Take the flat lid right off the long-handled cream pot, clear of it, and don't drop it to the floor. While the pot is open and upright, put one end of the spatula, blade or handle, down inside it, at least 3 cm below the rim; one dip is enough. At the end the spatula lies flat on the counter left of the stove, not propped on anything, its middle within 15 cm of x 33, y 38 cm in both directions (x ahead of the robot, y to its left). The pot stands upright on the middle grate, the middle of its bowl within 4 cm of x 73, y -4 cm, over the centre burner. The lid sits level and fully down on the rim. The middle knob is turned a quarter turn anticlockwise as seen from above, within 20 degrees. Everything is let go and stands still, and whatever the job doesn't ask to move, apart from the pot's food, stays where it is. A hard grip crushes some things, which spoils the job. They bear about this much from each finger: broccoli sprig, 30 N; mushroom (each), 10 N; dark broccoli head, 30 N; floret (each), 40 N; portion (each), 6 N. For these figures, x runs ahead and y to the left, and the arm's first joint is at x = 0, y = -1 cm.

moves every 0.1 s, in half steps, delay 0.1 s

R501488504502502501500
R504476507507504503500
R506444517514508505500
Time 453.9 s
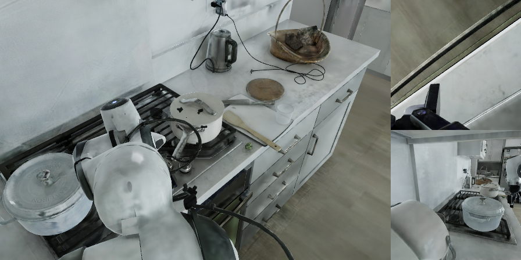C541 R472699394522597488403520488086e485593291

R510414526522514507500
R515378536529520510500
R518356541534524513500
R524358552534524515500
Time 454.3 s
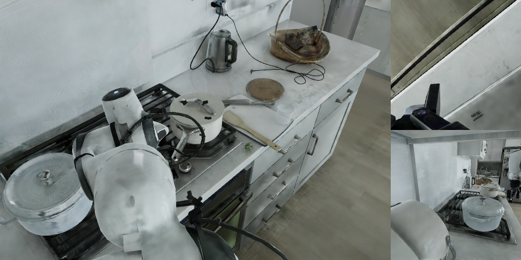C541 R473689399519598497402519495086e486594286

R533370560532524513500
R537404569525520511500
R537432580521518510500
R534454591518514508500
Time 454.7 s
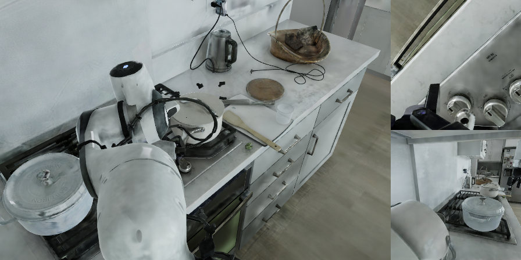C541 R478670407514598512401513508086e488595280

R523474571512510506500
R522480577510510506500
R526478584510510506500
R533474597512512507500
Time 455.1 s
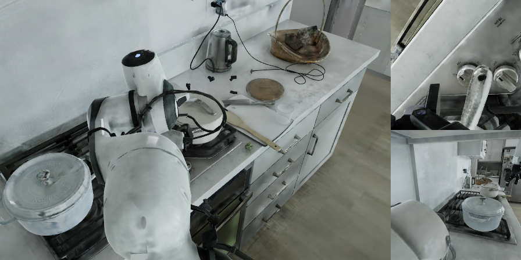C541 R482666417512598518401510513086e487594284

R527478582510510506500
R528478584510510506500
R529476590512508506500
R530474594514510507500
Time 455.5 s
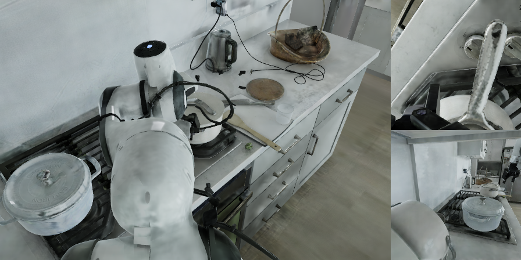C541 R487663427511597523402507517086e487593291

R527478582510508506500
R526480574509508504500
R520482567507506504500
R519482561507504504500
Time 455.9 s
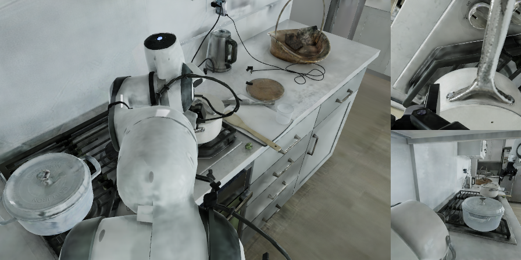C541 R491661437510595528402504521086e487593298

R515484554507504504500
R515486548505504505500
R512488542505502503500
R511488538
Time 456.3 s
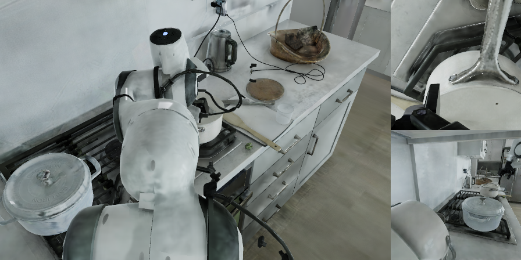C541 R493659443510595530403502524086e487593302

R511488537505502503500
R510488535
R510490535
R509492529
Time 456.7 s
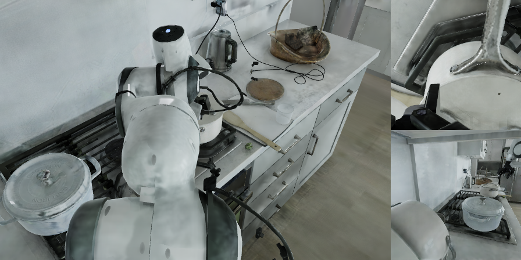C541 R494658446509594532403501525086e487593304

R505494523
R505494519
R504494518
R504494516
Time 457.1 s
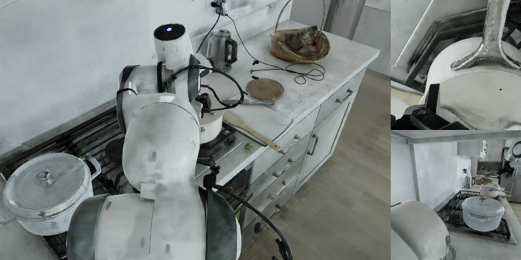C541 R495658447509594532403501525086e487593306

R504494516
R503496514
R502498510
R501498506
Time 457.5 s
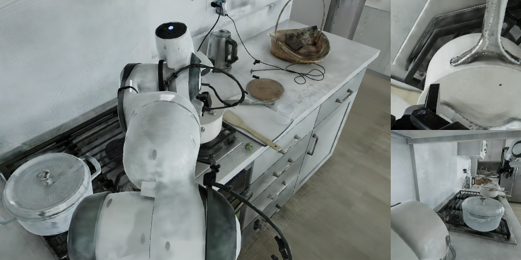C541 R495658449509594532403500525086e486593306

hold
hold
hold
hold
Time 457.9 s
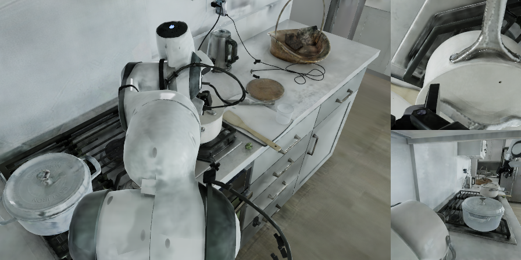C541 R495657449509594532403500525086e486593307

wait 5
R500500500504502499475
R503502503507502496475
R507504511515506494479
R512508516521508491489
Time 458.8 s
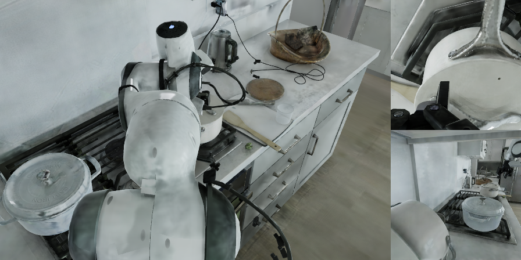C541 R495657451509593534403500525068e486593307

R516514517529512485500
R514518517535514484500
R505530511539512483500
R497540505541510484500
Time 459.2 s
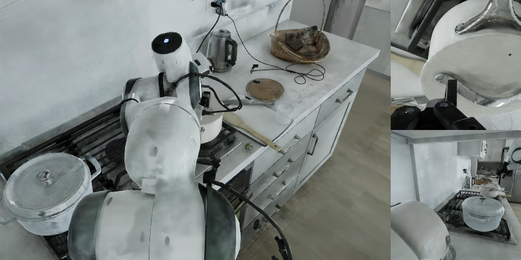C541 R498658457516587547404503529061e486593307

R486558495540506488500
R480572484539502491500
R476580475532498495500
R473584471526498498500
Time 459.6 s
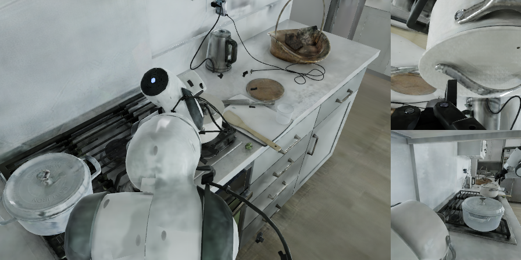C541 R498666459524573563405504532061e486593306

R473582473519496502500
R474576477515496503500
R478556485509498504500
R481550488507498504500
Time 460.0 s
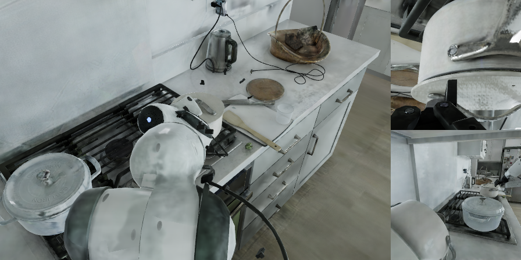C541 R496677456525566571405503530061e485593307

R482542492505498505500
R482540494505498505500
R485534497503498505500
R486530501503498505500
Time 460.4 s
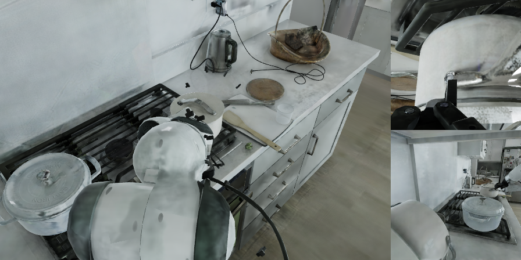C541 R495684454524565572405502530061e485594310

R489524505503498505500
R489522507
R489520507
R487518507
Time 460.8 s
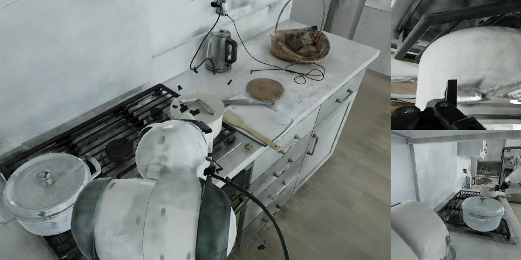C541 R495687454524564573405502530061e486594312

R487516507
R489512507
R489508505
R491504504
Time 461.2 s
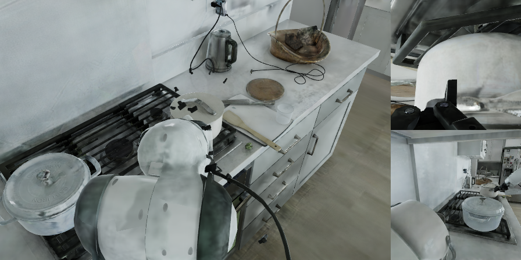C541 R495689454524564573405501530061e486594313

R491502504
R491502504
R491502504
R490502502
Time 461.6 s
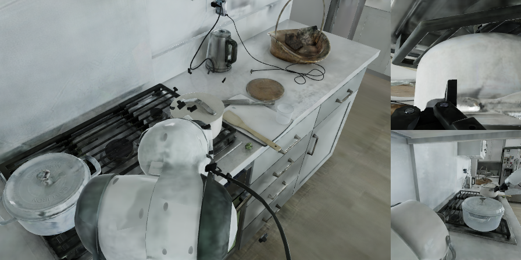C541 R494689454523564573405501530061e486594314

R494502501
R496502501
hold
hold
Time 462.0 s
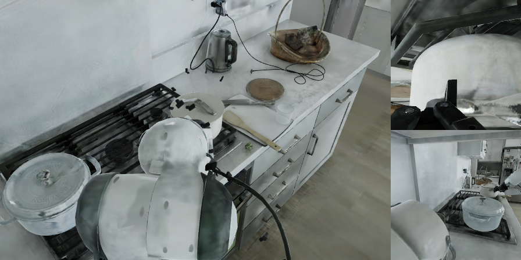C541 R493689455522564573404500529061e486594314

hold
hold
R500498500500500500460
R500498500500500500460
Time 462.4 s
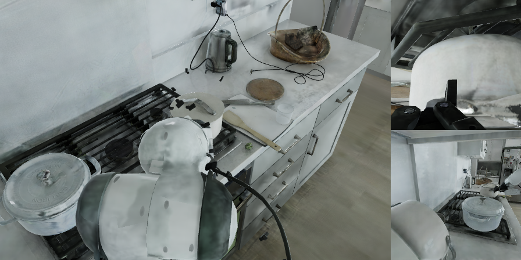C541 R493689455522564573404500529058e486594314

R500498500500500500460
R500498500500500500460
R500498500500500498462
R502498500500500498471
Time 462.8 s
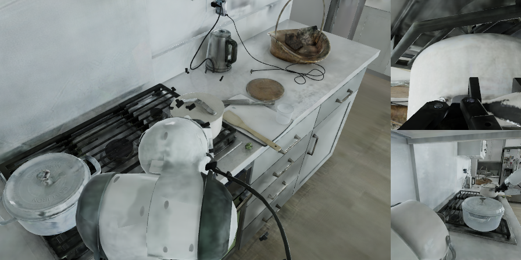C541 R493689455522564574404499529029e486594314

R502490500501500498471
R502480501503500497471
R503452503507500496490
R503424505513500495490
R500388508519500493490
R498354509525498492490
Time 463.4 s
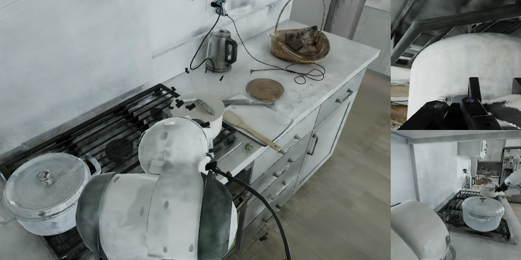C541 R493688455522563574404499529029e486594314

R474344502527492492490
R454342494528488489490
R458360496524490490490
R443360493526486488490
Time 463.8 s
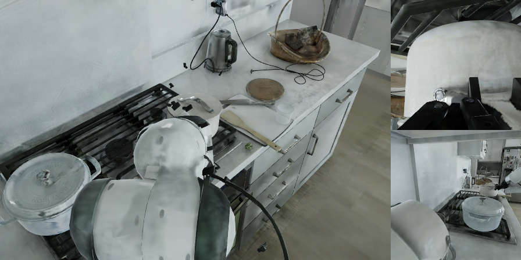C541 R488683454518562577403498525029e485594311

R458364497526490490490
R445362494526486490490
R465360498527492492490
R452360495527490492490
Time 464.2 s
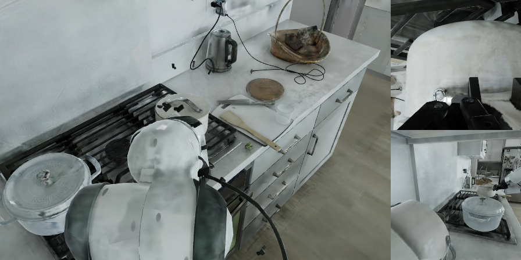C541 R480683453512562578401498517029e484593309

R467362500529494491490
R452360495529490491490
R465360498529494493490
R478360503527498494490
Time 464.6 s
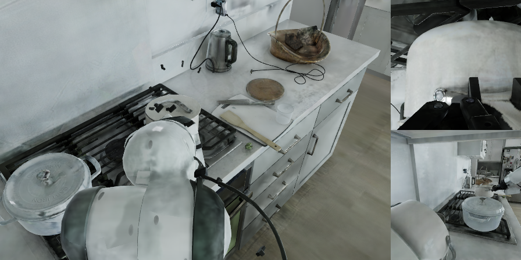C541 R474683451508562578401499512029e483593309

R463360500528494496490
R445362494530490495490
R452362497530490495490
R464360502530494495490
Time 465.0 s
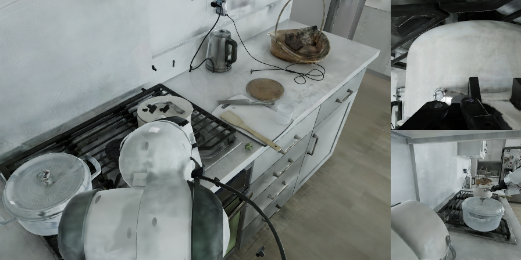C541 R468683449504562578400499506029e483593308

R479362507528498496490
R468362505528496496490
R448362498528490496490
R452362499530492495490
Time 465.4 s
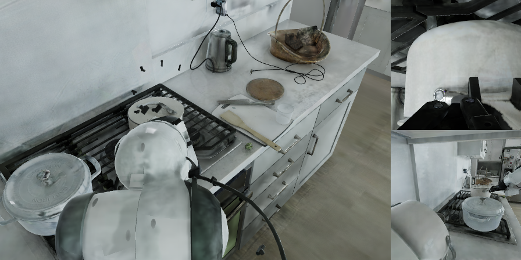C541 R463683447500562578400498502029e482593307

R462362503530494495490
R451364499530492497490
R464364504528494497490
R447364500529490499490
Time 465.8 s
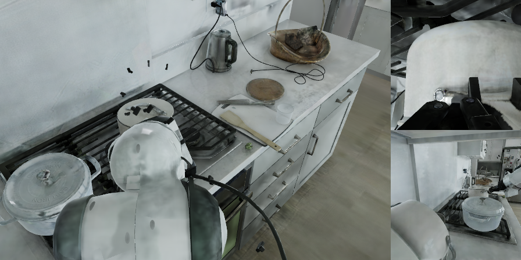C541 R455683445495562578400499495029e482593307

R460364505529494499490
R443364501529490499490
R456364506529494499490
R441366504529490501490
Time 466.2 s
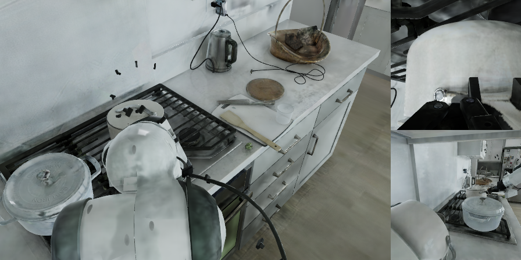C541 R447683443490562578401499488029e482593306

R454366507529492501490
R439372504529488501490
R425378503530486503490
R437376511528488504490
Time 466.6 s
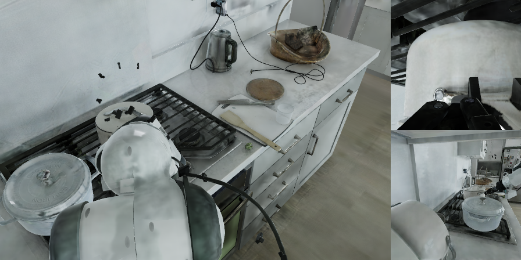C541 R441684440486562577402499482029e481593306

R446388515528492504490
R458400522528494504490
R476416528528498504490
R485430534526502504490
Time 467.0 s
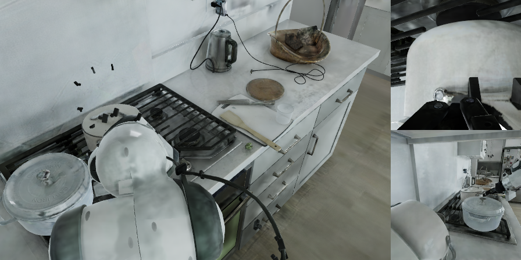C541 R434684436481561577403500476029e482593306

R488440538524504505490
R490450537522504505490
R494458536520504506490
R498466533515504505490
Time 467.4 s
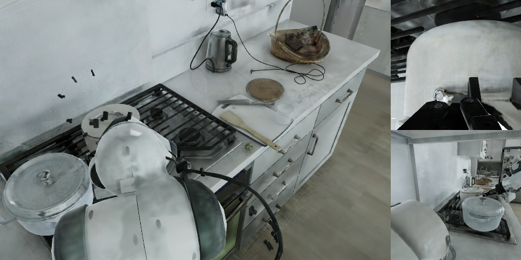C541 R433686437480558579403501475029e482593306

R501472529511504504490
R504478526509504504490
R507488523507504503490
R509494522507504503490
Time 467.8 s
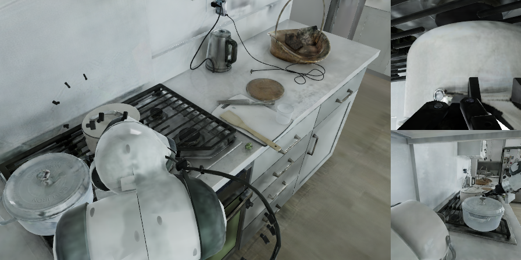C541 R433687437480558579403500475029e482593307

R507490523507504503490
R507490523507504503490
R505490523507502503490
R507494521506502501490
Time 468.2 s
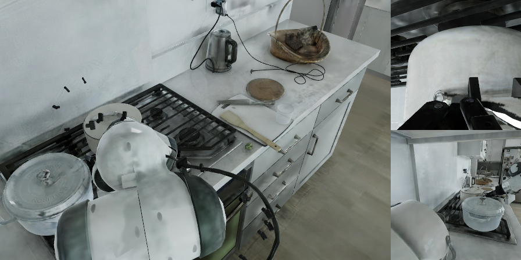C541 R435689437480559579403500476029e482593308

R507498521506502501490
R509504521
R509506521504504501490
R508508519
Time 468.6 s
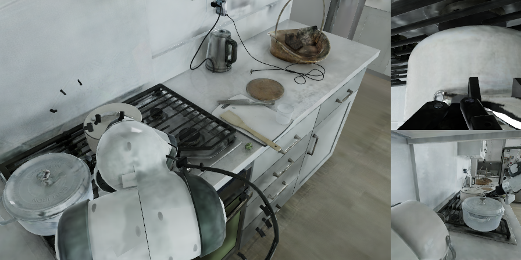C541 R435689438480558579403500475029e483593309

R508510519
R508510519
R508510519
R508510517
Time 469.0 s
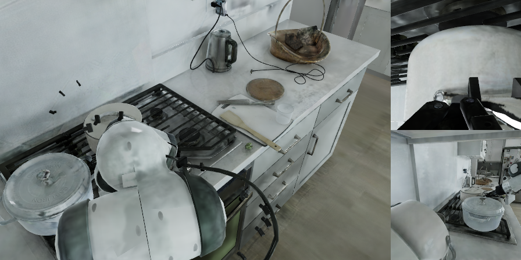C541 R435689438480558579403500475029e483593309

R508510517
R508510515
R508510515
R505510513
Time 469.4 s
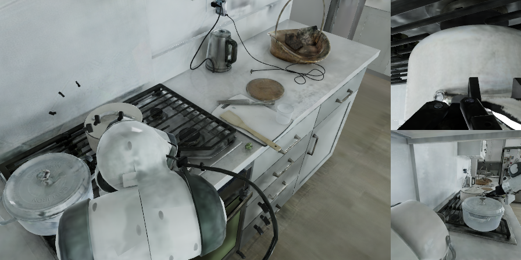C541 R436689438480557579403500476029e483593309

R505510511
R505510511
R504510509
R502510510
R502510508
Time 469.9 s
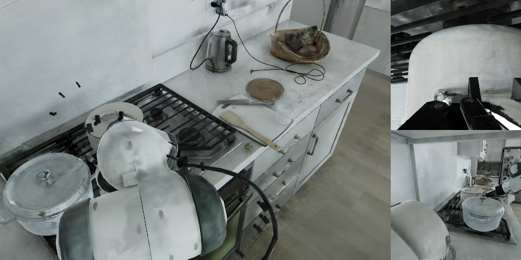C541 R436689439480557580403500476029e483593309

R500510508
R499510506
R499510506
R499510506
R499510506
R499510506
R499510506
R499510506
R499506506498502500537
R499502506498502500537
R499498506500506500537
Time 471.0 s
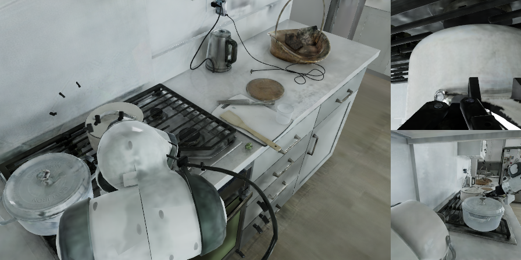C541 R437689440481557580403500477038e483593310

R497490503500508500528
R493468497500510498519
R492452494501510496509
R494444491499510494500
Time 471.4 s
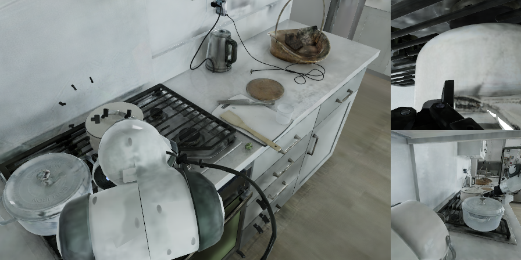C541 R436689443486558580401498484066e482594311

R495440487499508494500
R495436487499504494500
R497438486496500493500
R496442484494498491500
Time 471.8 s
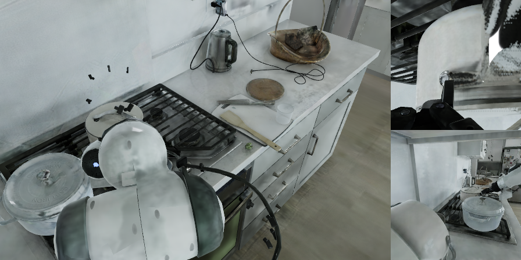C541 R435682445490560579401498490066e482593309

R493446481494498491500
R492448481492494492500
R490450484490490492500
R488450484486488491500
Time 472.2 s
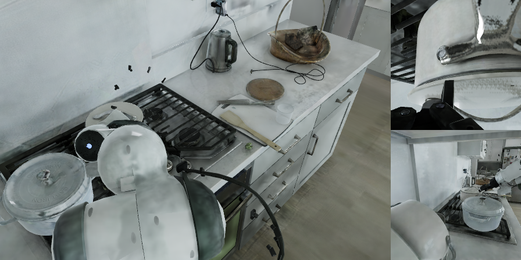C541 R434677447491564576400498490066e482593307

R487450487486486491500
R483446488481484490500
R480440492479482490500
R476428504475478491500
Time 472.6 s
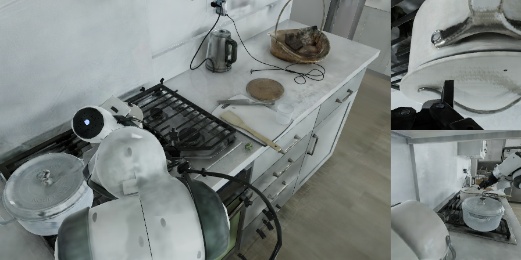C541 R432673448490573568401500486066e484593306

R470418513471474490500
R470422519471468488500
R469430526471462488500
R472452531474456486500
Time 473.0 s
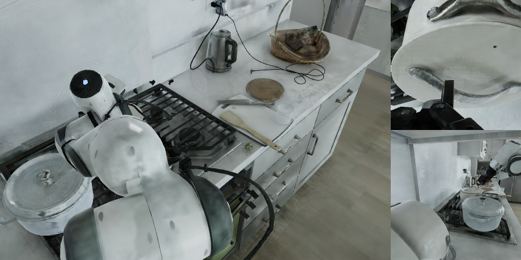C541 R431665450488582556403501477066e485593307

R477470534478450485500
R482484535484448483500
R483490533486446483500
R485490530486444483500
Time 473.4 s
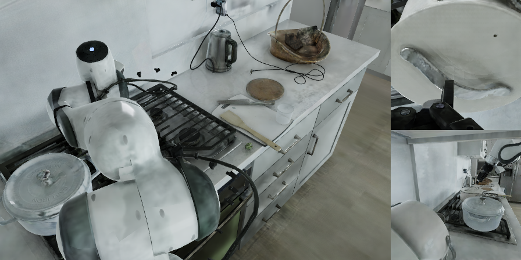C541 R430663455485590541411506455066e480595315

R484488528486444485500
R484484528486444485500
R486484530487444487500
R489484531487444487500
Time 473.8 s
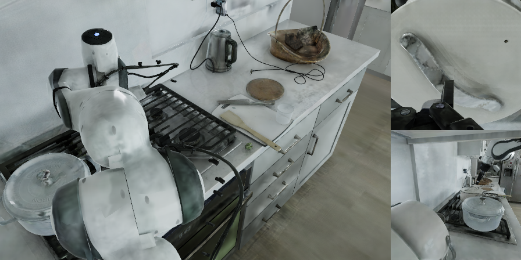C541 R430665458486595529426509433066e475597324

R489484533487444487500
R490484535487444487500
R488484536487444487500
R486484536485444489500
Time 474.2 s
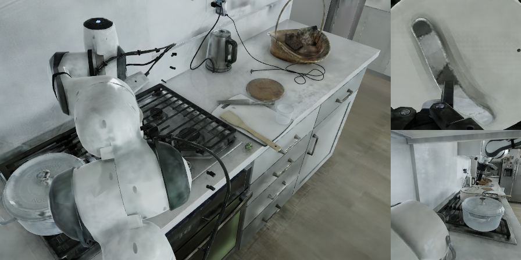C541 R431667460490598519443510419066e470601332

R486486536485442489500
R484486539486442491500
R484486539486444491500
R482492539488448493500
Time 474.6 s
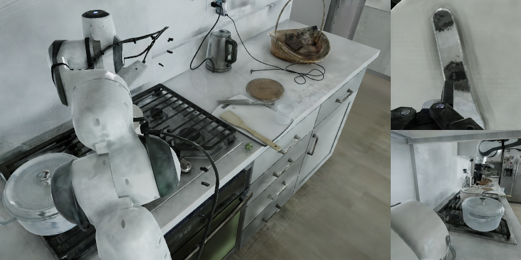C541 R432668464496600507466506406066e466608343

R482498539490452494500
R483508535493462497500
R486510530496470499500
R489508523499476502500
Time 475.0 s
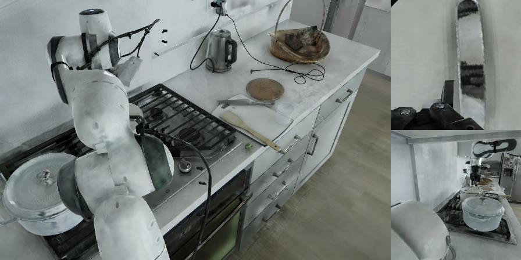C541 R431673468501600500484500401066e462617353

R489502515501482504500
R492494508501486506500
R491488506503490505500
R491486506504490507500
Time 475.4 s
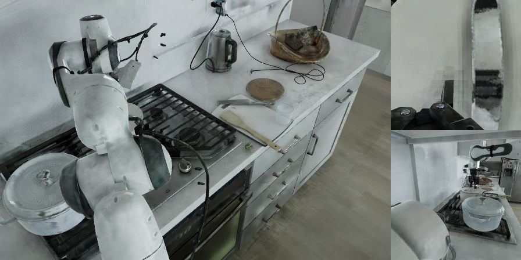C541 R431678469503600498489498401066e461621356

R491486506504490507500
R491490506504490507500
R491492506506492507500
R491488506506492507500
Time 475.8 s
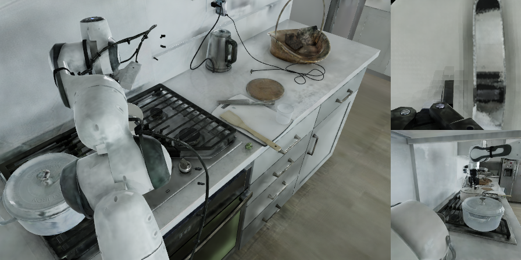C541 R431680469503600497489498401066e461622357

R491484506506492507500
R491480504506492509500
R489478505506492509500
R489478505506492509500
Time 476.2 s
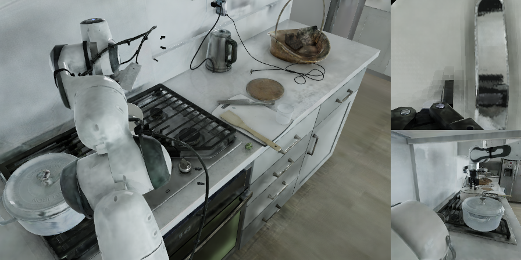C541 R431681470504600497489498401066e461622357

R489478505506492509500
R492478500504492507500
R497482497503494505500
R499486494
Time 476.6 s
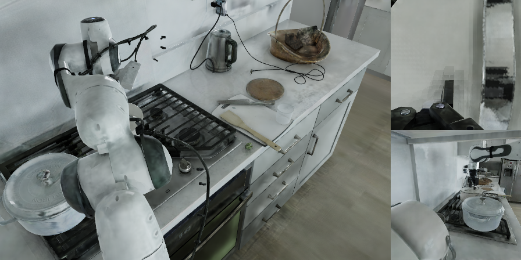C541 R430678471501600500492500400066e461621356

R499494494
R499500494
R499506496
R500506500
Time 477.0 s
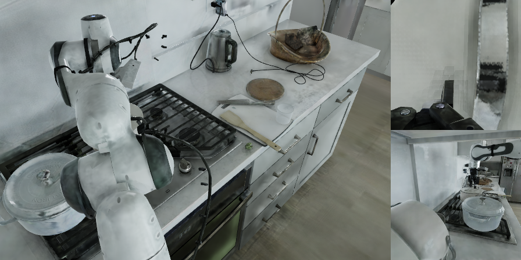C541 R430677470500600500493500400066e462620355

hold
hold
hold
hold
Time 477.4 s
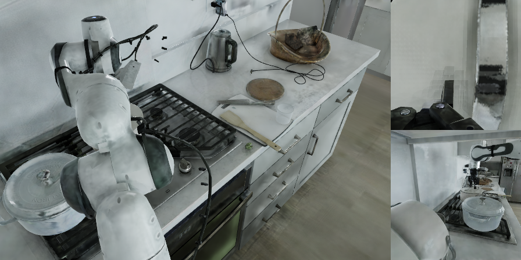C541 R430678470500600500493500400066e462620355

hold
R500498508500502500460
R500498516500502500460
R500498516500502500460
R499498515500500500460
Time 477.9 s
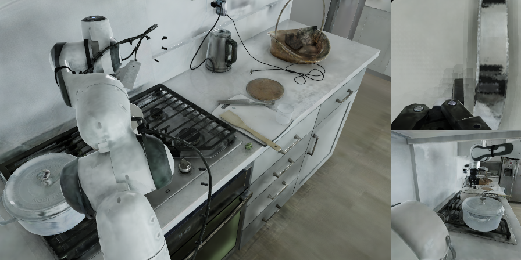C541 R430678470500600500493500400042e462620355

R499500513498500500460
R498502511498500500468
R496504509498500500476
R498504509498500500476
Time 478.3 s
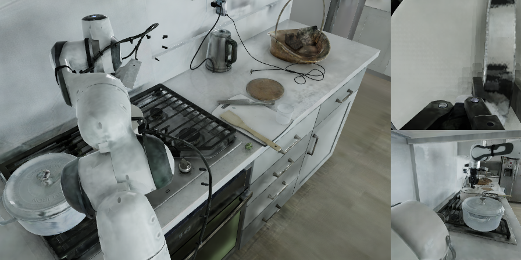C541 R430677471500600501493501400024e462620355

R498498509498500500476
R497490507
R501472506
R505452503
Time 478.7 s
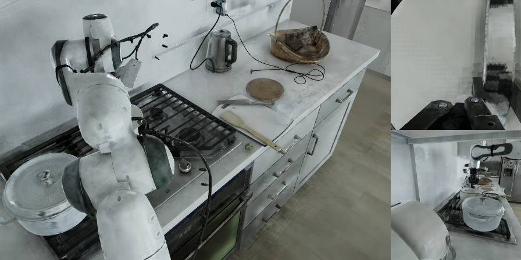C541 R430677471500600499493499400023e462621357

R525438502502504500490
R546424502502508500490
R570432502502512501490
R587444502504516501490
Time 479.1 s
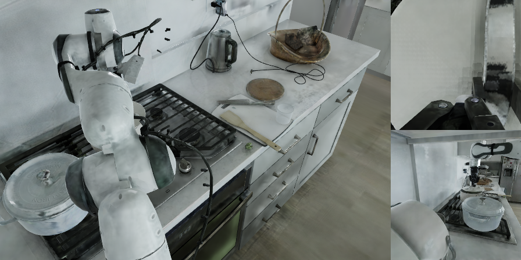C541 R435672471500600498490498400023e464623358

R588458500504516501490
R591466495502516500490
R592470489502516501490
R593472486502516501490
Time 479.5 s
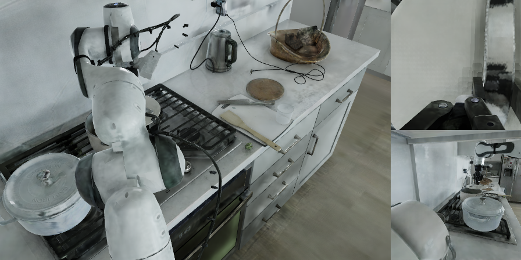C541 R449671474501600499482499402023e468622359

R568470484502512501490
R569470486504512501490
R571472489505514503490
R584474491505516503490
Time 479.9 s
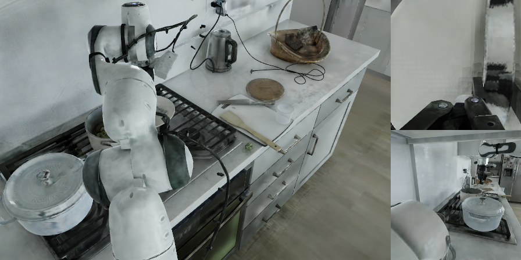C541 R461671474501600497476498403023e472620359

R568474492507512503490
R570476494507512503490
R571480496507514503490
R575482497507514503490
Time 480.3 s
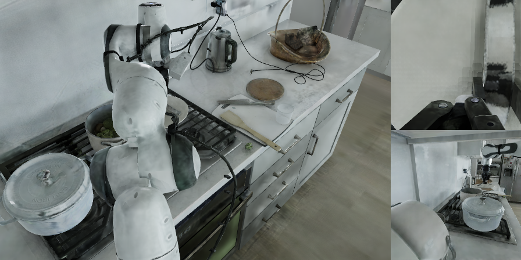C541 R472671474501600497470497405023e475620358

R577498504507516503490
R576512511507516503490
R560516513507514503490
R550532519507512503490
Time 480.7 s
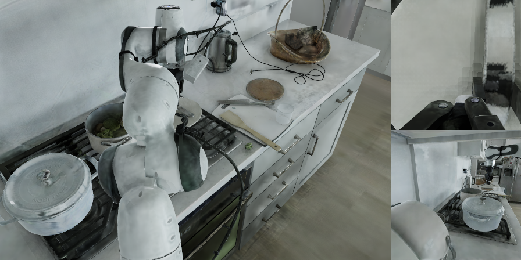C541 R485675476501600497462497407023e479620359

R541544525506512501490
R534548529506512501490
R534554533508512500490
R535556535508514500490
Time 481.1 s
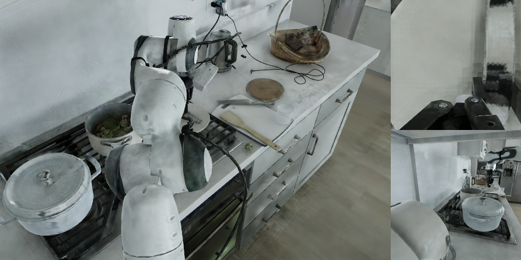C541 R490684478500600496459497409023e481623362

R533548533508514500490
R530544530506514501490
R525536527506512499490
R519526526508512498490
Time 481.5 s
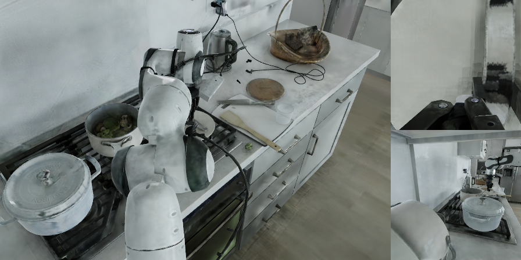C541 R496696482500600496455496411023e483627365

R511506522508510498490
R505498519508508500490
R502494516508508500490
R502494516508508500490
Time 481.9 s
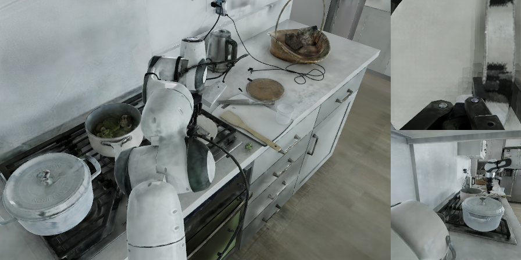C541 R498703484500600496454496411023e483630367

R501494514508508500490
R500496510506508501490
R500502508506506499490
R497506507506506499490
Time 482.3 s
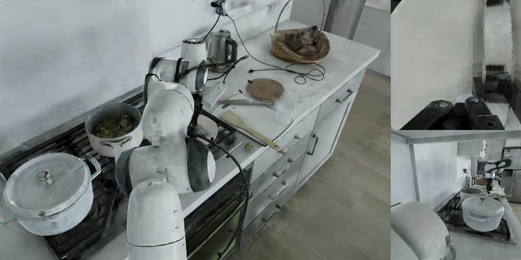C541 R498704485500600497453498412023e483631367

R497504505506506499490
R497506503504506499490
R496508501504506499490
R496508501504506499490
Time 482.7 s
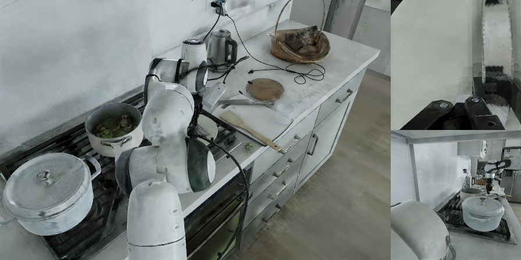C541 R499704485500600498453498412023e483631367

R496508501504506499490
R496508501504506499490
R496508501504506499490
R496508499
R497508497
R497508495
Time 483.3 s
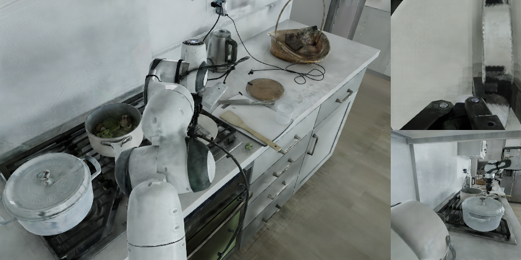C541 R499704486500600500451500413023e483630367

R497506495
R496506493
R496506493
R496506493
R496506493
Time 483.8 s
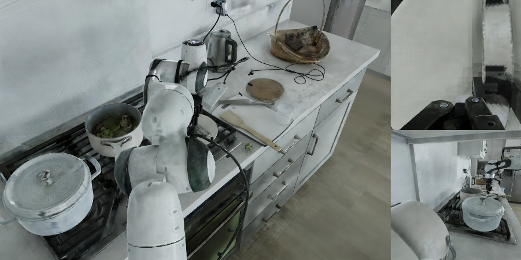C541 R499704486500600500451500413023e483630367

R496506493
R496502493498502500527
R496498493498502500527
R498488492498502500527
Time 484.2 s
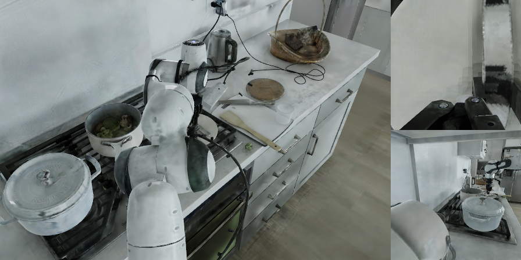C541 R498705486500600500451500413032e483630367

R500470492500502500518
R520446489502502501508
R538430485505504503500
R565428479508508506500
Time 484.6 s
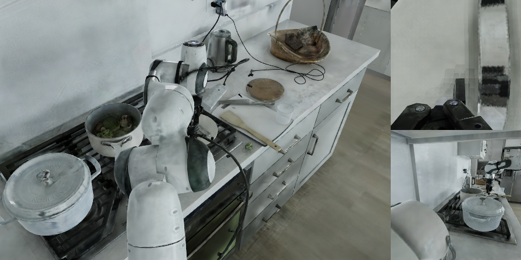C541 R499704486499600501450500413049e484629366

R584434472510510508500
R588446471511510510500
R589460469511508512500
R588470471511506514500
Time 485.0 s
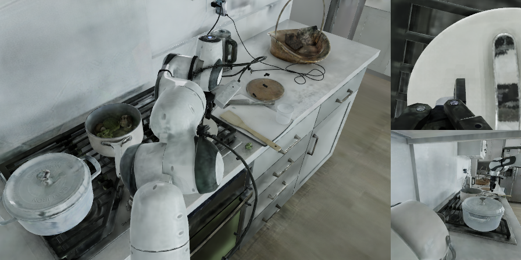C541 R511698484497600505444503417049e488625363

R590474471513506513500
R568476476511504510500
R568474476511504510500
R569472478511504510500
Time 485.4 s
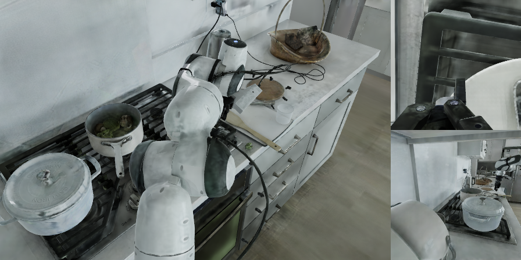C541 R525697482492599511439504421049e493622360

R579472477513504511500
R565474481511502510500
R569474480512502509500
R572472481512504509500
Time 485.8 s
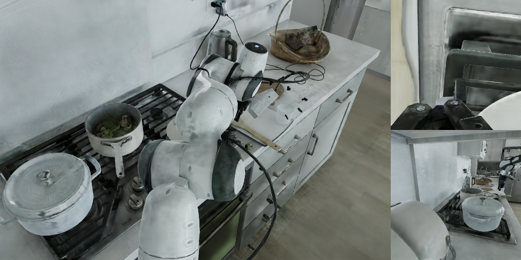C541 R536697480489598516435505425049e498621358

R580472481515504511500
R564472483512502509500
R568472482512502509500
R569472486512502509500
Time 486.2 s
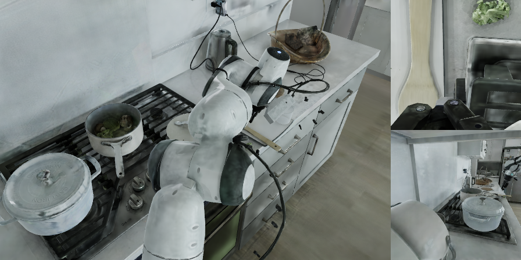C541 R550696477485596523430506429049e503621357

R573472487515504511500
R563472489514502509500
R560474492512500507500
R551476496512498506500
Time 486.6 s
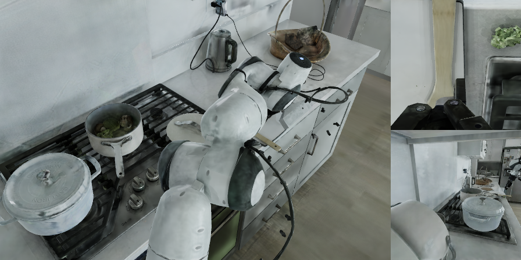C541 R560695475482594528426506433049e507621355

R544478502509498504500
R538478505509498504500
R533480509509498502500
R529480512509496502500
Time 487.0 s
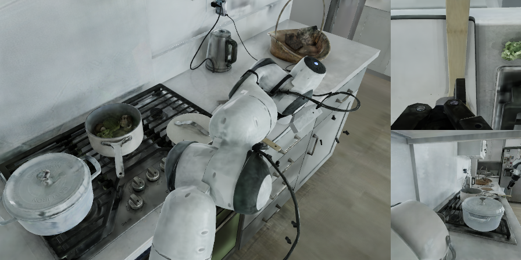C541 R566695473481593531424506435049e510621354

R520480514506494501500
R520478514506494501500
R520478514506494501500
R521478511506494501500
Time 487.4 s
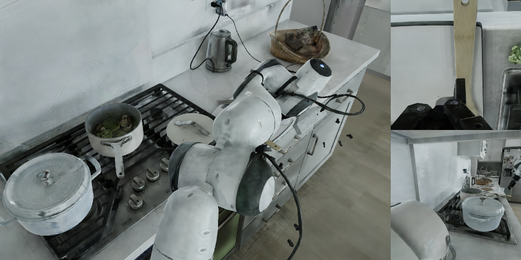C541 R569695473480592533423506437049e512621354

R525478511506494501500
R521480510506494501500
R515480511506492501500
R509480510504492501500
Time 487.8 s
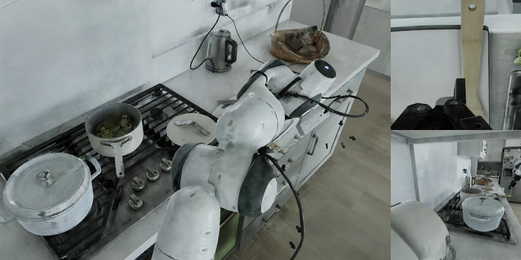C541 R572695473480592535422506438049e513622354

R505480511504492499500
R503478512504492499500
R503478512504492499500
R504482509502492500500
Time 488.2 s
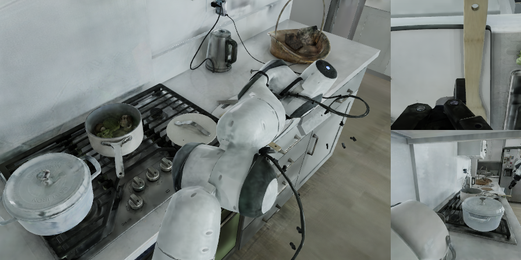C541 R572694473480591535423507437049e513622354

R503488503
R502494500
hold
hold
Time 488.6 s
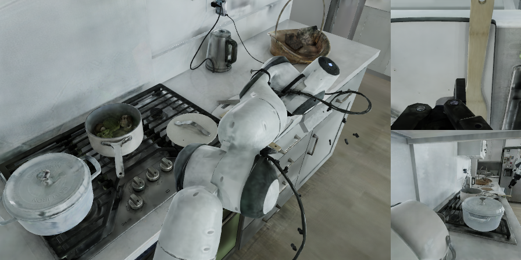C541 R573692474479591535425508435049e514624355

hold
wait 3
R497510503
R495520505498502500500
R492548516495502503500
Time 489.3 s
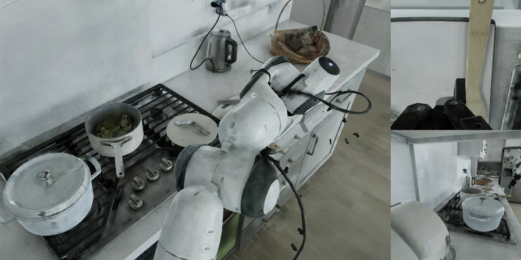C541 R572693474479591535425508434049e515625355

R488570526493504504500
R491562525495504503500
R493570530493506504500
R497566531494506501500
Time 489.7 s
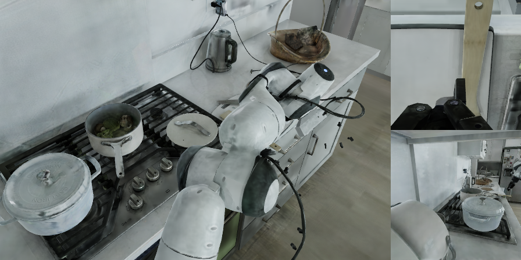C541 R570701476476592532426504433049e516628358

R498562533494508501500
R500546527494506501500
R501540522496508501500
R502532518496506501500
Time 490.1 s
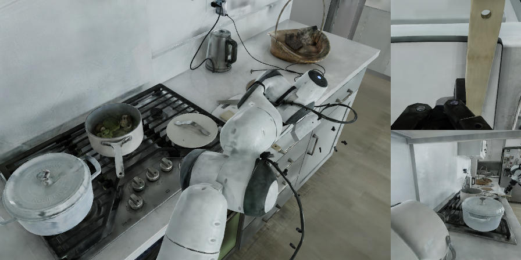C541 R569711479475592530425501434049e517635362

R504530516496506501500
R503526514498506500500
R503522512498506500500
R502518508498506499500
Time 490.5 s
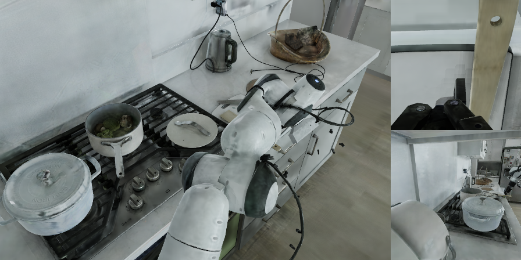C541 R568716481475592528425500434049e518639364

R504516507498506499500
R504516507500506498500
R504512507500506498500
R504512507500506498500
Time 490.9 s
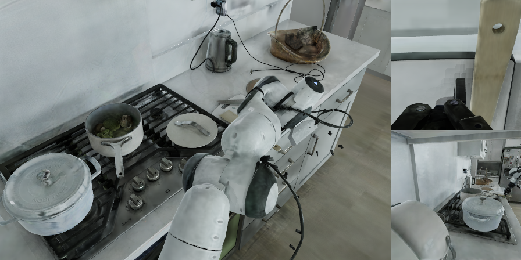C541 R568718481474593528425499434049e518640364

R506512509500506498500
R506508509501506498500
R506506509501506498500
R506502509501506498500
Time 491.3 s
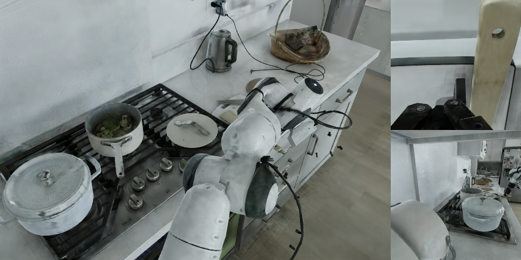C541 R568719481474593527425499434049e518641364

R506502509501506498500
R506502509501506498500
R506502509501506498500
R506502509501506498500
R505502505
R502502501
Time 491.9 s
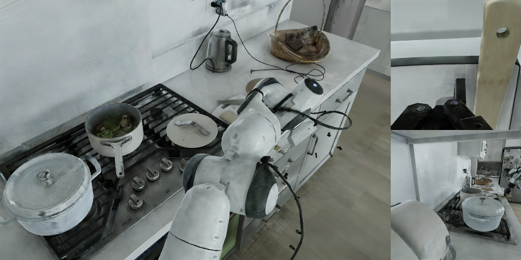C541 R568719482475592529424499435049e518641364

hold
hold
hold
hold
R500502498498500499460
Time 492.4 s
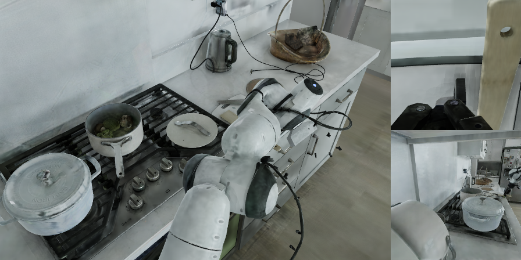C541 R569719482475592529423500436049e518641364

R500502498498500499460
R500502498498500499460
R500502498500500500464
R498502499500498500474
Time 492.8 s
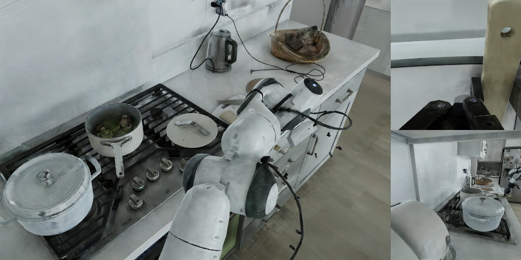C541 R569719482476593529423500436024e518641364

R497502497498498500475
R497490495498498500475
R496478493498498500475
R491446488
R485414481
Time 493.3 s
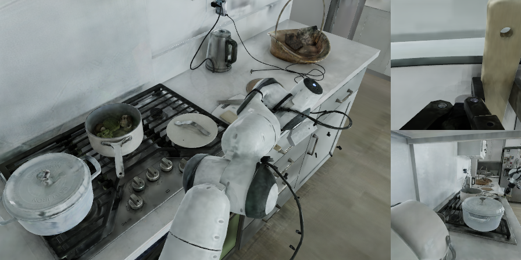C541 R569719482476593529423500436024e518640364

R461384472
R439368461496500501490
R421386451
R407410444494500501490
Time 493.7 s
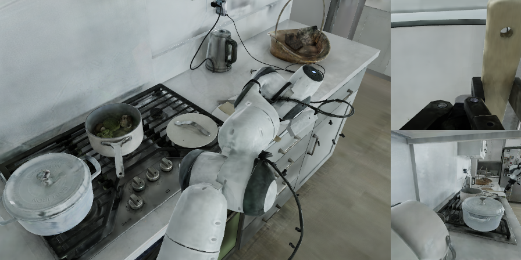C541 R566705482478593530423502436024e515634362

R403432438492500502490
R429458445494500501490
R434462446494500499490
R434462448
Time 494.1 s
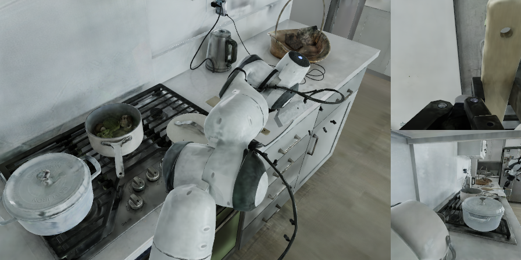C541 R553695478477594527424500435024e508622356

R426456448497502497490
R438460455
R434458454
R431456451498504499490
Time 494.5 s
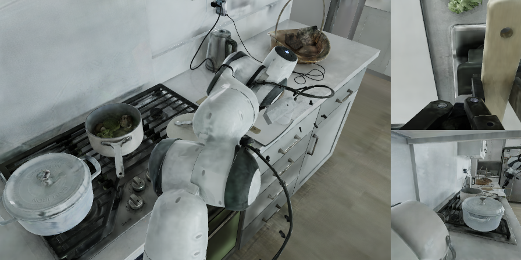C541 R542690474479595524425500434024e502614351

R424454448
R438460455
R436458455500502498490
R434458454498502499490
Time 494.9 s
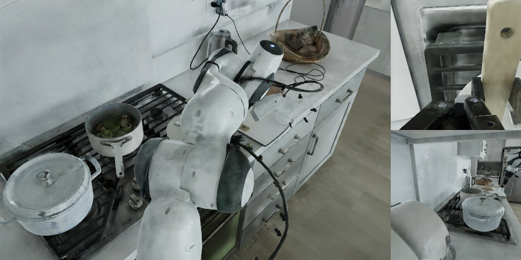C541 R533685471480595523424500435024e498609345

R425454452
R437462459500502498490
R434460456
R432458454500502498490
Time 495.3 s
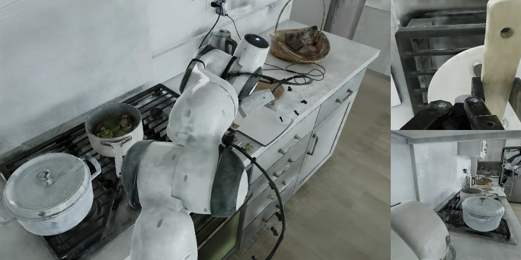C541 R523680467481596521424500435024e494605340

R424454454498502499490
R437462459
R433460458
R432460454498502499490
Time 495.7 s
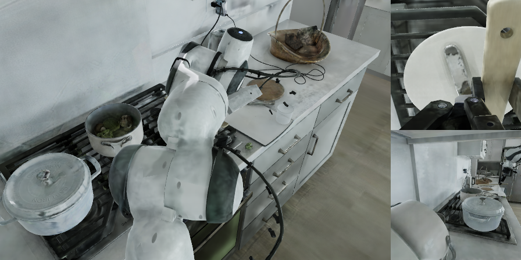C541 R512674464483596521424500435024e491601334

R425456452
R436462455
R433462452496500501490
R433462450494500499490
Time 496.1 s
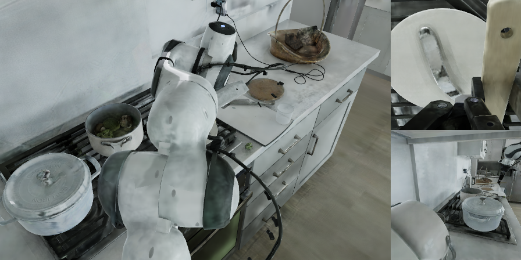C541 R502669461485597521424502435024e489599329

R424460446492500500490
R438466453494500499490
R433470452494500499490
R430474449491502498490
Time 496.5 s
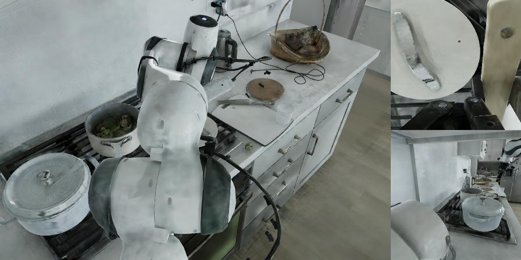C541 R490663457486597519424502435024e487597325

R422476446491502498490
R438480453491500498490
R435484452491500498490
R433486450491500496490
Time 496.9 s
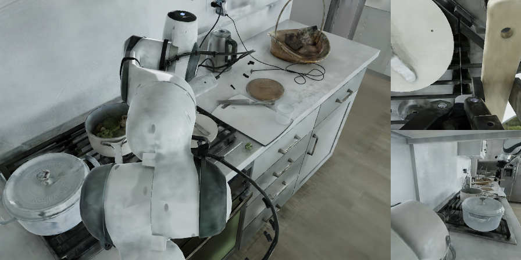C541 R480661454488598516424501435024e485596322

R424488448490502494490
R438490453491502496490
R438490453488502494490
R446492455486502495490
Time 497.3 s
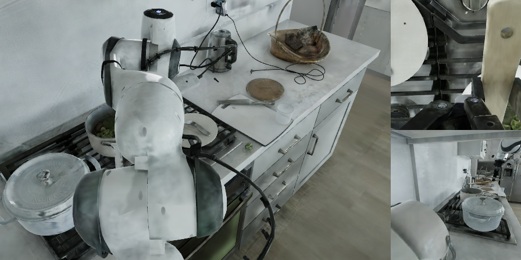C541 R469660450491599513424502435024e483596320

R449492459486500493490
R455488465488500493490
R463486474485500489490
R471486480483502488490
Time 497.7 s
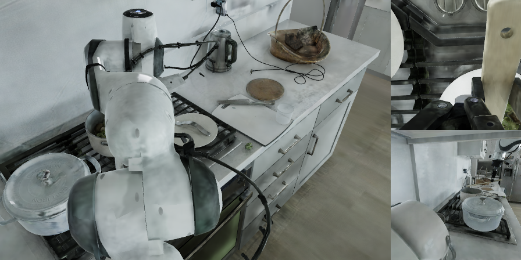C541 R460660445494599508424501435024e482596320

R476488487481502488490
R480490494481502490490
R487492499486502491490
R490492502476502485490
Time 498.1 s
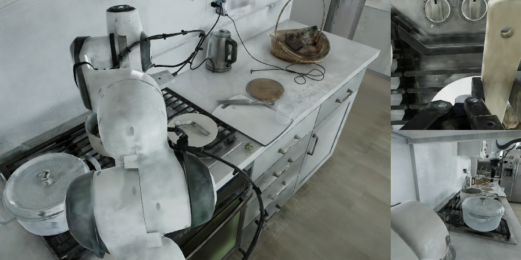C541 R456659442501600501424501435024e479597325

R490492500468500477490
R487490505463500474490
R482492512465502473490
R485494516470502478490
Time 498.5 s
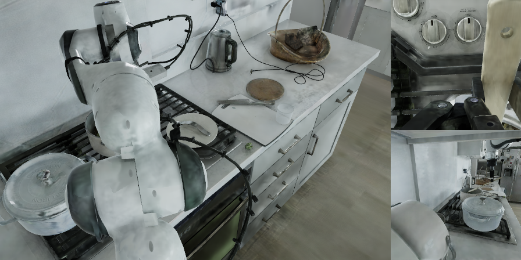C541 R455659441514598486424501435024e476602334

R490494517478502485490
R493492514486502491490
R496488509491502496490
R499484502494500499490
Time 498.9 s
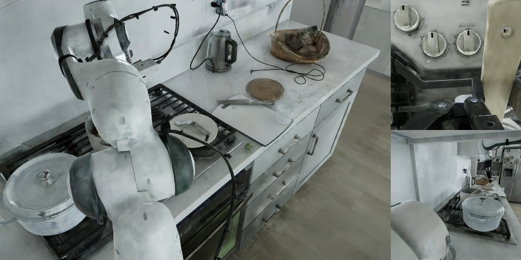C541 R454660443520596479424501435024e472608344

R500484498
R499484494
R499490496
R498496499
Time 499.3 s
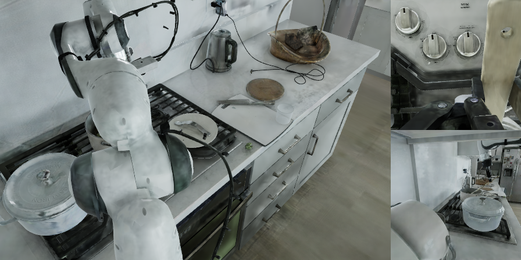C541 R454659443520595477424501436024e472609346

hold
hold
hold
hold
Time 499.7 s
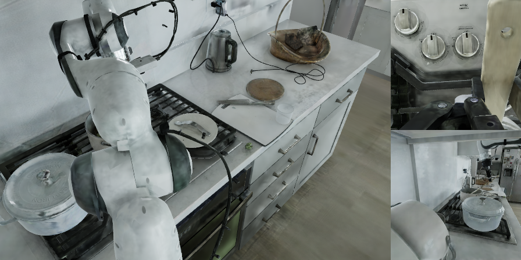C541 R454658443521595476424500435024e471610347

hold
hold
hold
hold
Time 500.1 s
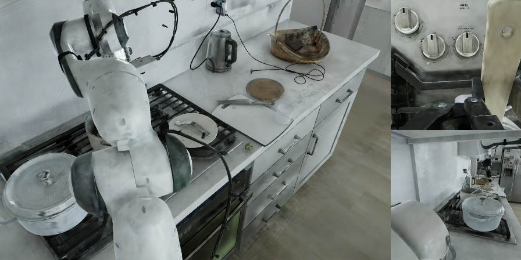C541 R454659443521595476424500435024e471610347

hold
hold
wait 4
R499488496505500503490
R497478495507498504490
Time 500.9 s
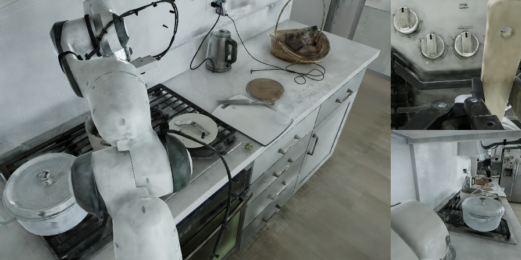C541 R454658443520595476424500435024e471610347

R491454488515494513490
R486438483521488518490
R471444464524480525490
R462456443527474527490
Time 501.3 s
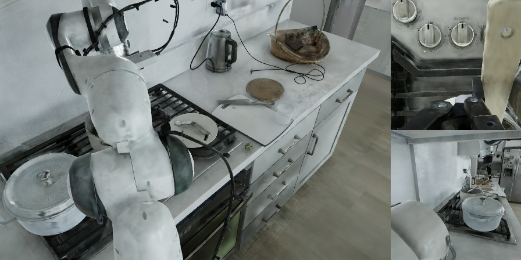C541 R450650442513598484427499431024e473606341

R471480447519480518490
R468510434515478513490
R459536430513476511490
R447552424513474513490
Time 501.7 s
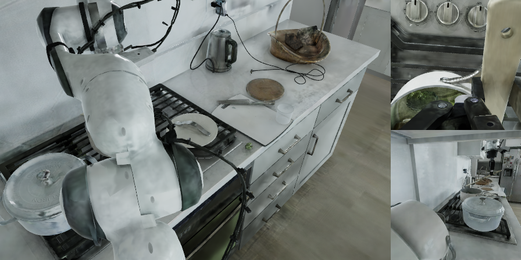C541 R445645435505600494436498423024e476599327

R461546439511480510490
R462542433509480510490
R459538430509478514490
R449540424512476516490
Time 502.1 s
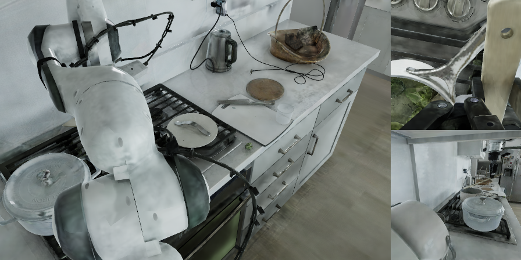C541 R437650426499600497445496417024e478595316

R461534437511482512490
R460534433509482514490
R454532429511480520490
R447534424510478524490
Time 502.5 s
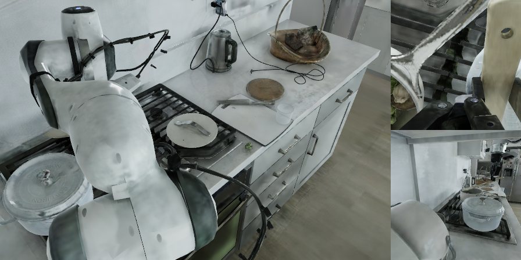C541 R431653418492600499453495412024e480593307

R446534418510476526490
R447534414510476526490
R447534414510476526490
R449534415510478526490
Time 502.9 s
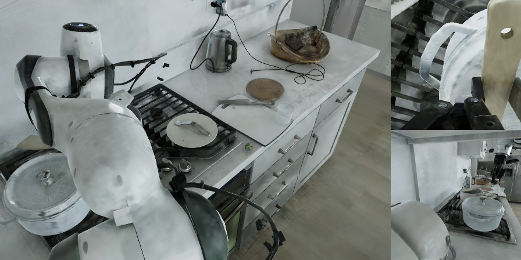C541 R421656408478597499465491407024e483593298

R449534415510478526490
R450534417510478526490
R450534417511478528490
R450534419511478528490
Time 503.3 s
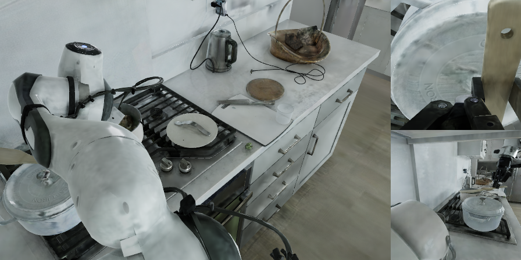C541 R412658396464593497479489403024e487593289

R450534419511480528490
R450534419510480526490
R450534419510480526490
R451534421510480526490
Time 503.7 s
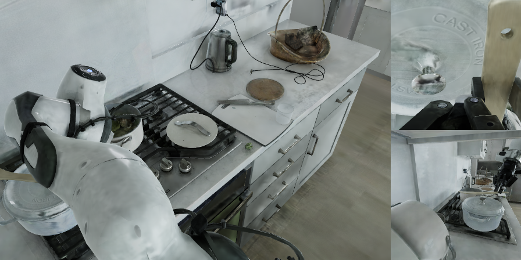C541 R402661384451587493493488401024e492595283

R453534423510480526490
R453534423508480527490
R453532423508480527490
R453534423510480526490
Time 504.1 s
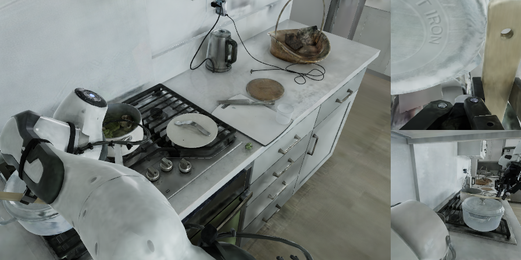C541 R393664372439579488507490401024e497596279

R454536425510482526490
R456536426510482524490
R463548429510488516490
R468560434510492508490
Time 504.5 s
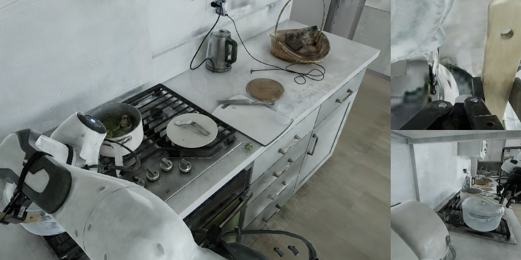C541 R383668359429568481521495402024e501597279

R477560444509498502490
R487574452508506492490
R494586458510514481490
R500590463509516477490
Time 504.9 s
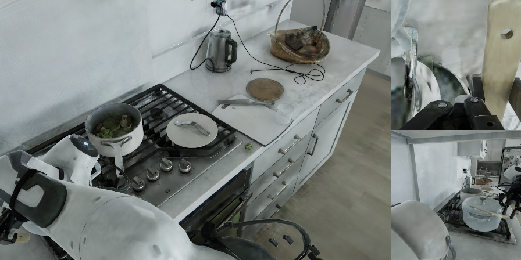C541 R379675352429568481522496403024e502597280

R504596464508522471490
R505600468507526470490
R506602474507526468490
R508606473506528466490
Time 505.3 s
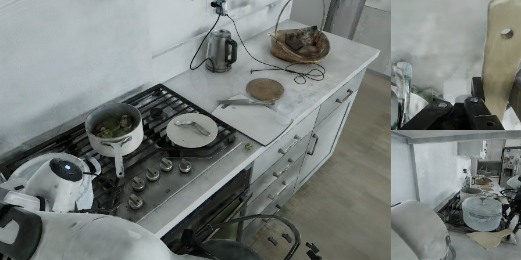C541 R378688344438577489513496401024e499597278

R509608477508528463490
R510606481508526463490
R509604486508524465490
R510596491507522470490
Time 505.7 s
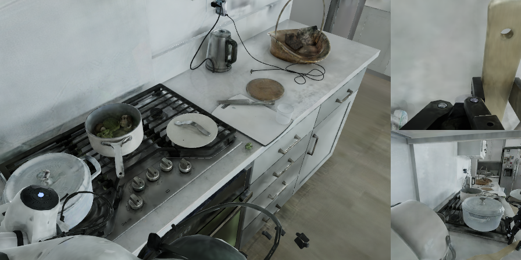C541 R377700339448586495503496400024e495596278

R510586498508520473490
R509562504506516480490
R508552508507512486490
R509546510506510490490
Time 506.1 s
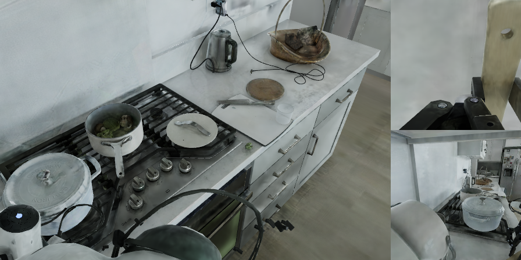C541 R378712336459591499495497400024e487595280

R507544511506508490490
R509542510506508490490
R509538510506506492490
R507534511507506494490
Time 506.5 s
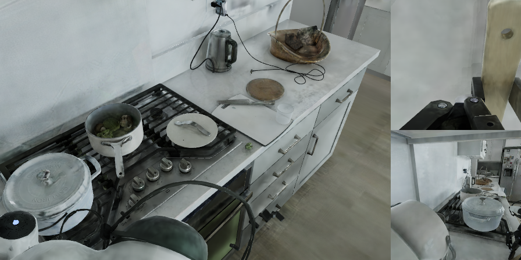C541 R378716336461592500493497400024e484594283

R507532511507504496490
R507528511505504497490
R508526508505504497490
R508524506505504497490
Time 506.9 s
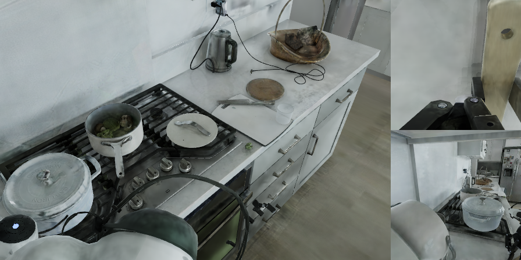C541 R378719336462592501492498400024e482594285

R506518507506504499490
R505514505506502499490
R505512505506502499490
R505510505
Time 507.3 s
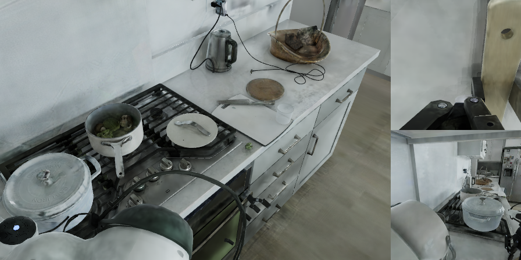C541 R378720337462593501492498400024e481594286

R505508505
R505508505
R507508503
R507508504
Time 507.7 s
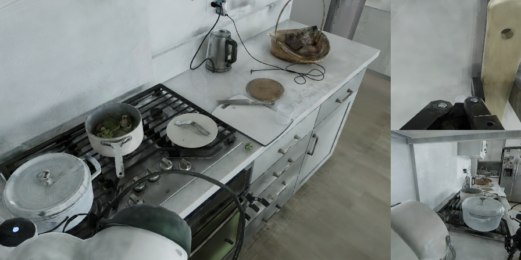C541 R378720337462593502492499400024e480594286

R507504504
R505502503e498502490
hold
hold
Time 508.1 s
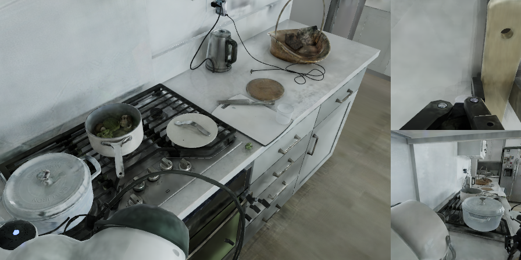C541 R378721337463593504492501400024e480594286

hold
hold
hold
R502494500498500500540
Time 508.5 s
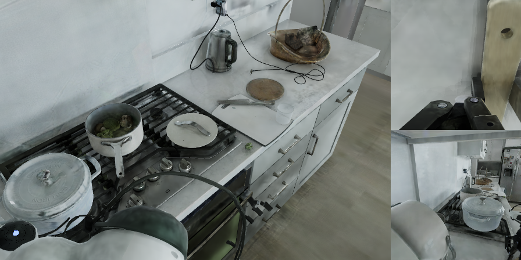C541 R378721337463593504491501400024e480594286

R502490500498500500540
R501484498498498499540
R503476495500498498532
R520458499498498492522
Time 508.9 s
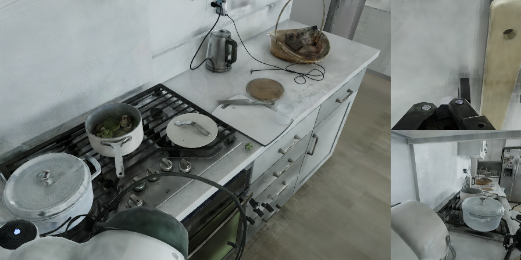C541 R379721338463593504490500400053e481594284

R538444503498498484513
R562438512498500476500
R580438516499500469500
R582444518499502469500
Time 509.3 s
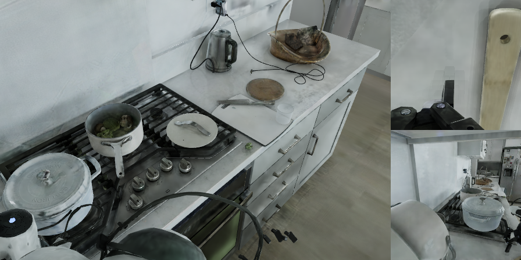C541 R384716339470595502491499400065e484596277

R589452518499502467500
R591458520498502466500
R593460521498502464500
R592460526498502464500
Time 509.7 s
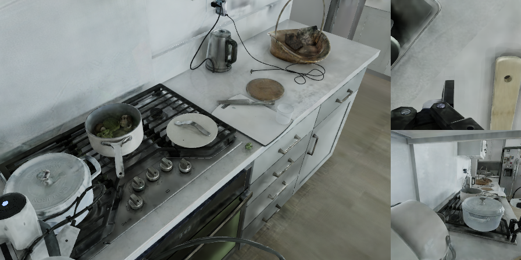C541 R400711342489599501490500401065e488599267

R593460528498504466500
R591460528496504466500
R586458535497508472500
R582458544499512478500
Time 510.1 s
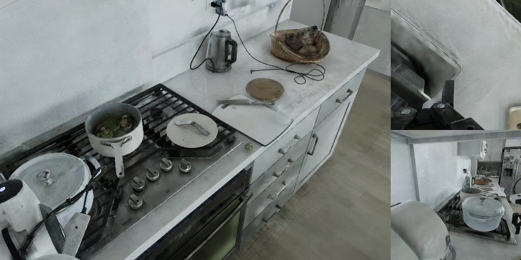C541 R412708345504600499488500401065e487601263

R579458549498514482500
R575460556499518488500
R568460564501522494500
R565460569501524498500
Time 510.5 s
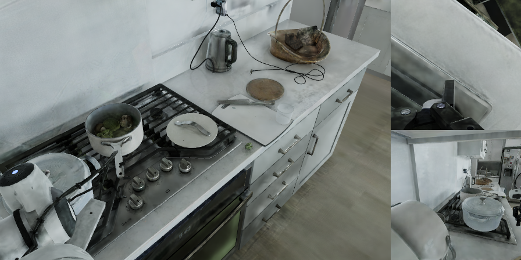C541 R424705353512599498480501402065e485601262

R549466552500518500500
R548466555500520502500
R551466558500520502500
R557462567502524501500
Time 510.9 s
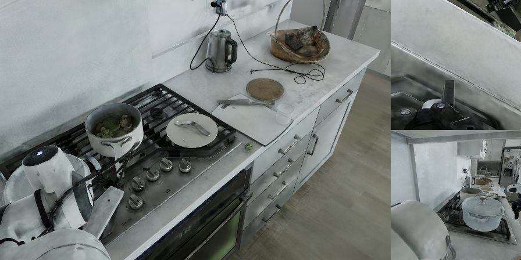C541 R432702361510599498468501405065e483601263

R546468557500518502500
R547468559500520502500
R548470563500522502500
R554468572500524502500
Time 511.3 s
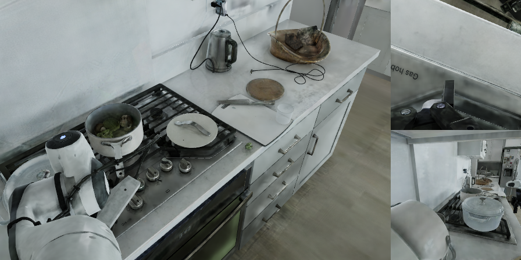C541 R441698371508600499456502410065e481600264

R543474562500520502500e502480545
R544476566499520502500e504478552
R546476571499522504500
R552474580501524504500
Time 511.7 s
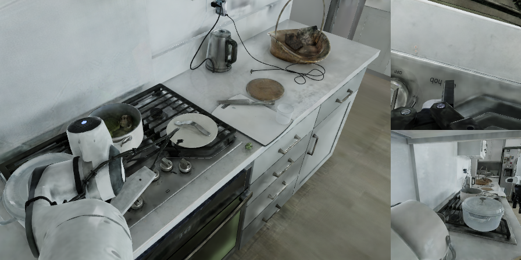C541 R449695379505600498446502416065e480599268

R541478570501520504500
R543480576501520504500
R546480582503520503500
R552480590503522503500
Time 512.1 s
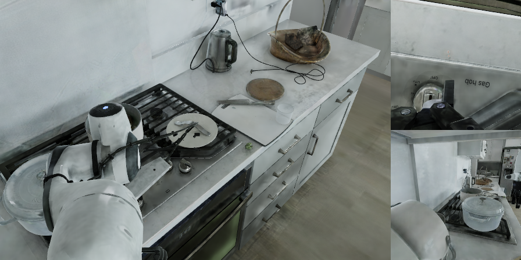C541 R456692387502600499437501423065e479597273

R543484576500518502500
R542488581500514502500
R541490589500510500500
R546492600500508500500
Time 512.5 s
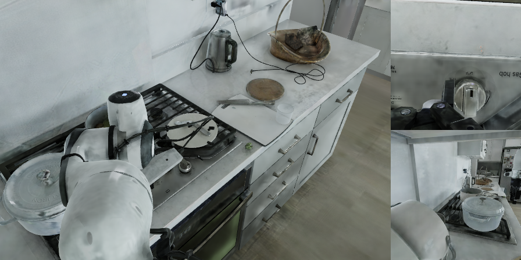C541 R462689396500600500430500428065e478595280

R536494584500506500500
R536500590500502500500
R535504597500496498500
R537504606500492498500
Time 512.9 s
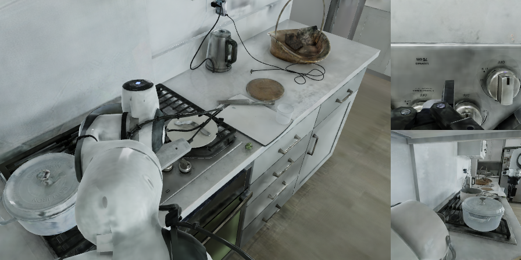C541 R467689407499600500428500431065e479593290

R532506591500490498500
R533508597500488498500
R536510600500486498500
R540508610500486498500
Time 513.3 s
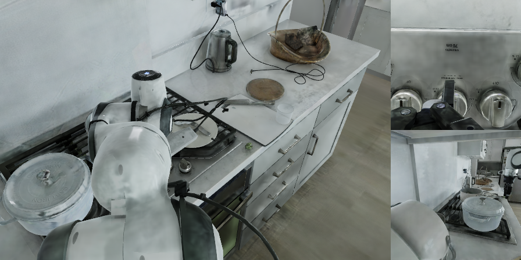C541 R471689416499600500429500429065e480593299

R535508595500488498500
R535510599500486498500
R536512602500486498500
R540510610500484498500
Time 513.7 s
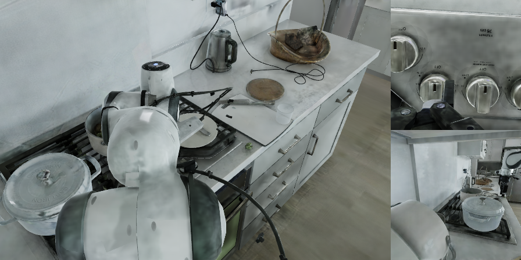C541 R475689427499600501432500427065e482594310

R536510592498486499500
R538514594498486499500
R539514596495486497500
R543512603495486497500
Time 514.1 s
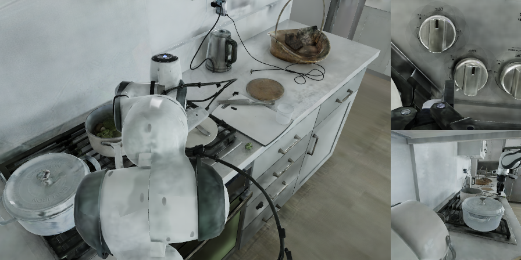C541 R479690440498600502435500424065e484596321

R537512586495488497500
R537514588495486495500
R540514591495486495500
R542514599495484495500
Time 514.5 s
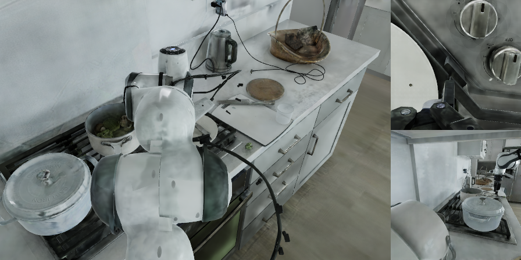C541 R483691451498600502438501421065e487600331

R539514585495486495500
R539516589495486495500
R540516593495486495500
R542516601495486495500
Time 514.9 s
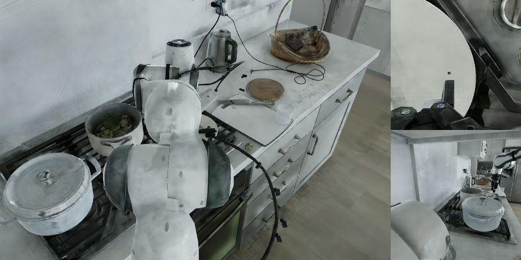C541 R488691462498600502442501419065e489605341

R537516586495488497500
R538524590495488495500
R540530591495486495500
R538532592495486495500
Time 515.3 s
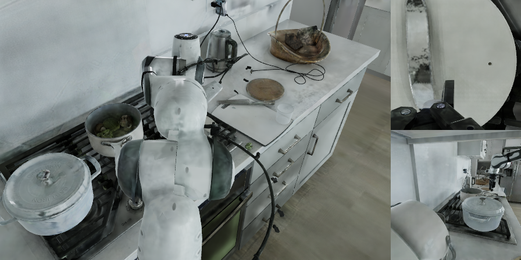C541 R492691473498600502445500417065e491613352

R534544582495488495500
R529550569497490495500
R521552555497490495500
R516542541496492493500
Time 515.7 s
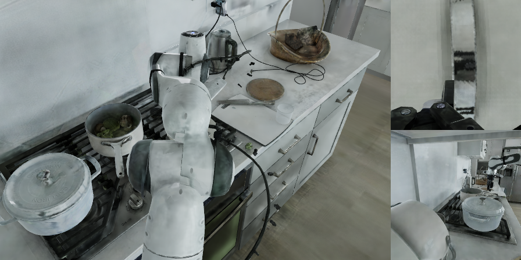C541 R496696483497600501448500415065e493624362

R513536528496492493500
R508532519496492493500
R507532513496492493500
R504534509496494493500
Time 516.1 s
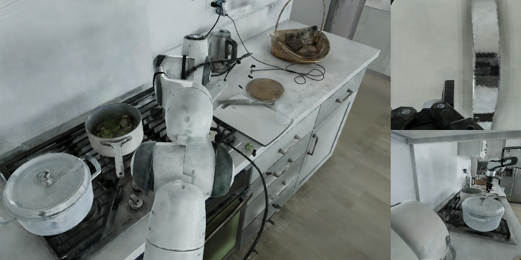C541 R497699486496600501448499415065e493628365

R504532509496494493500
R504534509498494492500
R504534509498494492500
R505528511500494492500
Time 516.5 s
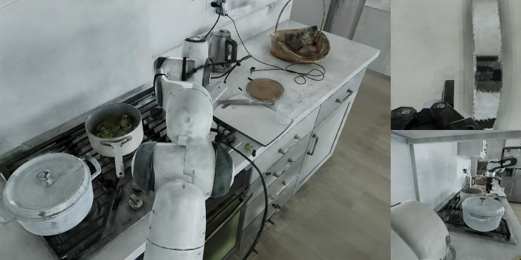C541 R497702486496600500448498414065e493629366

R505524511500494492500
R505522511500494492500
R505520511500494492500
R505520511500494492500
R505520511500494492500
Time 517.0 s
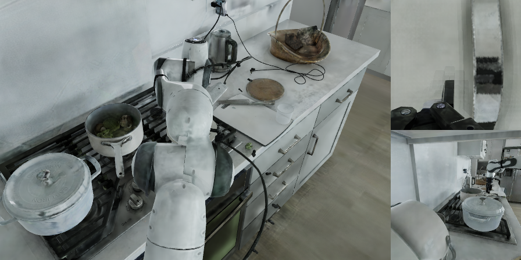C541 R497703486497600500449498414065e493630366

R505518511500494492500
R505512511501496494500
R504506509
R503500505
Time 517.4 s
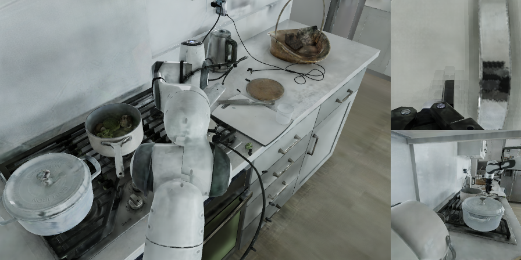C541 R497705487500600499451499413065e492631367

R503496503
R502496500
hold
hold
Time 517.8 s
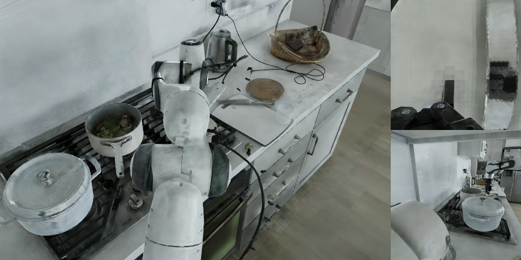C541 R498705488501600500451500413065e492632367

R499500496
R499500496
R499500496
R499500496
R499500496
R499500496
R499500494500500502460
R498500492500500502460
R498500492500500502460
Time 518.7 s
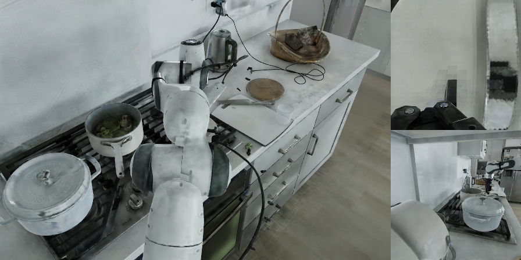C541 R498705488501600500451500413057e492632367

R496500493500500502460
R496500493500500502460
R496498493500500502468
R497498495500500502477
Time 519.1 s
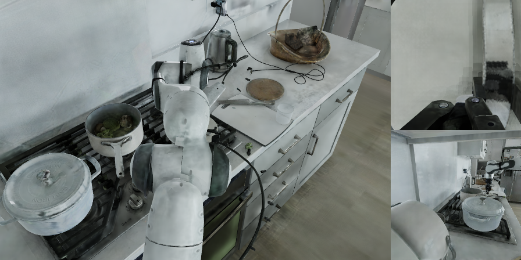C541 R498705487501600500451500413023e492631367

R497498495500500502477
R494488493500500500477
R494478493
R489446490
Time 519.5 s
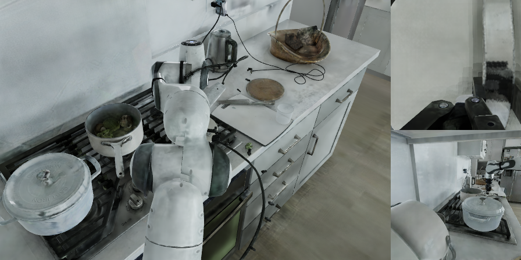C541 R498705487500600500451500413023e492631367

R485416487498500499490
R476378477
R470348470495502497490
R458338463
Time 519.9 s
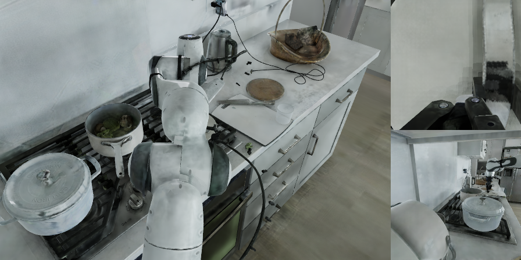C541 R496697484500600499452499412023e491628365

R449342457497504495490
R429366453499504496490
R417386452499506496490
R408420460499506496490
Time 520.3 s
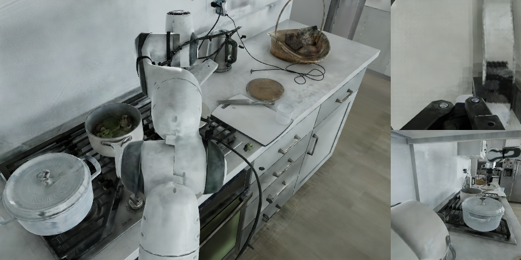C541 R488677478501600498453499412023e488622361

R407446464497506497490
R422466473497506497490
R423478479497506497490
R423484485499506496490
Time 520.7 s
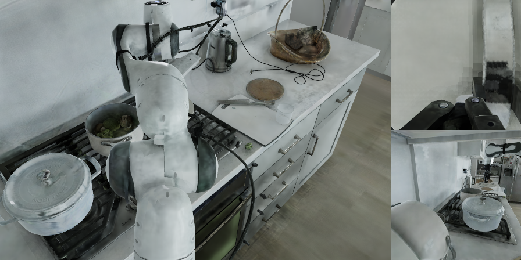C541 R473670474501600498453499412023e483618358

R425484487499506496490
R419482488499506496490
R416482491501508496490
R421482494501508496490
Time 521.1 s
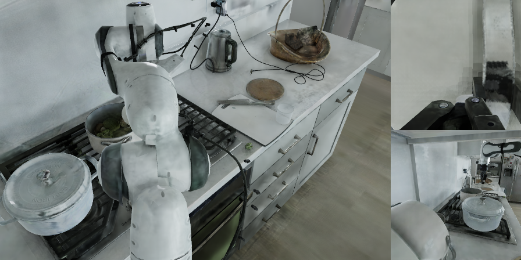C541 R460670473500600497453498412023e479618357

R419484494501506494490
R418484499501506494490
R420486502501506494490
R426488507501508496490
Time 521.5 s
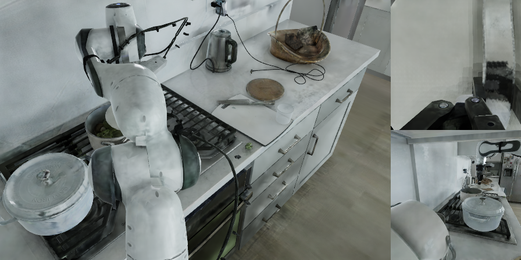C541 R445670470501600497453498412023e474619357

R435490513501508496490
R448490514501508496490
R459488516501508496490
R473488515501506498490
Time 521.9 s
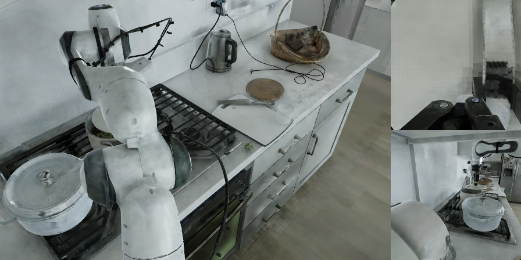C541 R436671469501600497453498412023e471621359

R479488515501506498490
R483490514501506498490
R485490514501508496490
R482490512501508496490
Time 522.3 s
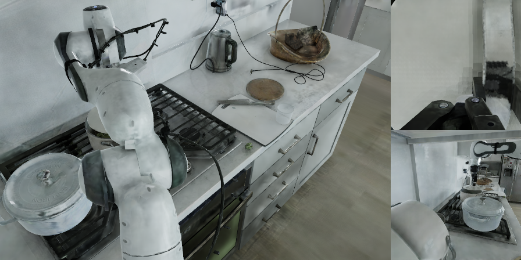C541 R432672470501600497453498412023e469623360

R482492512501508496490
R486494511503506495490
R491496512503506495490
R496492511503506497490
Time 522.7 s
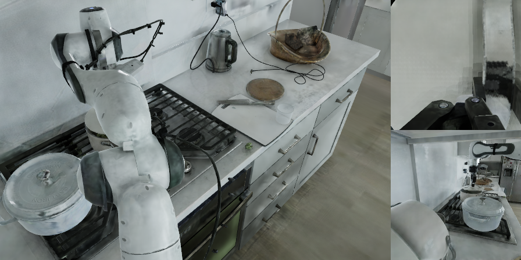C541 R430673470501600496453497412023e467625361

R499490513503508497490
R499488513503508497490
R499488513503506497490
R499486513503506497490
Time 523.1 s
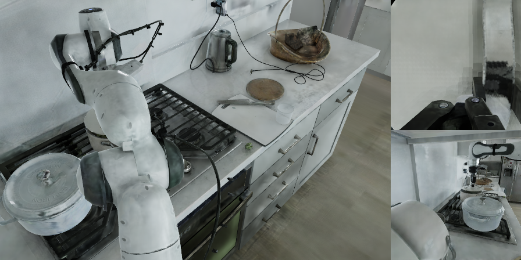C541 R429673470502600496453497412023e467625362

R499486513503506497490
R499486513503506497490
R498484511
R498480509
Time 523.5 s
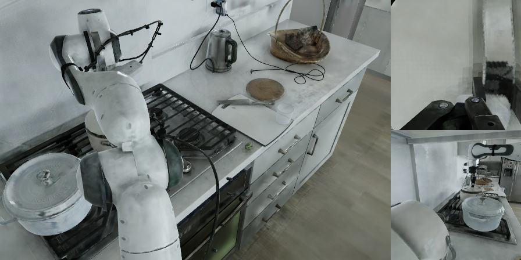C541 R429674470503600496451498413023e467627362

R500478508
R501480506
R503486503
R502494501
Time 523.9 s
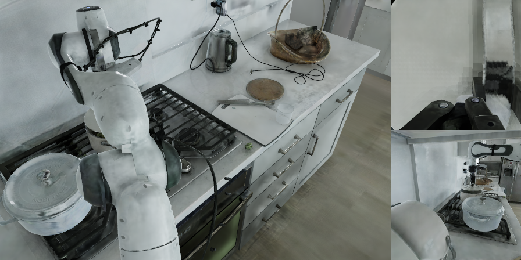C541 R429672472503600497450499413023e466628363

hold
R500504500
R502504500
hold
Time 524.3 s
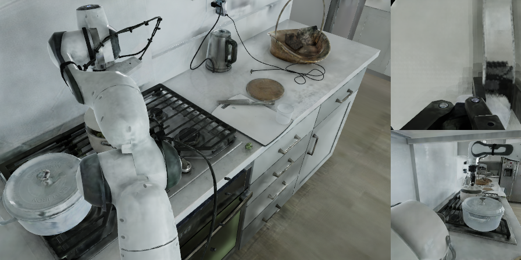C541 R429672472503600497450499413023e466628363

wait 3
R502502500
R500504500
R500512500
R500518500
R500524500
R500526500
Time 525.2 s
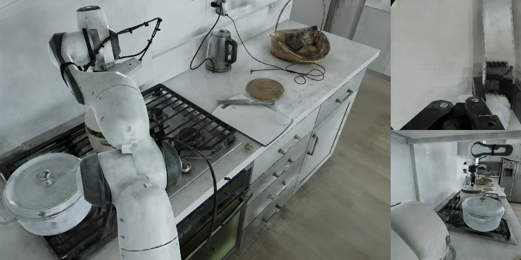C541 R429673471503600497450499413023e466629364

R502524501
R504522499
R506520499
R505514497
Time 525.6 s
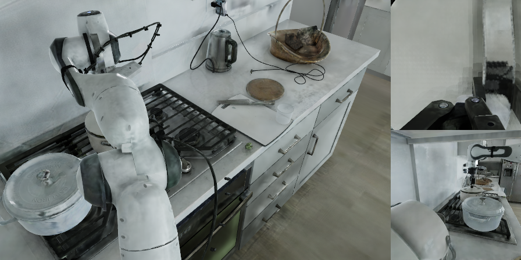C541 R428677472503600496451498413023e466629364

R505510495
R504504493
R504504493
R504504493
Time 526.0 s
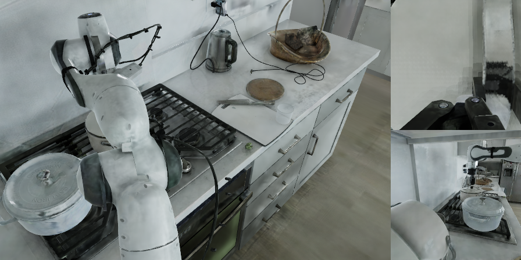C541 R428678472503600497451499413023e466628363

R504504493
R504504493
R506506490
R504508489
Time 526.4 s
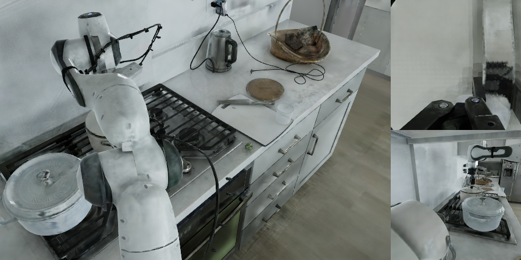C541 R429677473503600499451500413023e467627362

R502512489
R498512492
R495510495
R496506499
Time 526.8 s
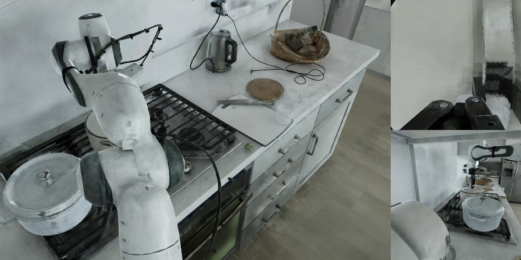C541 R430678472504600498451500413023e467625361

R496502501
R496502501
R496502501
R496502501
hold
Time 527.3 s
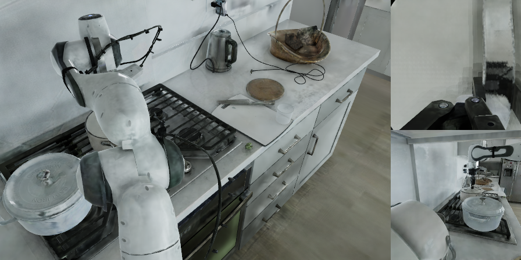C541 R429678471503600498451500413023e467625361

hold
hold
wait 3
R499500502500500500525
R499498502500500500525
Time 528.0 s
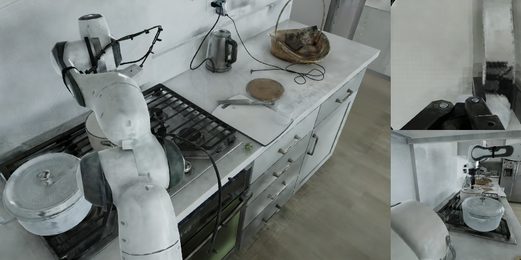C541 R429678471503600498450499413023e467625361

R499496502500500500525
R500494502500500500516
R504488499500500500507
R505480497
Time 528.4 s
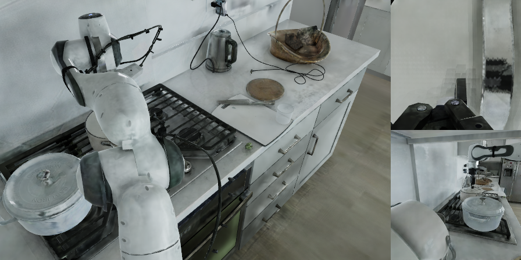C541 R429677471502600498450499413048e468624361

R521470483500504498500
R536462469498508499500
R558464449498512499500
R577474433498516499500
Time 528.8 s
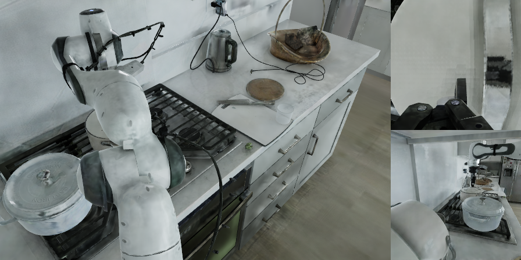C541 R431673472501600500448500414048e469622359

R578484428498516499500
R583498423498518499500
R584508421500520498500
R588516418499520496500
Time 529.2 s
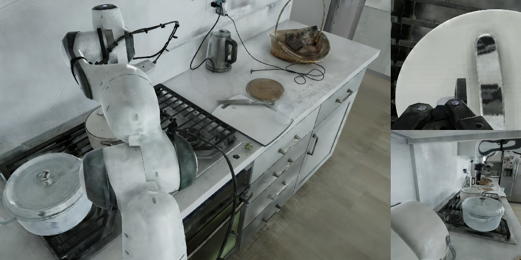C541 R441669465499600499441499419048e474613351

R566516431499514496500
R564522430501514498500
R563528428501514498500
R567532425501516498500
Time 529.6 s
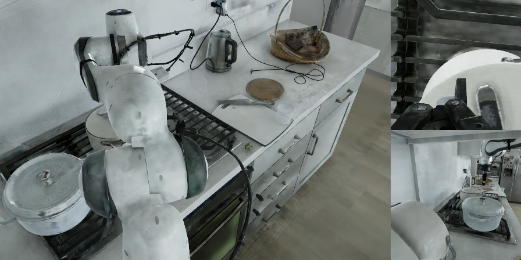C541 R451670458499600499434499425048e478605341

R563544419501514498500
R556556417501510498500
R545560422501508498500
R532572425
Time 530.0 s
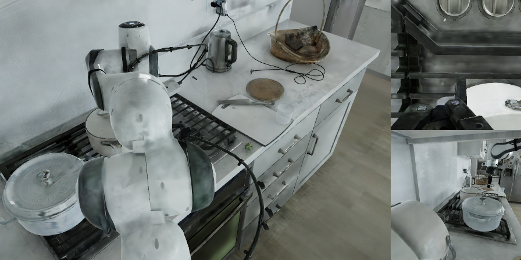C541 R459675450499600499429499430048e481600332

R522580429
R517584432
R514590439
R512594446
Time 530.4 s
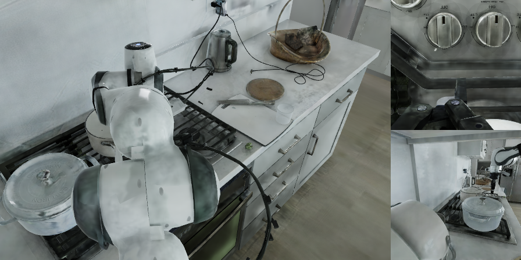C541 R462687442499600499427499432048e482597325

R510582455
R506576466
R504566474
R504556481
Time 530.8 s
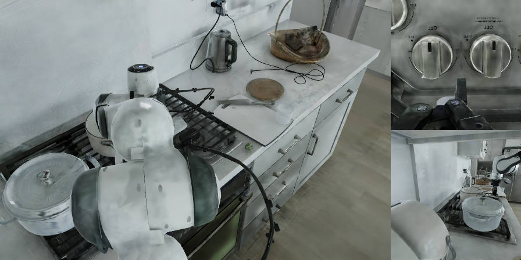C541 R463699437499600499427499432048e482597324

R503550485
R502544489
R503538493
R501532496
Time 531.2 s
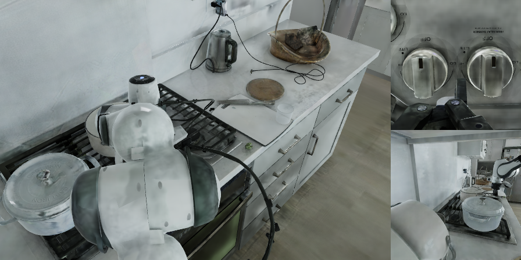C541 R463706435499600500427499432048e482597324

R501530498
R501528498
R501530498
R501524498
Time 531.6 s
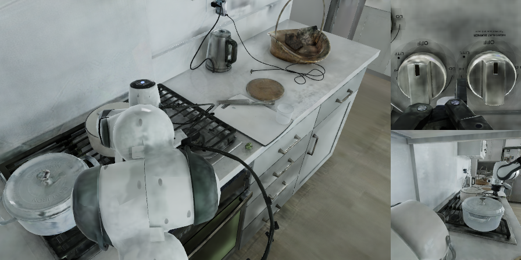C541 R463709435499600500427499432048e482597325

R501522498
R502518500
R504516499
R504514499
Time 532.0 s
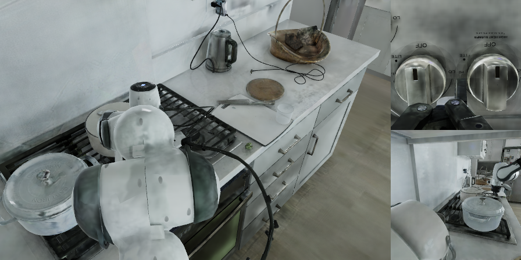C541 R463711435499600500427499432048e482598326

R503512497
R503510497
R503510497
R503508497
R502506500
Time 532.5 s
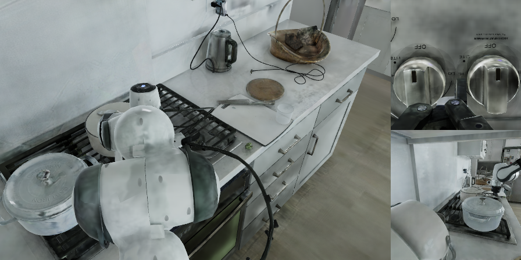C541 R463712435499600500427499432048e482598326

R502504500
hold
hold
hold
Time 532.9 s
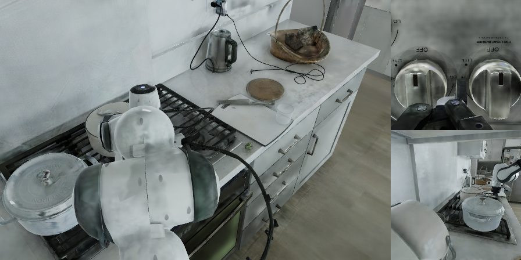C541 R464713435500600500427500431048e482598327

hold
hold
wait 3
R500498500500500500460
R500498500500500500460
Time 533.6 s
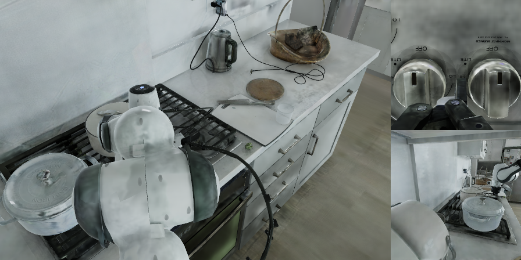C541 R463712435500600500428500431046e482598327

R500498500500500500460
R500498500500500500466
R500498500500500500475
R502498500500500500484
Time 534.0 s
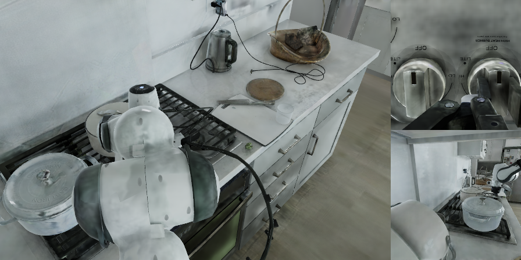C541 R463712435500600500428500431016e482598326

R502500500500484500484
R502500500500468500484
R502500500500442500490
R502500500500424500490
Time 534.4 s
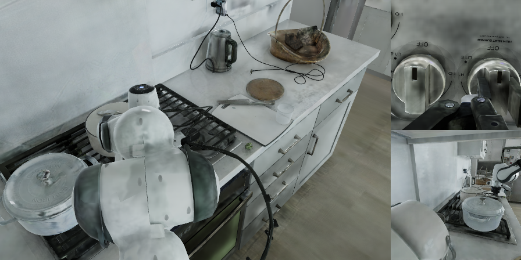C541 R463712435500600500437500423015e481598326

R502500500498404500490
R502500500499390502490
R502500500499382502490
R502500500498380500490
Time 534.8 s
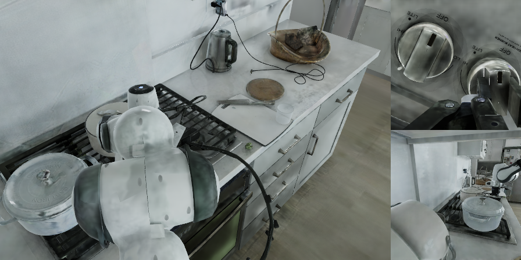C541 R463712435501600501476501403015e482598326

R502500500498382500490
R504500501496386501490
R504500501496396501490
R504500501496404501490
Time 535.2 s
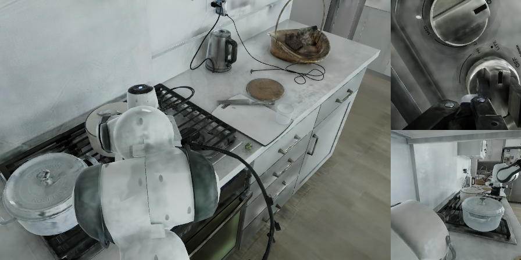C541 R463712435501600501540501408016e482598326

R504500501496424501490
R504500501496442501490
R504500501496464501490
R504500501496480501490
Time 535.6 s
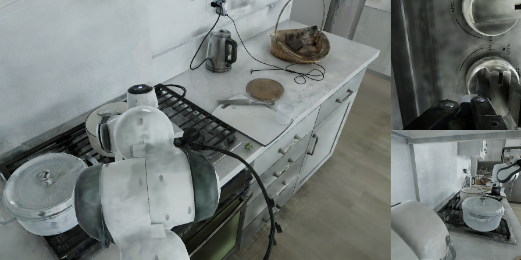C541 R463712435501600502567501426016e482598326

R504500501496488501490
R504500501496492501490
R504500501496494501490
R504500501
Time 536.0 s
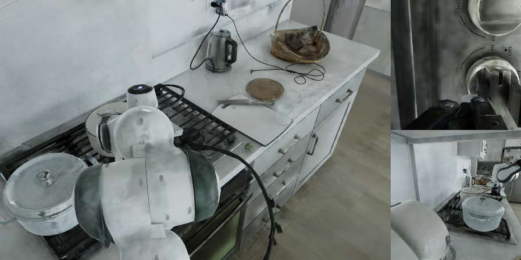C541 R463712435501600502569501428016e482598326

R504500501
R504500501
R504500501
R504500501
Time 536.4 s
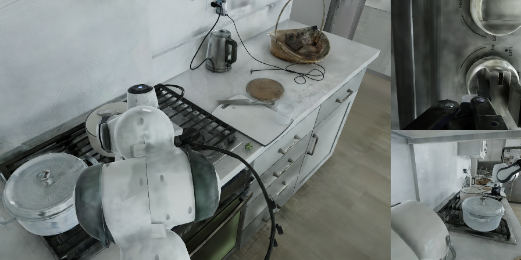C541 R463712435501600501571500429016e482598327

R504500501
R504500501
R504500501
R504500501
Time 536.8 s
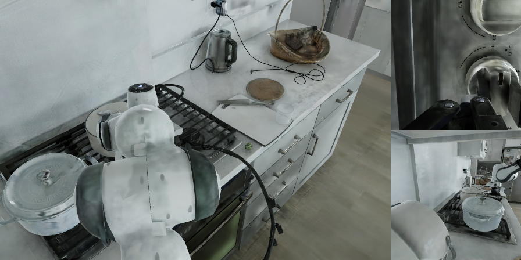C541 R463712435500600500571499429016e482598327

R504500501
R504496501500502502534
R504492501500502502534
R504484501500500500533
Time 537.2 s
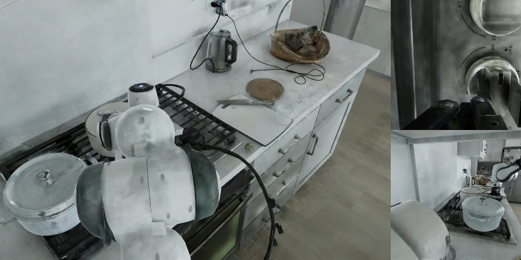C541 R464712435500600499570499429025e482598327

R494480499502500500524
R485462495502500500515
R481446490502498500506
R489418480
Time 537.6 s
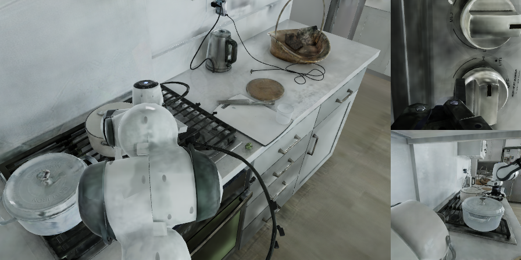C541 R466710436500600499570499429049e483598327

R497394472
R504386464
R506388457
R501412461
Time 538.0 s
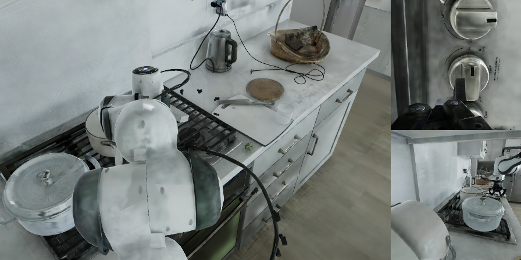C541 R469697434501600498571498429050e482596322

R494436466
R486466475
R481484482
R480494486
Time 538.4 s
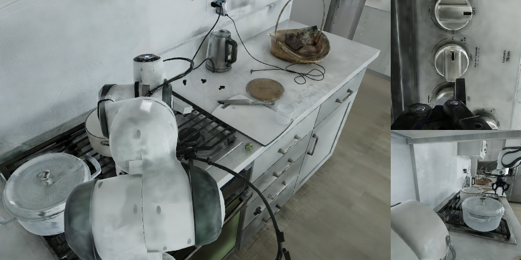C541 R471688431502600499571498429050e482594316

R480496486
R481496488
R481496488
R483496488
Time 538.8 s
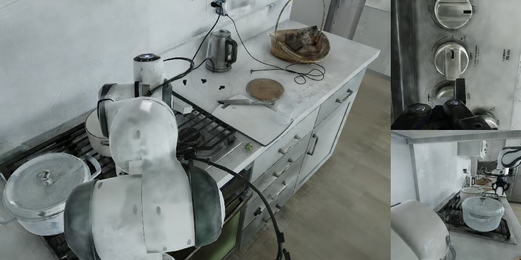C541 R471688431501600499571499429050e482594315

R485496489
R489498490
R496500493
R499502496
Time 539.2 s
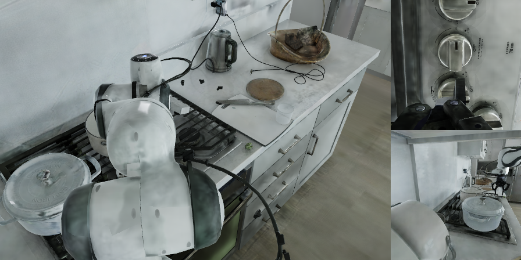C541 R468687429500600499571499430050e482594314

hold
R501504504
R501502506
R500502508
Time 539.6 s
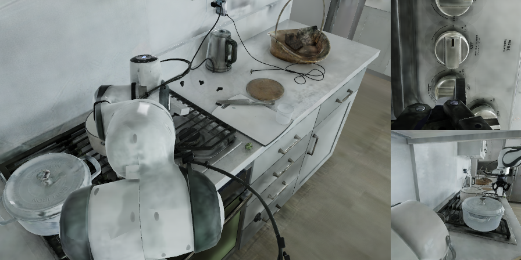C541 R469687429500600499571499430050e482594313

R500502508
R497502507
R499502504
hold
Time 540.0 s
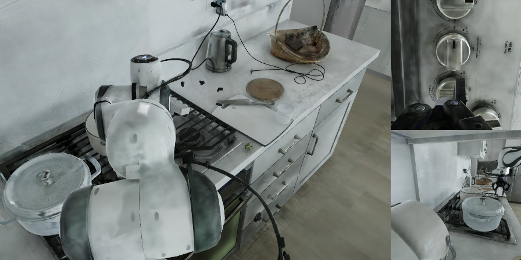C541 R469687429500600500571500430050e482594313

hold
hold
hold
hold
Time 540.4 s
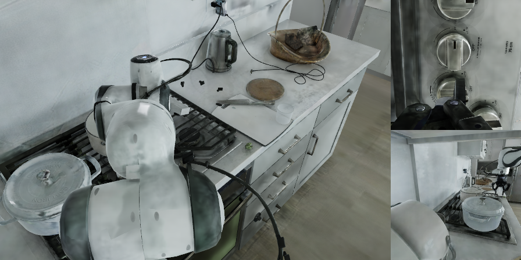C541 R469687429500600500571500429050e482594313

hold
hold
hold
hold
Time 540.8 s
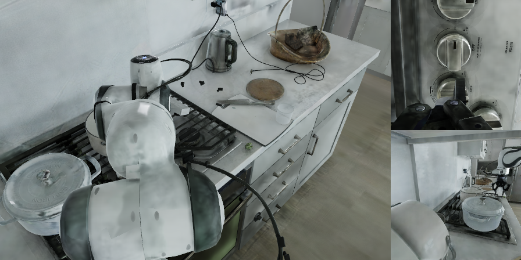C541 R469687429500600500571500429050e482594313

hold
hold
hold
hold
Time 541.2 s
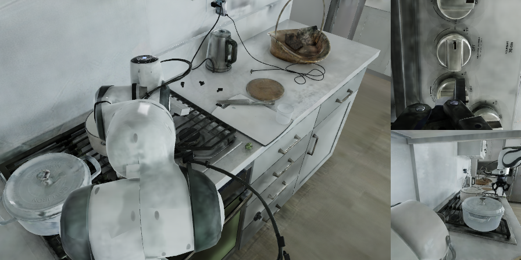C541 R469688429500600500571500429050e482594313

done
